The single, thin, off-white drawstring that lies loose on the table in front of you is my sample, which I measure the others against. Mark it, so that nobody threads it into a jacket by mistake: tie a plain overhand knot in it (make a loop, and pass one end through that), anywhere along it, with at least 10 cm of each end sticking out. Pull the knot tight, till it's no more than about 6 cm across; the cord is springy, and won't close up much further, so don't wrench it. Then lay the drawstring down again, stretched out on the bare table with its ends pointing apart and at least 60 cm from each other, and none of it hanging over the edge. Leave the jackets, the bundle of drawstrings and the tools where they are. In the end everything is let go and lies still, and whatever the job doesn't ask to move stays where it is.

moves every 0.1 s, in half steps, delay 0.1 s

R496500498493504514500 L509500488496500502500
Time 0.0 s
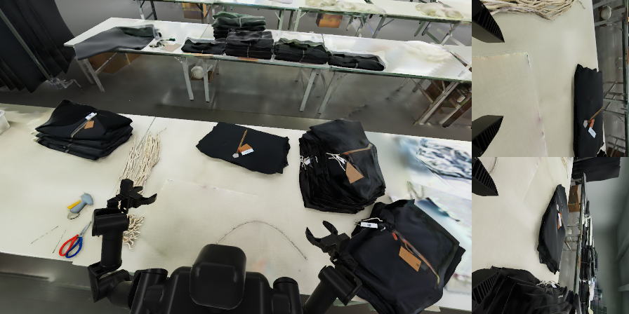C550 R606746350469526591595501532095e572770246 L393748394539557573589497455095e379750283

R494500498485510529500 L517500477494502506500
R488494501480516539495 L530500463492504510494
R486496499472520547495 L538506450489504513494
R482496495484514543492 L543506444487506515491
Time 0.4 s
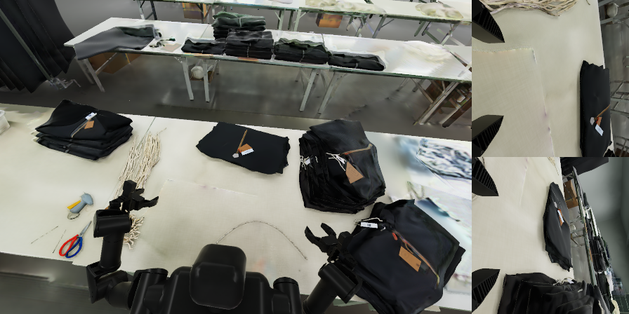C550 R604748349470532590592533519092e577769249 L398748386537563568588499453091e376746281

R490494500481514527494 L524504467490504508494
R500504494464524534500e615420427 L522500455488502511500e446424468
R491500488450532546495e638378377 L531504440487502515494
R481492477439542563500e639350355 L541508430483504517494e453406476
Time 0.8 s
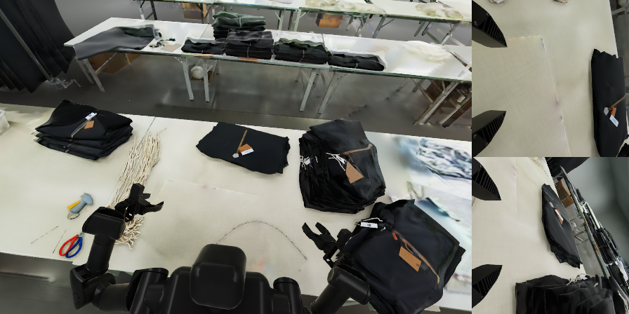C550 R601750352470534589589544514086e584765246 L405749378535570563587501450085e368735277

R478490465425556576492e635334350 L548510422479506519490e459408488
R480498455410570590493e626328360 L552512417479506519492e466404496
R480518449395584601490e611336387 L558514413477506521488e472402497
R481548441379594606492e596352419 L558518411477508521491
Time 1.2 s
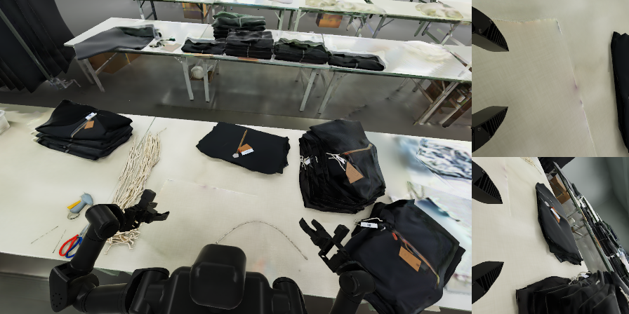C550 R597743354476534591584554502077e595753234 L416751362528581551584504447074e362719276

R475580433365598600488e594364458 L560524411475510519485
R464610426356596589491e598372499 L562528411475510519489
R448630420357590571486e604370545 L560532413477510519484
R432634417364580550490e610360591 L562534411477510517488
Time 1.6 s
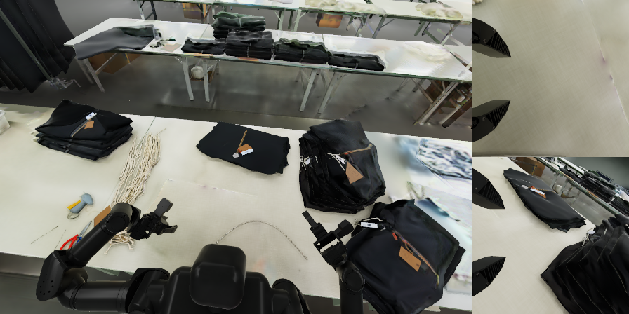C550 R598744354495562579551569449064e607737231 L429756344519592535580506441058e360702281

R426628417375576530486e613338637 L564538409475512517484
R430616423385572513490e601302685 L562540409475512517489
R437610427396574499489e571248735 L560548409475512517487
R451606432405578484493e523258773 L560554409475512517492
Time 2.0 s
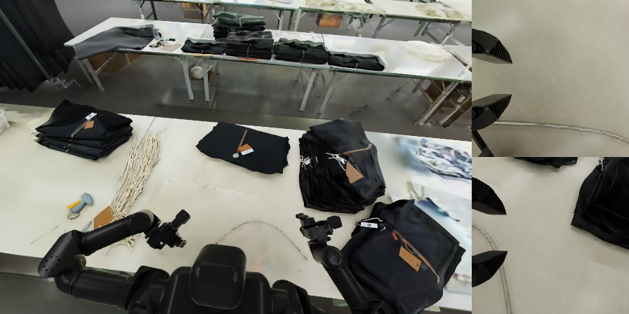C550 R590757349503591541519539410050e619715250 L442763327510598518575504434042e365689294

R461616440421576478495e483342777 L554568415477512513494
R464624452437572473500e448428767 L545578426480510511500
R456626464455558480500e438504717 L531578442484506509500
R455620474471542487500e441554653 L522574455486506507500
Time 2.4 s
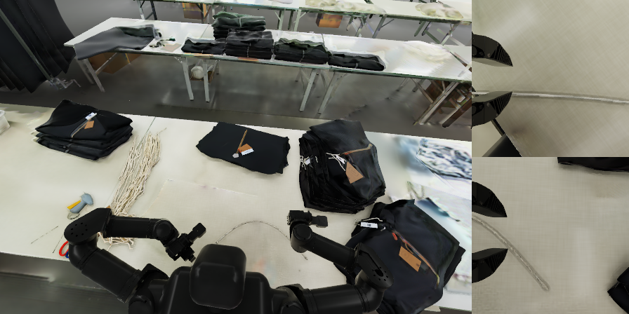C550 R586774342523597500480505402045e619697282 L452778313503600505571501430036e376681311

R473584485486520495500 L514560467490504504500
R494550498496512496500 L511548477492502502500
R498524500498506498500 L505526488
R498508498 L500508494
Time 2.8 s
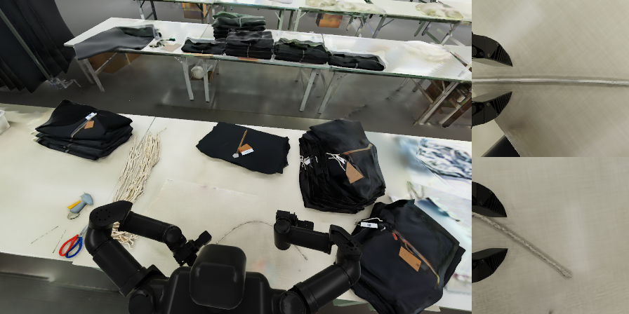C550 R582787340525596491470499405045e613704298 L454787308501600500570499428036e383683320

hold
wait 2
R500504500500500500495 L500504500500500500495
R502508500500500500495 L502508500500500500495
R504510500 L502510498
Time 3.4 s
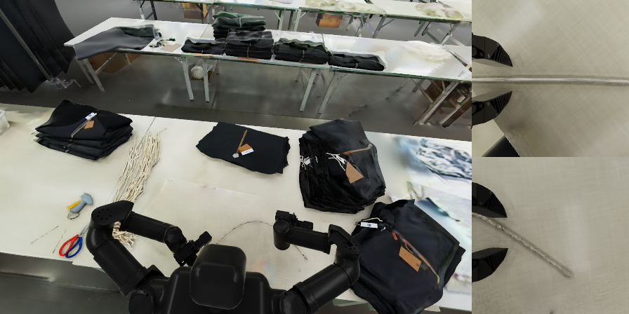C550 R582787340525596491470499405042e612705298 L454788308501600500570499428033e383684321

R502506500 L502506498
R504506500500502500494e504522490 L502506498500500500495
R504506502500502500494e504524490 L502508498500500500495
R504514494 L500510498
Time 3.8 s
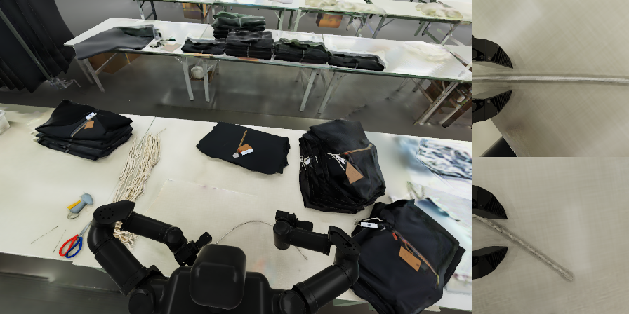C550 R583789340525596491469499405037e613707297 L455789308501600500570499428028e384685322

R502506500 L500508498
R502506502 L500508500
R502506502 L500508500
R502508500 L500510500
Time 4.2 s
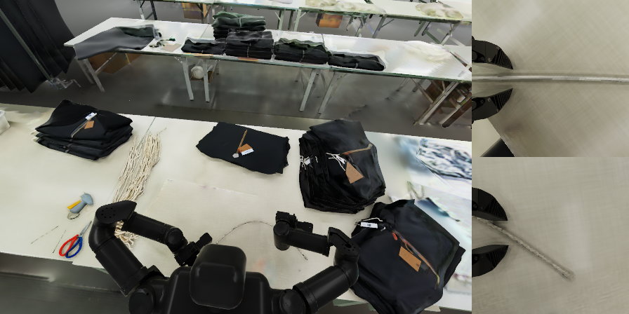C550 R583790340525596491469499405035e613709297 L455791308501600500570499428027e384686322

R500506500 L500506500
R500500500 L500500500
hold
L500498500
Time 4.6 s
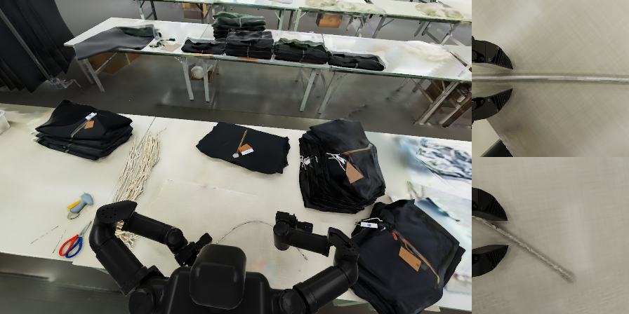C550 R583790341525596491469499405035e613709297 L455791308501600500570499428028e384686322

hold
R500504500
R500508500
R500500500
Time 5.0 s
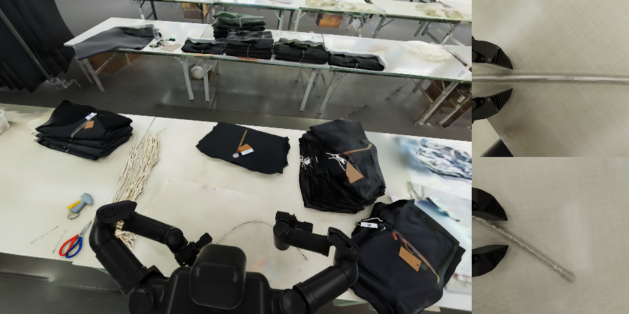C550 R583790341525596491469500405035e612709297 L455791308501600500570499428027e384686322

R500500500
hold
hold
R500498500500500500474 L500500500500500500482
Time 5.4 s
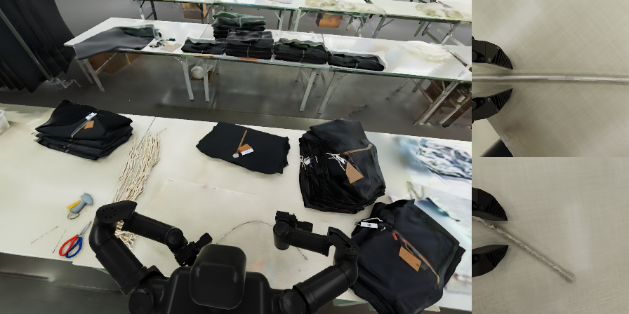C550 R583790341525596491469499405035e612709297 L455791308501600500570499428027e384686322

R500496500500500500474 L500498500500500500482
R500498498500500500471 L500498500500500500477
R500500498500500500483 L500500500500500500486
R500500498500500500492 L500500500500500500494
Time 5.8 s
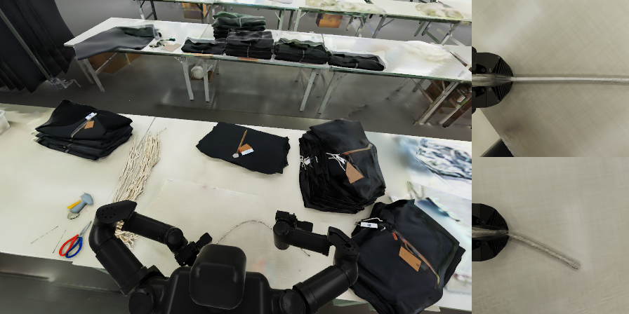C550 R583789341525596492469500405005e612708297 L455790308501600500570499428005e384686322

R500500498500500500495
R500500498500500500495
R500500498500500500495
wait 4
R500494498 L500472508500502500496
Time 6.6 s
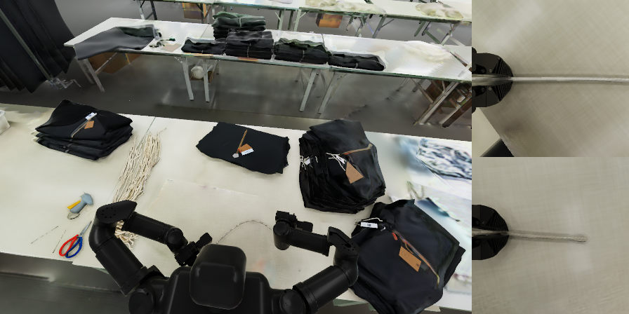C550 R583789341525596492469500405005e613708297 L455790308501600500570499428005e384684322

R502490500 L501446516500506500496
R504484502500496500495 L502420544504514498496
R506480506500492500495 L499406560504524498496
R510484506502490500495 L496404586506538498496
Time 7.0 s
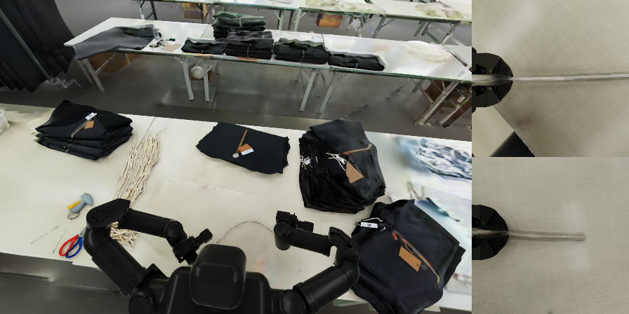C550 R583787340525596490471498404005e614707296 L454776313501600497561497421005e384677319

R512490505504488500495 L491408597506550500496
R516494503502486500495 L487420605506558500496
R518494505502484500495 L485432605504564500496
R520494505502484500495 L483462601502568498496e487556515
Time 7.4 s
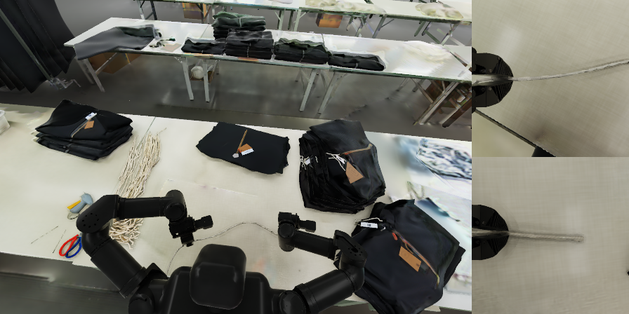C550 R587786340526596493481498402005e616705291 L449760333499600499522500402005e386673318

R520496503502482500495 L485484599500568496496e458508464
R522498501502482500495 L467524606500582500496e447494442
R524500499502484500495 L454550622500598502496e445502443
R520502501504486500495 L440582597496596508496e454520458
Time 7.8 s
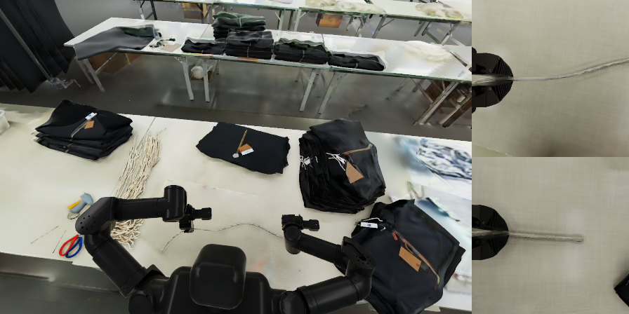C550 R591787339526596496494498400005e619704284 L452763348508600503506502400005e384678318

R514504503504490500495 L423616566495592518496e463536476
R508502504502494500495 L417636532493576524496e476546493
R506502506502496500495 L422644504491556524496e486550505
R504500508 L443622485489532517496e497542512
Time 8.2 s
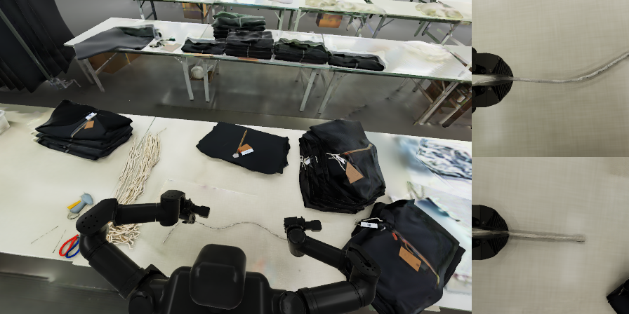C550 R593788338526596499500499400005e621704280 L445779360503600503468504405005e380682317

R504500506 L475578477490506504496
R502498506 L498526500
R502498506 L500510498
R502498506
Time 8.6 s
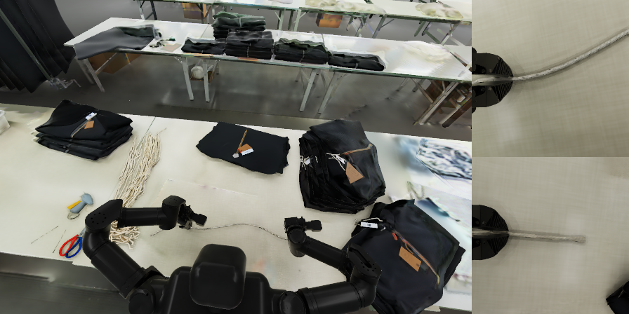C550 R593788339526596499500499400005e621704279 L441789357501600499466499406005e380686318

R502498506
R500498504
hold
hold
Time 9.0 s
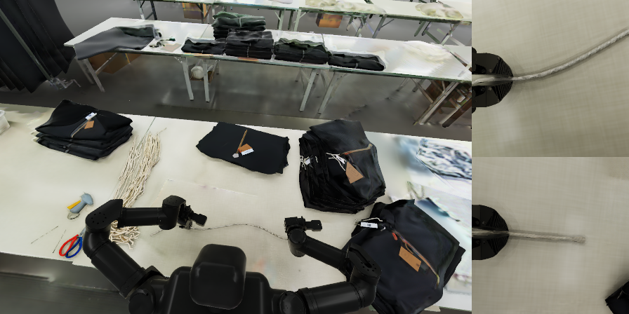C550 R593788339527596499500499400005e621704279 L441789357501600499466499406005e380686318

hold
hold
hold
L500502498500500500523
L500502500500500500523
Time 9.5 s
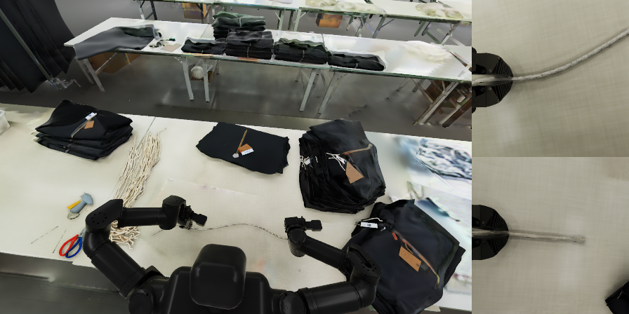C550 R593788339527596499500500400005e621704279 L441789357501600499466500406007e380686318

L500500500500500500518
L500500500500500500507
hold
hold
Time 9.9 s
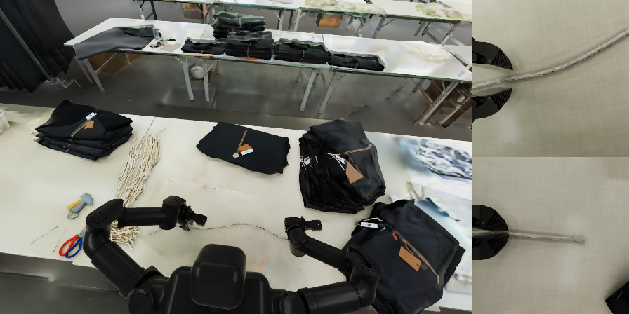C550 R593788339527596499500500400005e621704279 L441789357501600499466500406026e379687317

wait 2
L500480500504482494505
L502460500509464486505
L504462504513440479506
L504476504511424477500
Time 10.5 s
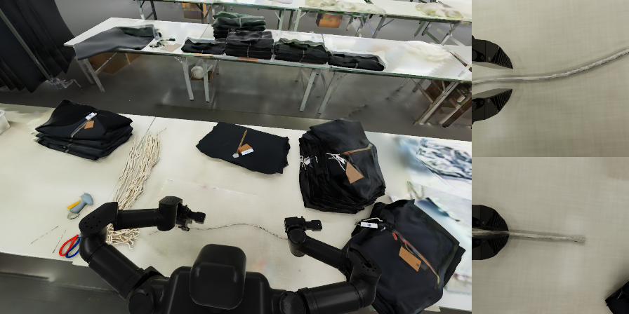C550 R593788339527596499500500400005e621704279 L442784357509599506493506400030e376689314

L504488502507420478500
L504490506507420478500
L500492508503414476500
L496492506499406474500
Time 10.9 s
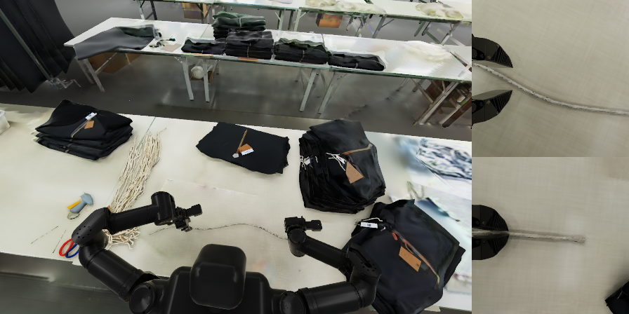C550 R593788339527596499500500400005e621704279 L443783357518597517544507410032e371697309

L492494508495400472500
L488498507491400472500e467518441
L488506503487412477500
L498504498485420477500
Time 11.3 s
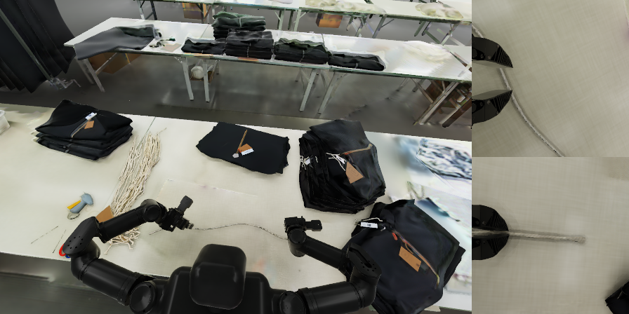C550 R593788339527596499500500400005e621704279 L443781358522594526591490459032e366701300

L500504496481422479500
L498506492479422481500
L500506494477420485500
L500508492473420487500
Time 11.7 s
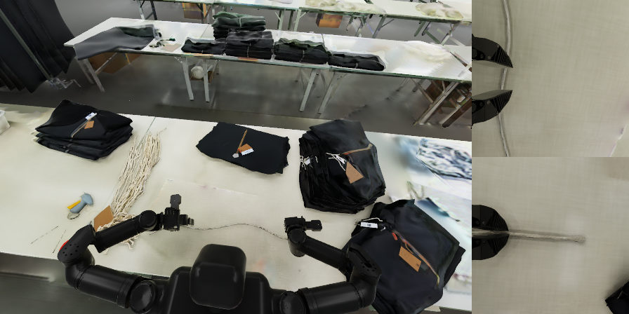C550 R593788339527596499500500400005e621704279 L443782359520595526595475520032e364703296

L504508494474422491500
L504508496474422495500
L506506496474424499500
L504506498474424503500
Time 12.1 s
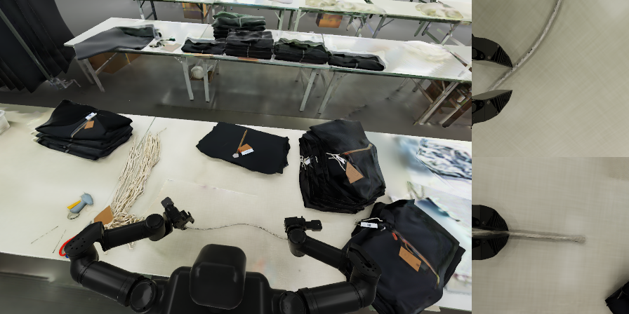C550 R593788339527596499500500400005e621704279 L443784358511598515564481575032e368705303

L504504500478432507500
L504504500480440509500
L508506498484452507500
L508506500488466507500
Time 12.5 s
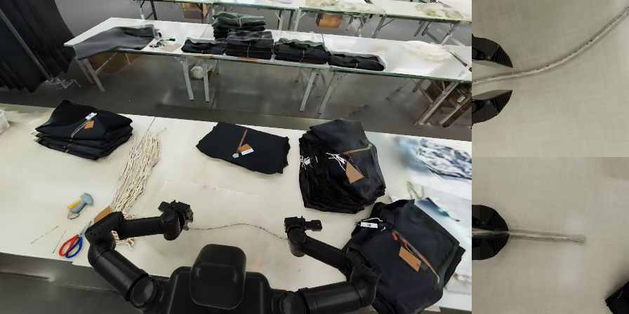C550 R593788339527596499500500400005e621704279 L443785358500600503525497597032e376709315

L504502502494482502500
Le504514502
hold
hold
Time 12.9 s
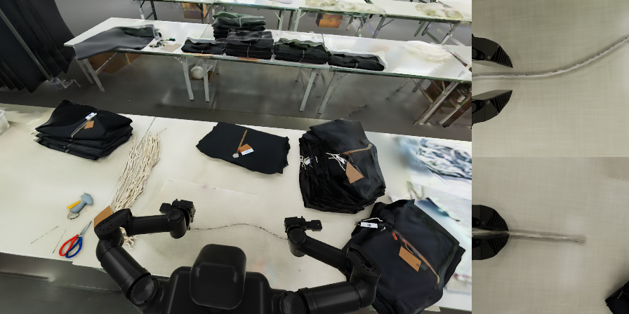C550 R593788339527596499500500400005e621704279 L443785358499600501518499598032e380712319

hold
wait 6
L500504496
L498510494
L498510494
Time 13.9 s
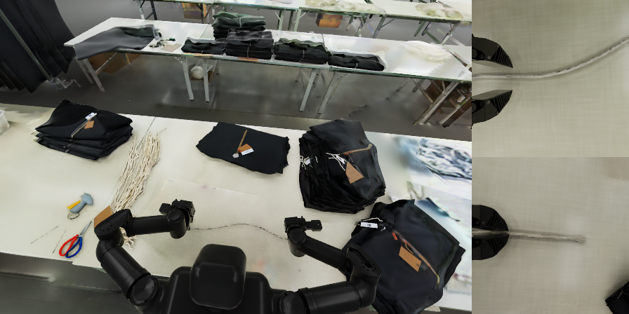C550 R593788339527596500500500400005e621704279 L443786357499600501517500599032e379713318

L500510494500502500494e498524492
L500512494500502500494e498528490
L502514490498502500495
L500512494
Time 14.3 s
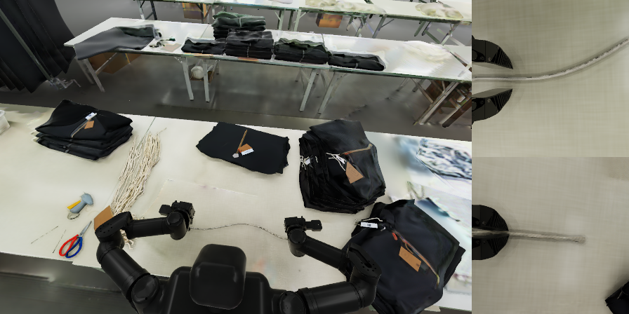C550 R593788339527596500500500400005e621704279 L442788357499600501517499599027e379716317

L502512498
L502512498
L502512498
L502514498
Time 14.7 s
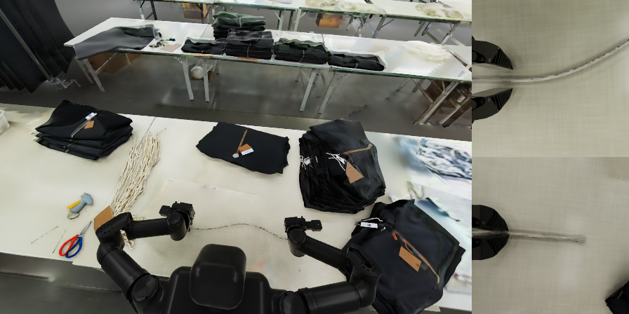C550 R593788339527596500500500400005e621704279 L442790356499600501517500598027e379717317

L502512498
L504512500
L504514500e502518496
L500500500
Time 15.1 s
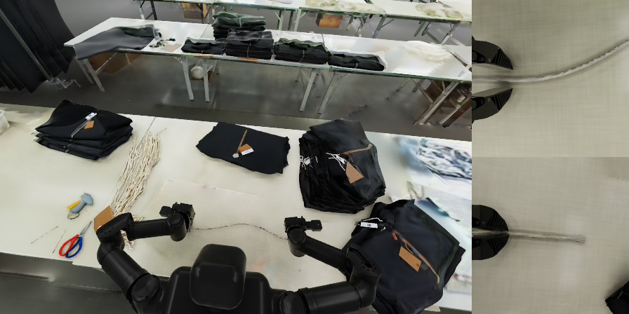C550 R593788339527596500500500400005e621704279 L442791357499600501517499598027e379718316

L500500500500500500500
hold
hold
L502500500500500500483
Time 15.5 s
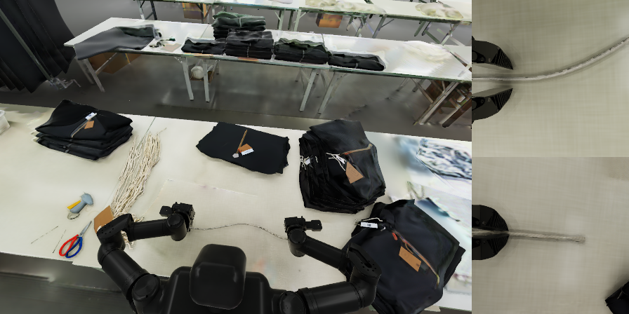C550 R593788339527596500500500400005e621704279 L442791357499600501517499598027e379719316

L502498500500500500483
L502500500500502500477
L502500500500502500485
L502502500500500500494
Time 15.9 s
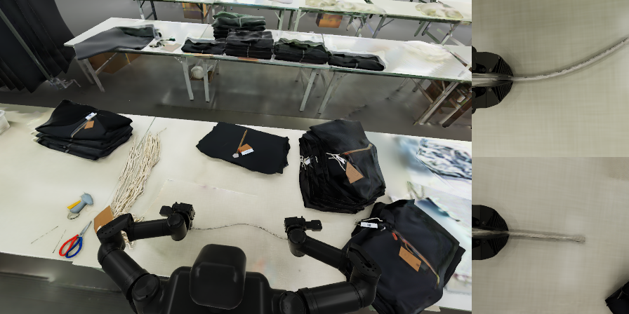C550 R593788339527596500500500400005e621704279 L442791357499600502518499598005e379719316

L500502498
hold
hold
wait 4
R488484503500488498495 L508472502506508494496
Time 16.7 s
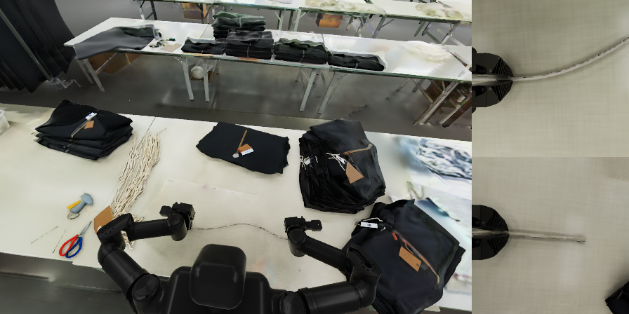C550 R593788339527596500500500400005e621703279 L442791357499600502517499598005e378718315

R476470505500476498495 L518444505513516485496
R462452510502458496495 L529410515523526481496
R455442512502448494495 L535396516527534481496
R447446513500440496495 L535402518528542489496
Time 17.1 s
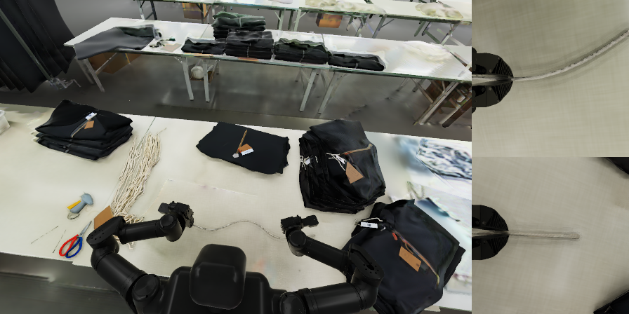C550 R586780341529596507528499404005e621702277 L448776358512598513534484593005e374715310

R447454515500434496495 L531416521526546497496
R451458514502432498495 L527432519522548503496
R453462514504432500495 L523438519522548507496
R455466512504432500495 L521444519522548509496
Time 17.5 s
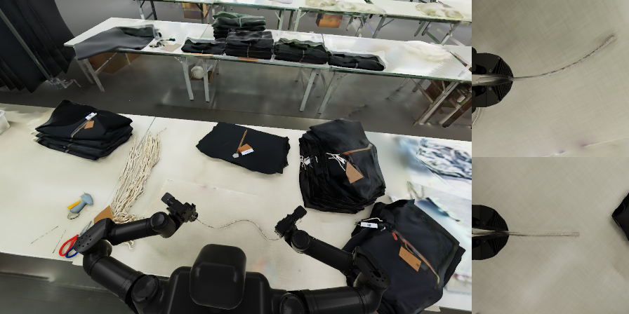C550 R575772343523595521571498430005e622699274 L454762362518595524564470571005e370710307

R457470512504432500495e503482486 L521448517523550511496
R463470514506434500495 L521456515523554513496
R469472513506436500495 L523460515521558515496
R477474513504440498495 L529470511519560515496
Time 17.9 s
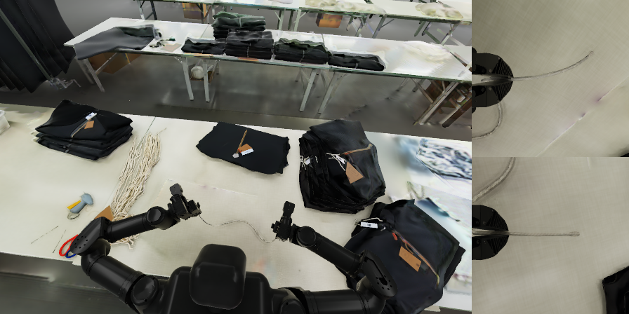C550 R565767345508594532597500474005e622697272 L460754364521593530589469534005e371707308

R485474515504444498495 L534476508519562515496
R491476516504452498495 L540482502517564513496
R497480514502460498495 L542484498515566513496e526466537
R497482512502464500495 L542488496515566511496e528460537
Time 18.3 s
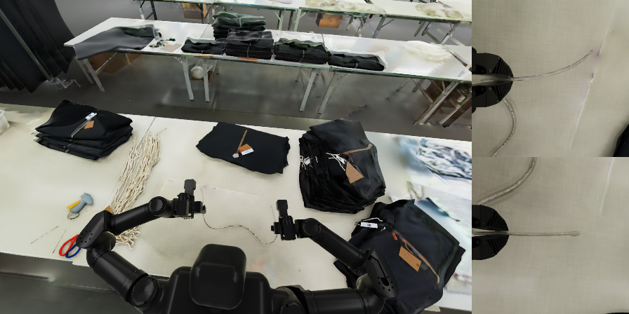C550 R562763347497594534599499512005e622694274 L468751363526592529596477484005e376704315

R499482514502466500495 L542488496517566511496
R499482512500468500495 L546490494516566509496
R499484512500470500495 L548490492516566507496
R499486514502470500495 L548490492518564507496e546474540
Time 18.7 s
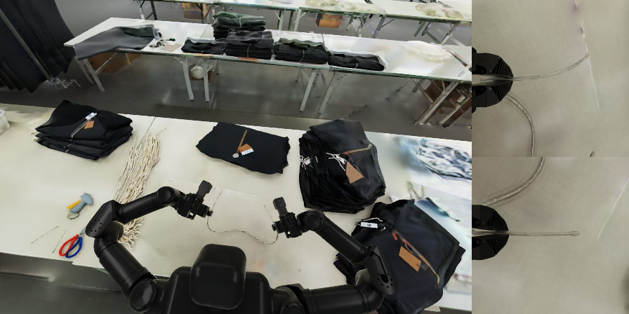C550 R561760349488594532593500536005e621691277 L477750361533591524577488438005e384699323

R499486512502468500495 L550490492520564509496e550474540
R497486512502466500495 L548492492523564513496
R495488512502464500495 L550492494521564511496
R492492510500464500495 L552498492521564511496
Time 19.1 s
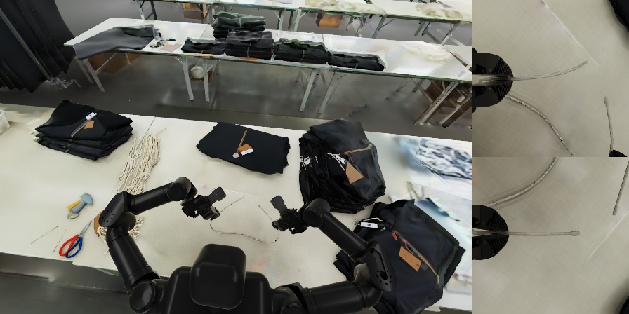C550 R560758352479594528581500559005e620689280 L487749359537591521539505408005e394697331

R492492508500466500495 L554504491521564511496e560506531
R490494508500464500495e496486506 L557516487521566511496e537490516
R488496509500462500495e496484504 L556520489527574515496e516462505
R477498519502452498495 L549550486527572517496
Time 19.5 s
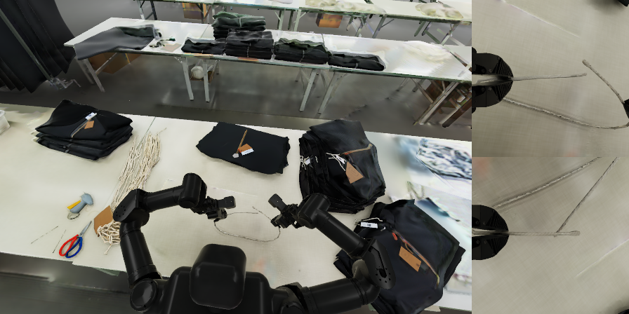C550 R558757354472594522562500579005e618687284 L496752359538591518504518402005e403698336

R463504526500442498495 L541576482529570519496e506462500
R442524535498448498495 L521612481527550525496e527486511
R428540543498456500495 L497634484525524529496
R426556546498458500495 L498600492519508519496
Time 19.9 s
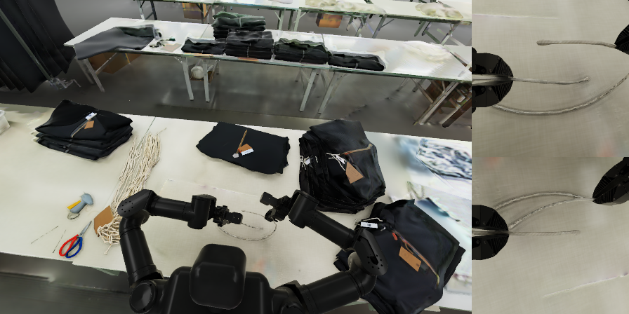C550 R545760362466594511527499596005e613686293 L500771359531592525472534410005e407696338

R432566545498460500495 L500562496517504511496
R448582534496468500495 L504526502514504505496e522492507
R465590530498476500495 L506510498510506502496e514470503
R471590521498474502495 L507494514512506499496
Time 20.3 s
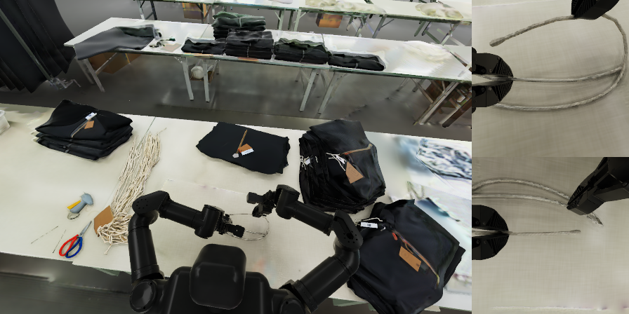C550 R533775371464593502502499600005e605689307 L501779358527590533467541415005e414699340

R469586517498468502495 L509496512510508500496
R472554509496460504495 L521498515512516497496
R474522503494454504495 L525498521512522497496
R478504507496452508495 L527502525510526498496e500454494
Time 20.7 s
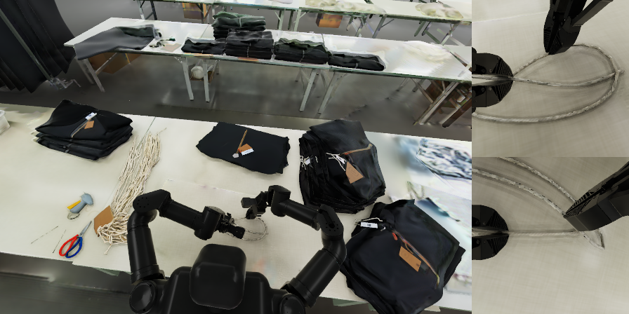C550 R526785372463592488471501596005e597696316 L504779362532587537459548422005e414694340

R478504505496452510495 L529502531512526497496e502460496
R488506507498462508495 L519508527510520500496
R488504505500470506495 L515514513506518502496
R494504502500480502495 L510518506504512502496
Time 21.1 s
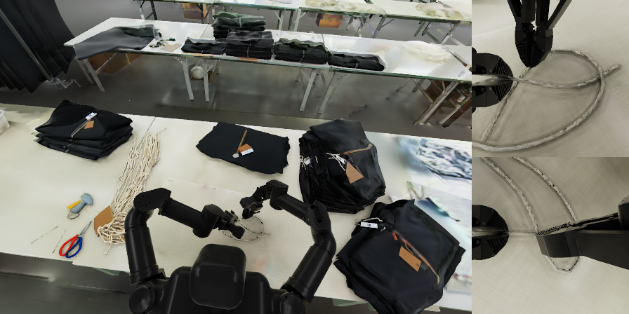C550 R521786372463589475443499582005e591700321 L510781366539584537448553433005e415689340

R496504502500486500495 L506522502502508500496
R498500502500492500495 L504514500
L502504500
L504496502
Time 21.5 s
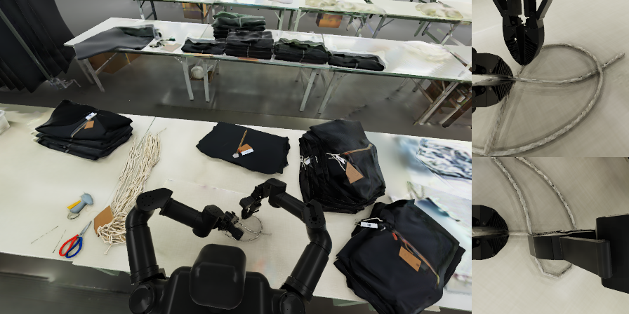C550 R520786372465589472438500578005e588701323 L510784367539585536445553435005e415689340

L504496502
L504496500
L504496500
L504496500
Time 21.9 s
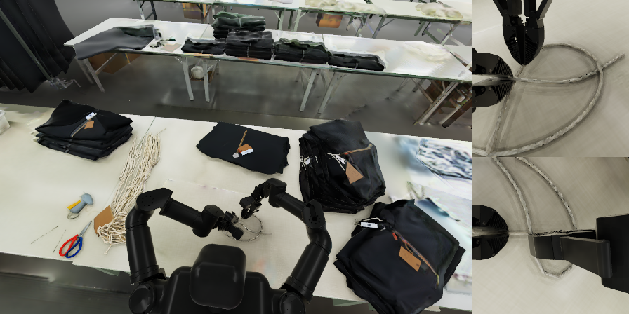C550 R521786372465589472438499578005e588701323 L510784367540584536445553435005e415689340

L504498500
hold
hold
hold
L500500500500500500522
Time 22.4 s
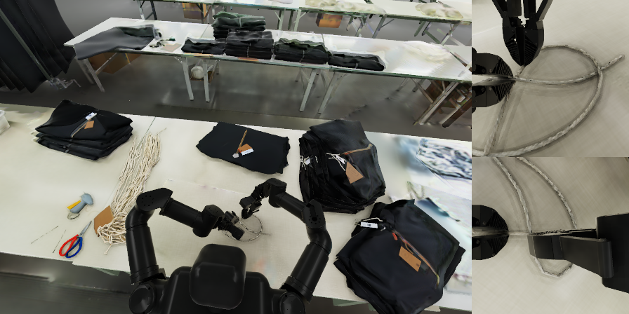C550 R521786372465589472438499578005e588701323 L510783367540584536446554436005e415689340

L500500500500500500522
L500500500500500500518
L500500500500500500507
hold
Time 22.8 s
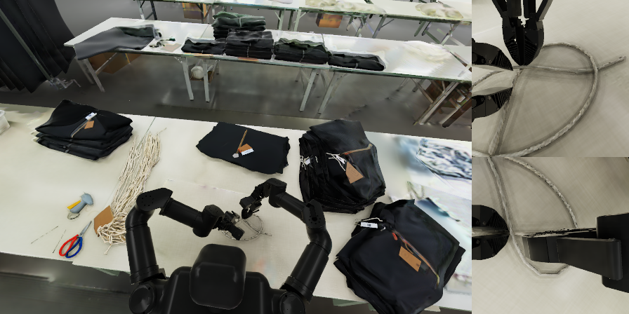C550 R521786372465589472438500578005e588701323 L510783367540584536446554436025e415689340

hold
hold
hold
L496488496494486494500
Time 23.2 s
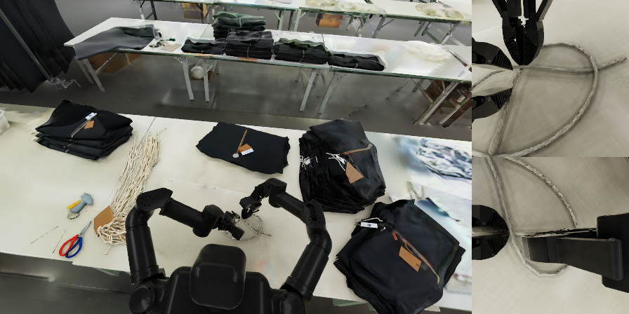C550 R521786372465589472438500578005e588701323 L510783367540584536446554436025e414690340

L490478492485474487500
L488470491479462479500
L483470489475452475500
L489482486473452473500
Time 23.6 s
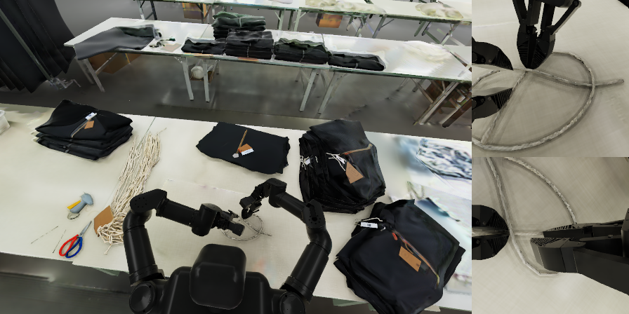C550 R521786372465589472438500578005e588701323 L508779364541584535472548417025e409697338

L491494486471452473500
L487502487469450473500
L487502489471450475500
L487508489469450475500
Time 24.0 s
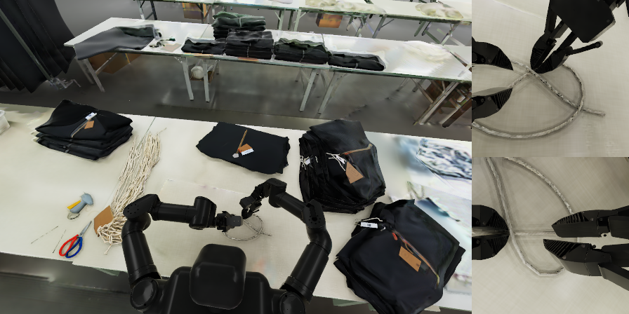C550 R521786372465589472438500578005e588701323 L506778361545583533512531406025e403709336

L491512488469450475500
L490518490471454479500
L493520488475460481500
L494518492481470487500
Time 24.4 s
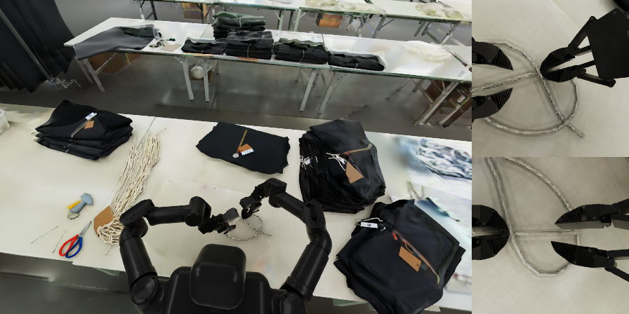C550 R521786372465589472438500578005e588701323 L505780358548582532547507412025e398718332

L496516490484478491500
L498508496492488494500
L496506500
hold
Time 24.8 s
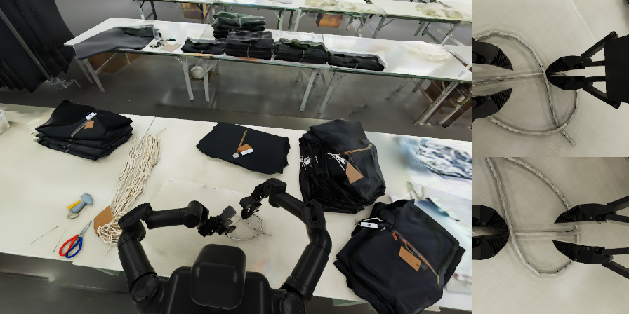C550 R521786372465589472438500578005e588701323 L505782357549582531555499416025e396721329

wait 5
L500510500
L502522500
L504528496
L504528494
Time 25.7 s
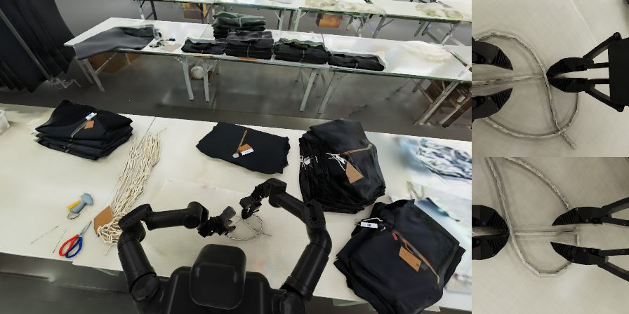C550 R521786372465589472438500578005e588701323 L504785358549581532555500417025e396723329

L506522494
L504518496
L502510498498502500475
L502504498498502500475
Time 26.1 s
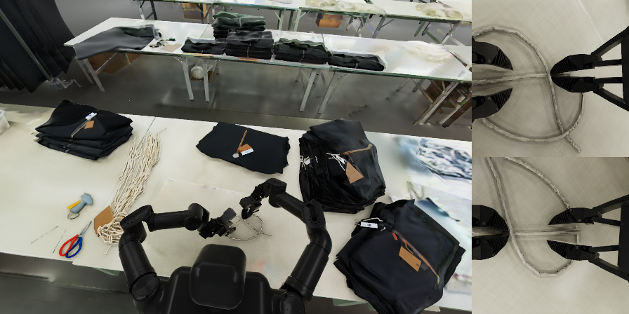C550 R521786372465589472438500578005e588701323 L505788357549581531555499416017e396724329

L500502498500500500483
hold
hold
hold
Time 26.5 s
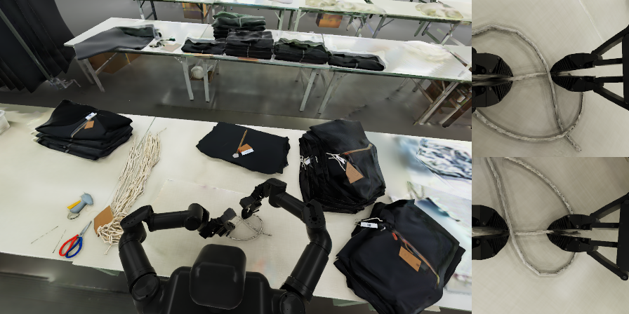C550 R520786372465589472438499578005e588701323 L505788357549581531555499416005e396724329

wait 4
R500500500500500500522
R500500500500500500522
R500500500500500500518
R500500500500500500507
hold
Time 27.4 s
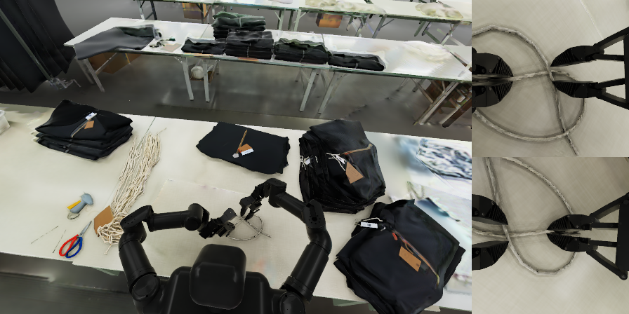C550 R520786372465589472438499578025e588701323 L505788357549581531555499416005e396724329

hold
hold
hold
R514478497500514490500
R526454495499528480500
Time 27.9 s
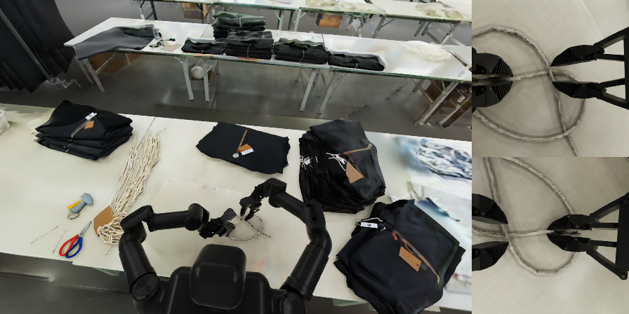C550 R522786371466590473441502581025e590698321 L505788357549581531555499416005e396724329

R537444484501542474506
R549454474503550470506
R558476457502554468505
R560492451505554470500
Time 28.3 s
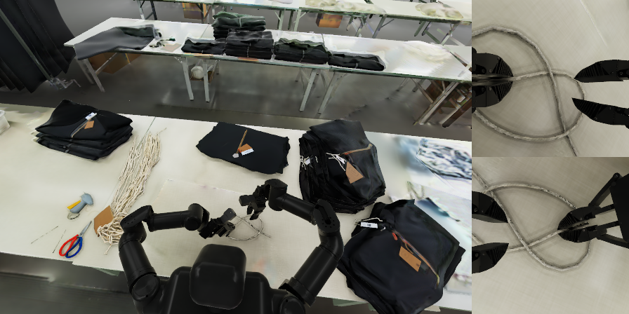C550 R532777368478596485477510597030e596688315 L505788357549581531555499416005e396724329

R565508435507554472500
R569516427509554474500
R559520429509546478500
R547524438509538484500
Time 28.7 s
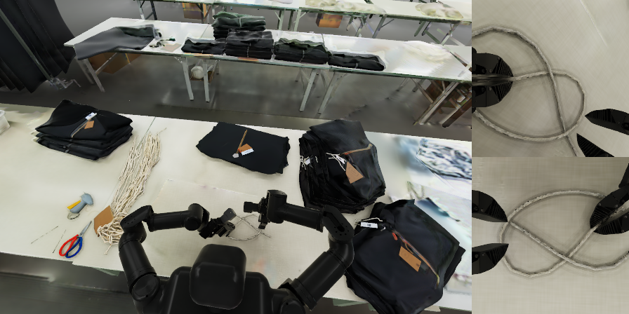C550 R545780357492600495514506599031e602685310 L505788357549581531555499416005e396724329

R534524450506526490500
R524520463504518494500
R511510481502510498500
R502502492e500496498
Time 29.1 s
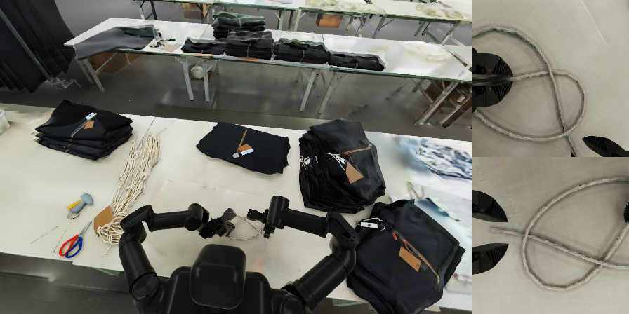C550 R553784347500600500533500594031e605691307 L505788357549581531555499416005e396724329

Re498490500
hold
hold
hold
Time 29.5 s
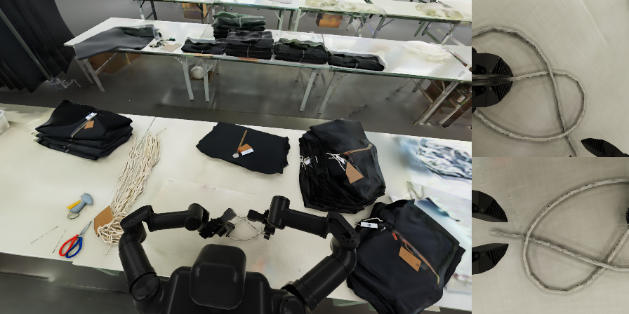C550 R553784347499600500533500594031e606691307 L505788357549581531555499416004e396724329

R498504502
R496506504
R494508500
R494508500e488480509
R496506500e488472507
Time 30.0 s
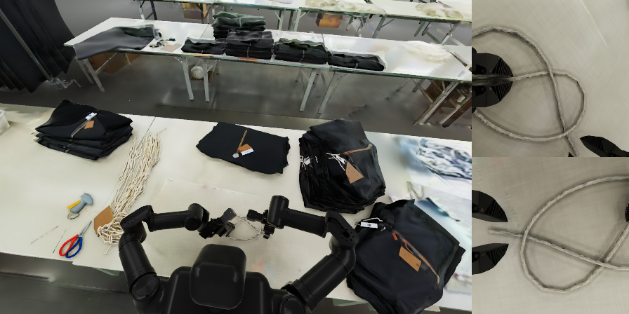C550 R551786347499600500533500594031e605690308 L505788357549581531555499416004e396724329

R502504504502500498495
R498506502500500498495
R494506500
R494508500
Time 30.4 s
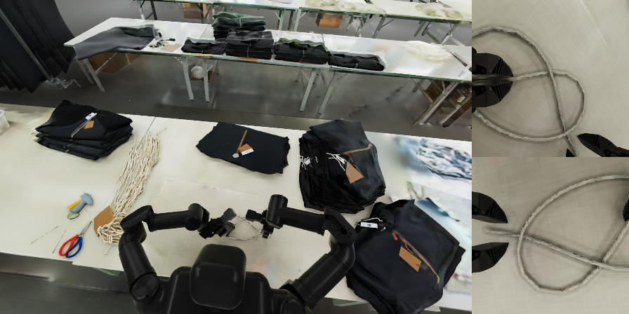C550 R551786348500600501533499594027e603687309 L505788357549581531555499416004e396724329

R496506500e492482504
R498506500e492478502
R506506502
R504510500
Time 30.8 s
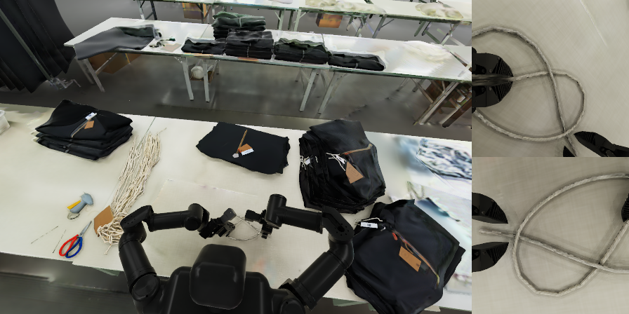C550 R550788348500600500533500594027e601686310 L505788357549581531555499416004e396724329

R500506500
R500508498
R500510498e496490502
R500512498e494488502
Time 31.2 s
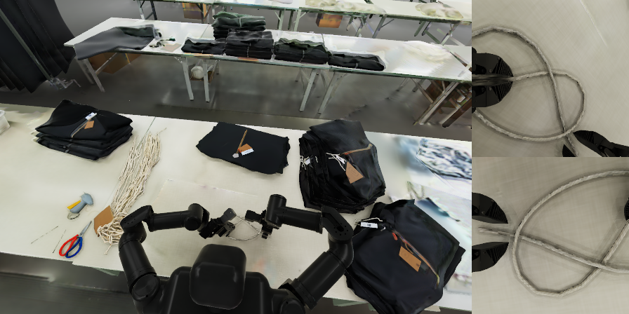C550 R550789348500600500533500595027e601686310 L505788357549581531555499416004e396724329

R504506500
R502506500
R500506500
R500510500
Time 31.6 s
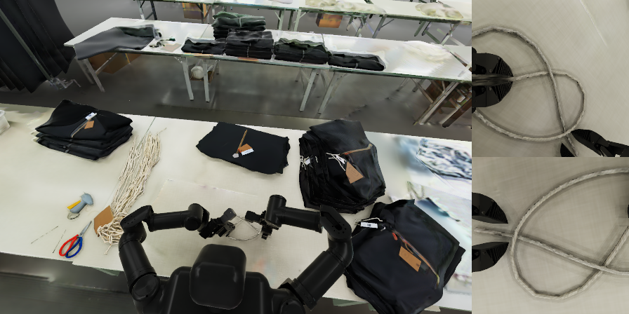C550 R550790349500600501533499594027e600685311 L505788357549581531555499416004e396724329

R500508498
R500500500
hold
hold
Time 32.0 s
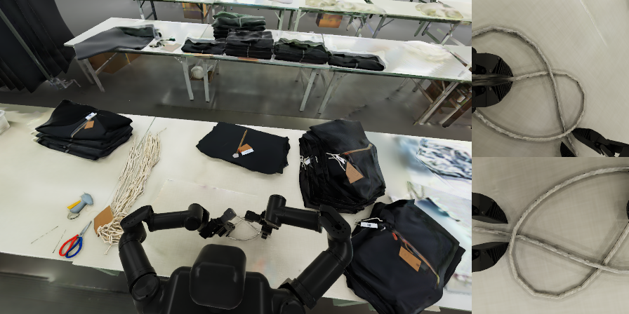C550 R550790349500600501533499594027e600685311 L505788357549581531555499416004e396724329

hold
R500500500500500500483
R500498500500500500483
R500500498500500500477
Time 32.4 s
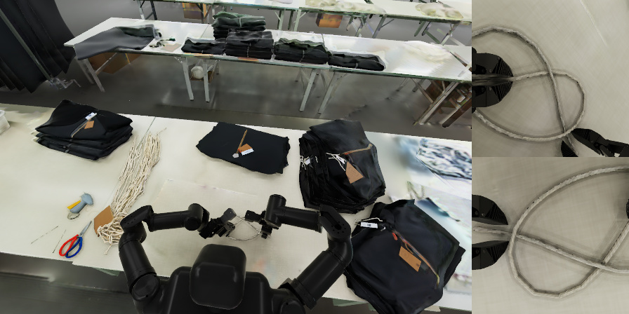C550 R550790349500600501533499594015e600685311 L505788357549581531555499416004e396724329

R500500498500500500485
R500500496500500500493
hold
hold
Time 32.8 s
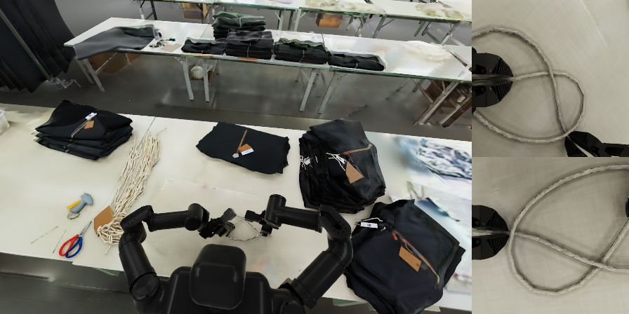C550 R550790349500600501533499594005e600685311 L505788357549581531555499416004e396724329

hold
hold
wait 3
R504496500 L488484501500504500496
R506490500 L476470499498506500496
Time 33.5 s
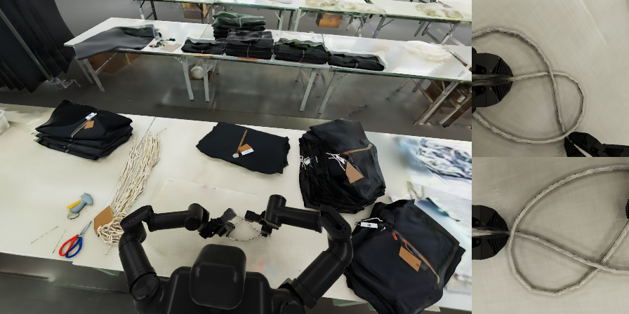C550 R550790348500600501533500594005e601684310 L504788356549582530554498416005e394723328

R512482501500496500496 L458456504500510502496
R518480503 L446452503500514502496
R526484503502494500496 L418468506502518502496
R532486500502492500496 L398488507502522502496
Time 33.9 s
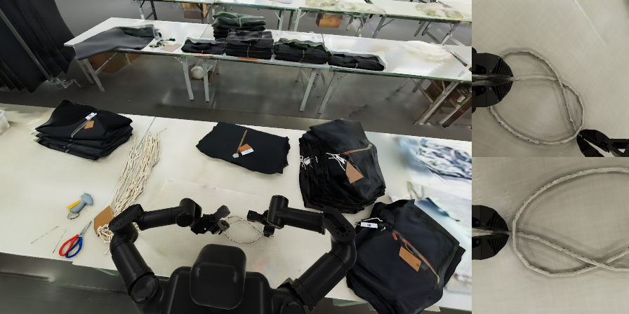C550 R554787348500600500530500595005e603683307 L493780356552582524545498411005e385716322

R538490498502490500496 L388500503500522504496
R540492498502490500496 L390498501500524504496
R544494496500490500496 L388500499500524502496
R544492496500490500496 L388504497498524500496
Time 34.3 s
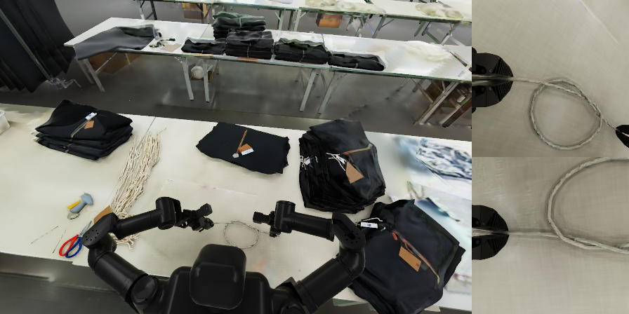C550 R562785347500600500523500597005e609681300 L470780357554583515527499404005e371710307

R546494496502492500496 L388508497498524500496
R546496496502490500496 L388510497500524500496
R546496496500490500496 L386512499500522498496
R548496496500490500496 L384516499498522498496
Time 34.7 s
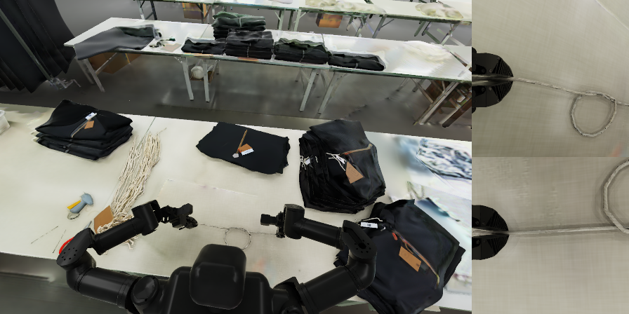C550 R572785346500600500515500599005e614681291 L447781356557582504508499400004e363706291

R544498498502492500496 L394516501498520498496
R538498496502492500496 L406516500498516498496
R528498499500494500496 L428512501498512498496
R524498499500496500496 L442512501500508500496
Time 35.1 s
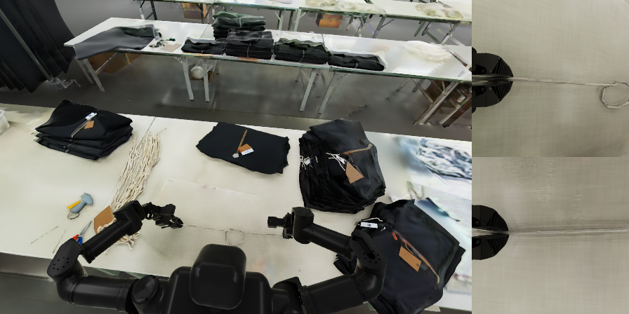C550 R579785344499600500509501600005e617682284 L429783356558581495494498400004e360705283

R516498505 L470508501
R506498506 L488504499
R502496506
R502496506
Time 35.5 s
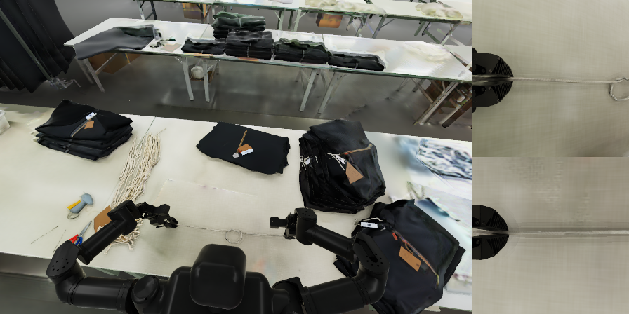C550 R581785344499600500509500600005e618682282 L425783356558581495493499400004e360705282

R502496506
R502498504
hold
hold
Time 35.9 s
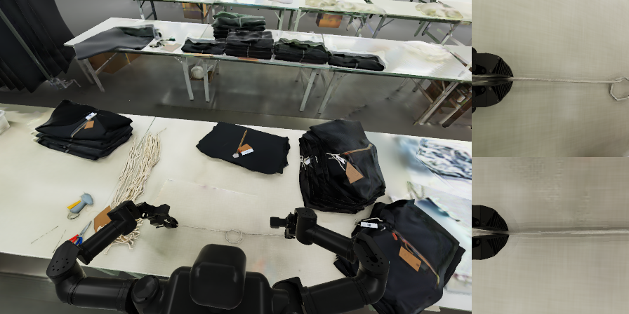C550 R581784345500600500509500600005e618682281 L425784356558581495493499400004e360705282

R504500500 L496502500
R508502500 L492504500
R508504500 L488504503
R508504500 L488504503
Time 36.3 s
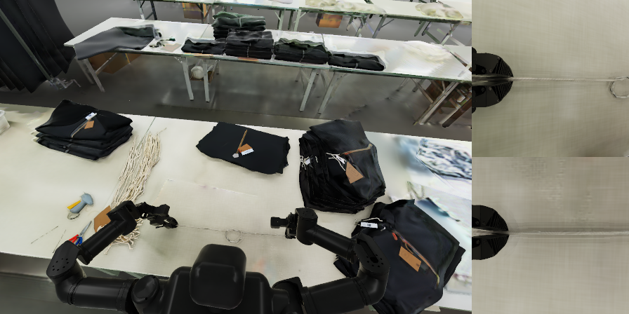C550 R582785345500600500508500600005e618682281 L424784356558581495492499400004e360705282

R506502498 L492504500
R508502498 L492504500
R508502498 L490504500
R510502500 L488504501
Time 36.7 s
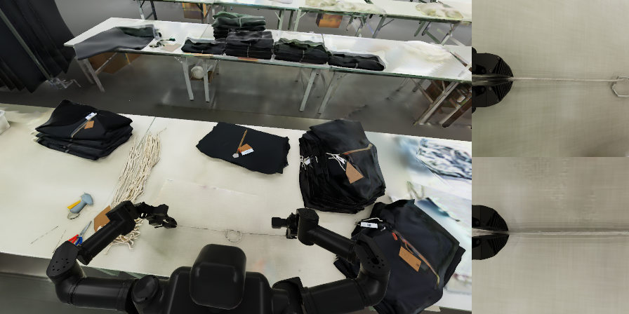C550 R583785344500600500508500600005e619683280 L423784357558581495492499400004e360705282

R510502500 L488504501
R506502500 L492504500
R506504498 L492504500
R508504498 L490504500
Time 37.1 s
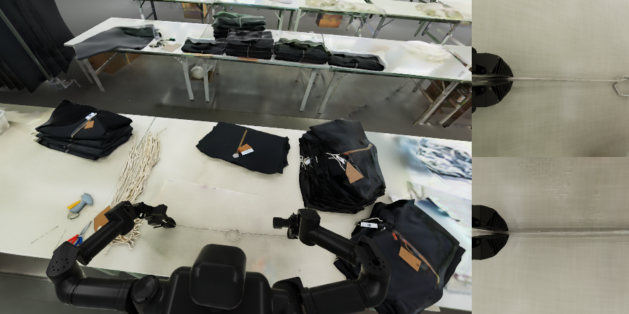C550 R585785344500600500508500600005e619683279 L421785357558581495492499400005e360705282

R510504498 L488504501
R510502500 L488504501
R506502500 L490504500
R508502500 L490504500
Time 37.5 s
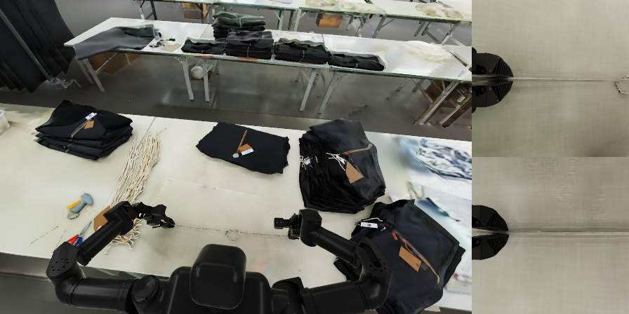C550 R586786344500600500508500600005e619684278 L420785357558581495492499400005e360705282

R510502500 L488504501
R512504499 L486506503
R510504500 L486506503
R506502498 L490504500
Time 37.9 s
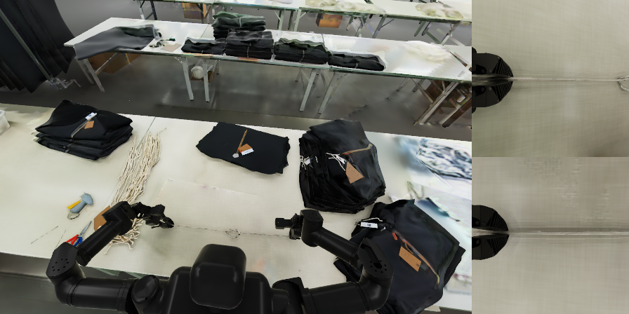C550 R588786344500600500508500600005e620685277 L418786357558581495492499400005e360705282

R506502500 L492504500
R508502500 L490504500
R510504498 L488504501
R508504498 L490504500
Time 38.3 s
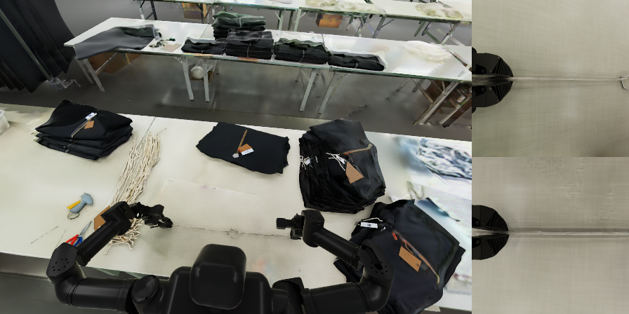C550 R589787344500600500508500600005e620685276 L417786357558581495492499400005e360705282

R508502498 L490504500
R510502500 L490504500
R510502500 L488504501
R510502500 L488502501
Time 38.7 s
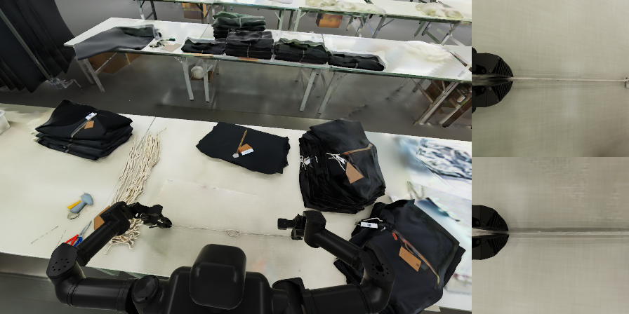C550 R591787344500600500508500600005e621686274 L415786357558581495492499400005e360705282

R510500500 L486502501
R508500500 L488502501
R508500500 L490502500
R510502500 L488502501
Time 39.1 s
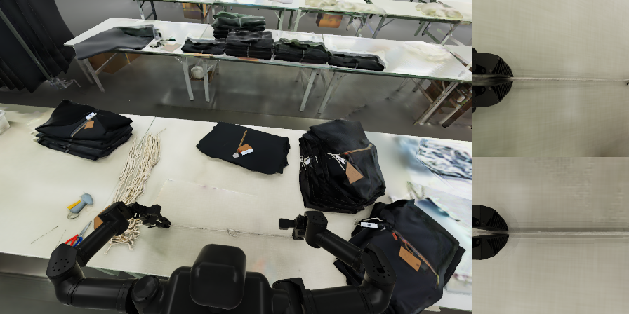C550 R592787344500600500508500600005e621687273 L414786357558581495492499400005e360705281

R512502499 L486502501
R512500499e505514486 L486502503
R512500499e505514486 L486502503
R510502500 L486502501
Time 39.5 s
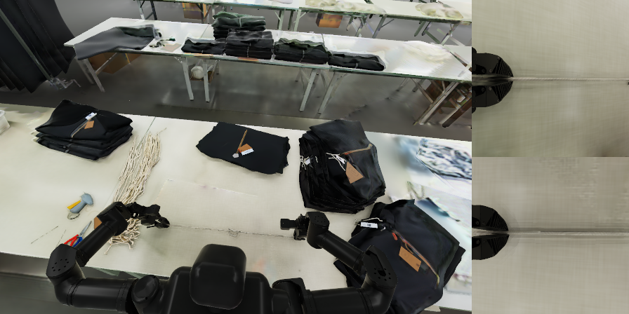C550 R594787343499600500508500600005e622688271 L412786357558581494492499400005e360705281

R512500499 L486504501
R514500499 L484504503
R516500501 L480504503
R500500500500500500496 L500500500500500500496
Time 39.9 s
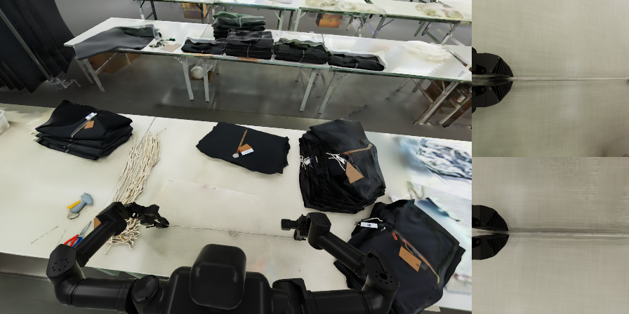C550 R594787343498600500507500600005e622689270 L412786357559581494491499400005e360705281

L500500500
hold
L496500502
hold
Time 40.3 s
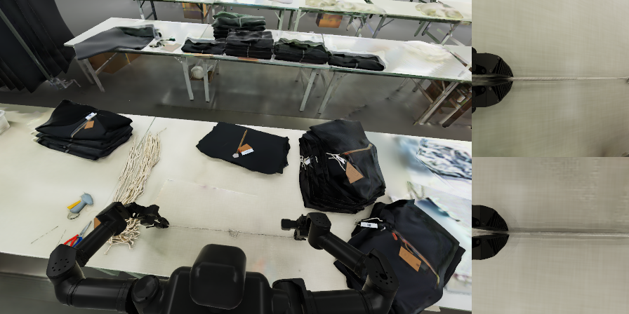C550 R594787343498600500507500600005e622689270 L412786357559581494491499400005e360705281

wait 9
R498506498 L502506500
R494512500 L506512500
R492512498 L508514498
R494508498 L510512498
R494504498500498502524 L510506498500502498525
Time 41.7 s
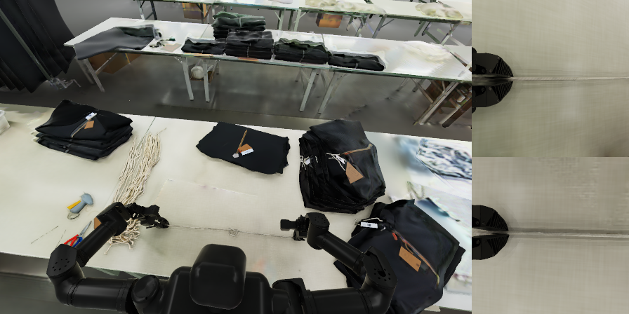C550 R594789343499600500508500600005e622689272 L412788357558581495492499400005e360705281

R496502498500498502524 L508504498500502498525
R496500498500500502520 L508502498500502498520
R496498500500500502508 L510500498500502498508
R494498500 L512500495
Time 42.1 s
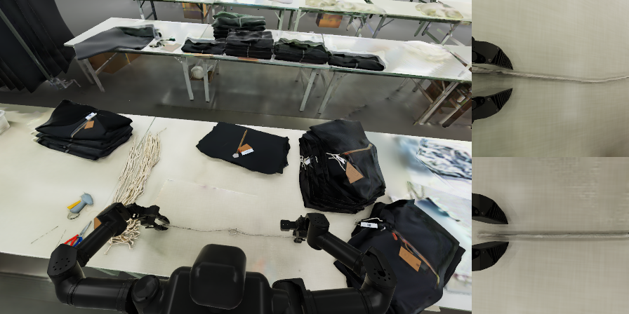C550 R594789343499600500508500600027e622689272 L411788357558581495492500400027e360706282

R494498500 L510500496
R496500500 L508500498
L506500500
hold
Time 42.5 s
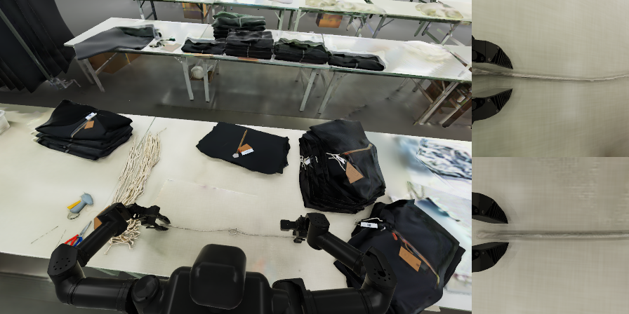C550 R593789343498600500507500600027e622689271 L412788357559581494491500400028e360706282

hold
R500476500500500500513 L502476500500500500512
R500452500500500500513 L502452500500500500512
R500424502502500500520 L498420502502500500520
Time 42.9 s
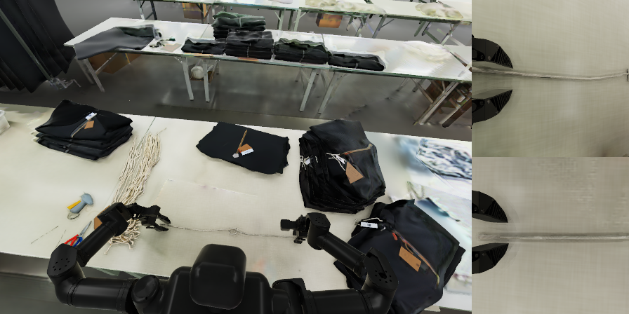C550 R593784343498600499507501600037e622690269 L413784356559581494491499400037e360705280

R500408500502500500514 L498404500502500500515
R498410500502500500514 L498406498502500500514
R498420498504500500508 L498418496502500500508
R500438494502500498506e497470482 L498438494502500500505
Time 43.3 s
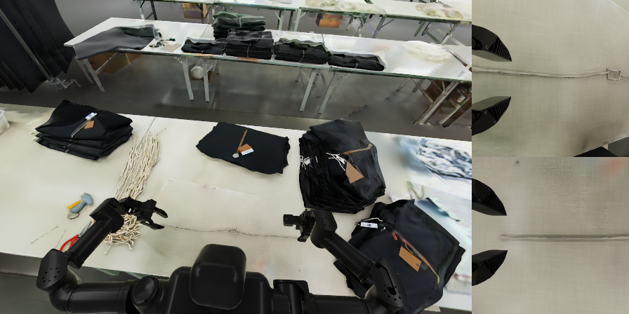C550 R593767341497600499508501600053e623689263 L413767355559580493490498400054e359702276

R502452494e497474486 L498450494
R502476496 L498474496
R504492500 L498490502
hold
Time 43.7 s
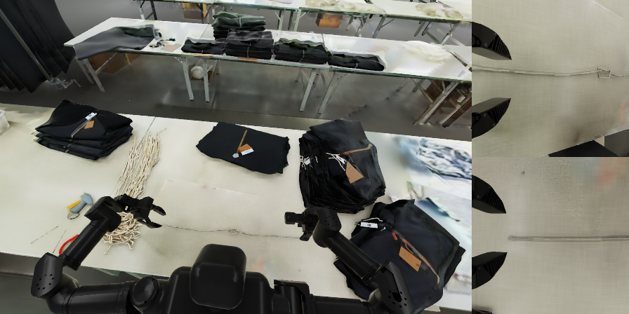C550 R593761341498600500507500600056e622685261 L413761354559580494490499400056e359701274

hold
hold
hold
hold
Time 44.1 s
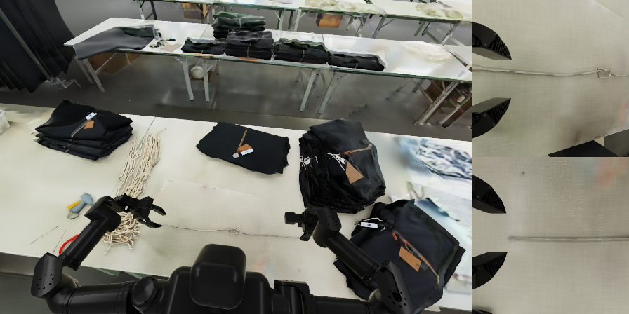C550 R593761341498600500507500600056e622685261 L413761354559580494490499400056e359701274

hold
hold
hold
hold
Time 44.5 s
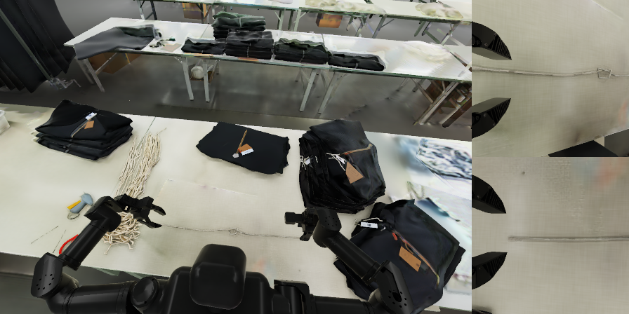C550 R593761341498600500507500600056e622685261 L413761354559580494490499400056e359701274

hold
hold
hold
hold
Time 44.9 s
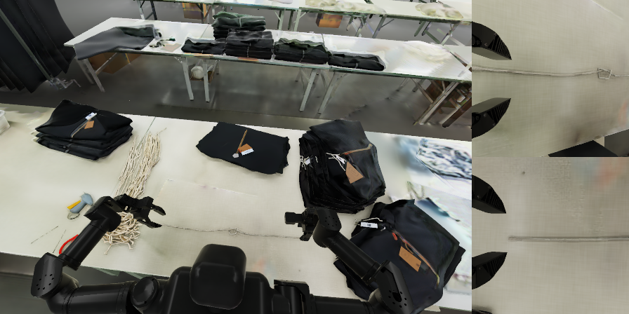C550 R593761341499600500507500600056e622685261 L413761354559580494490499400056e359701274

done
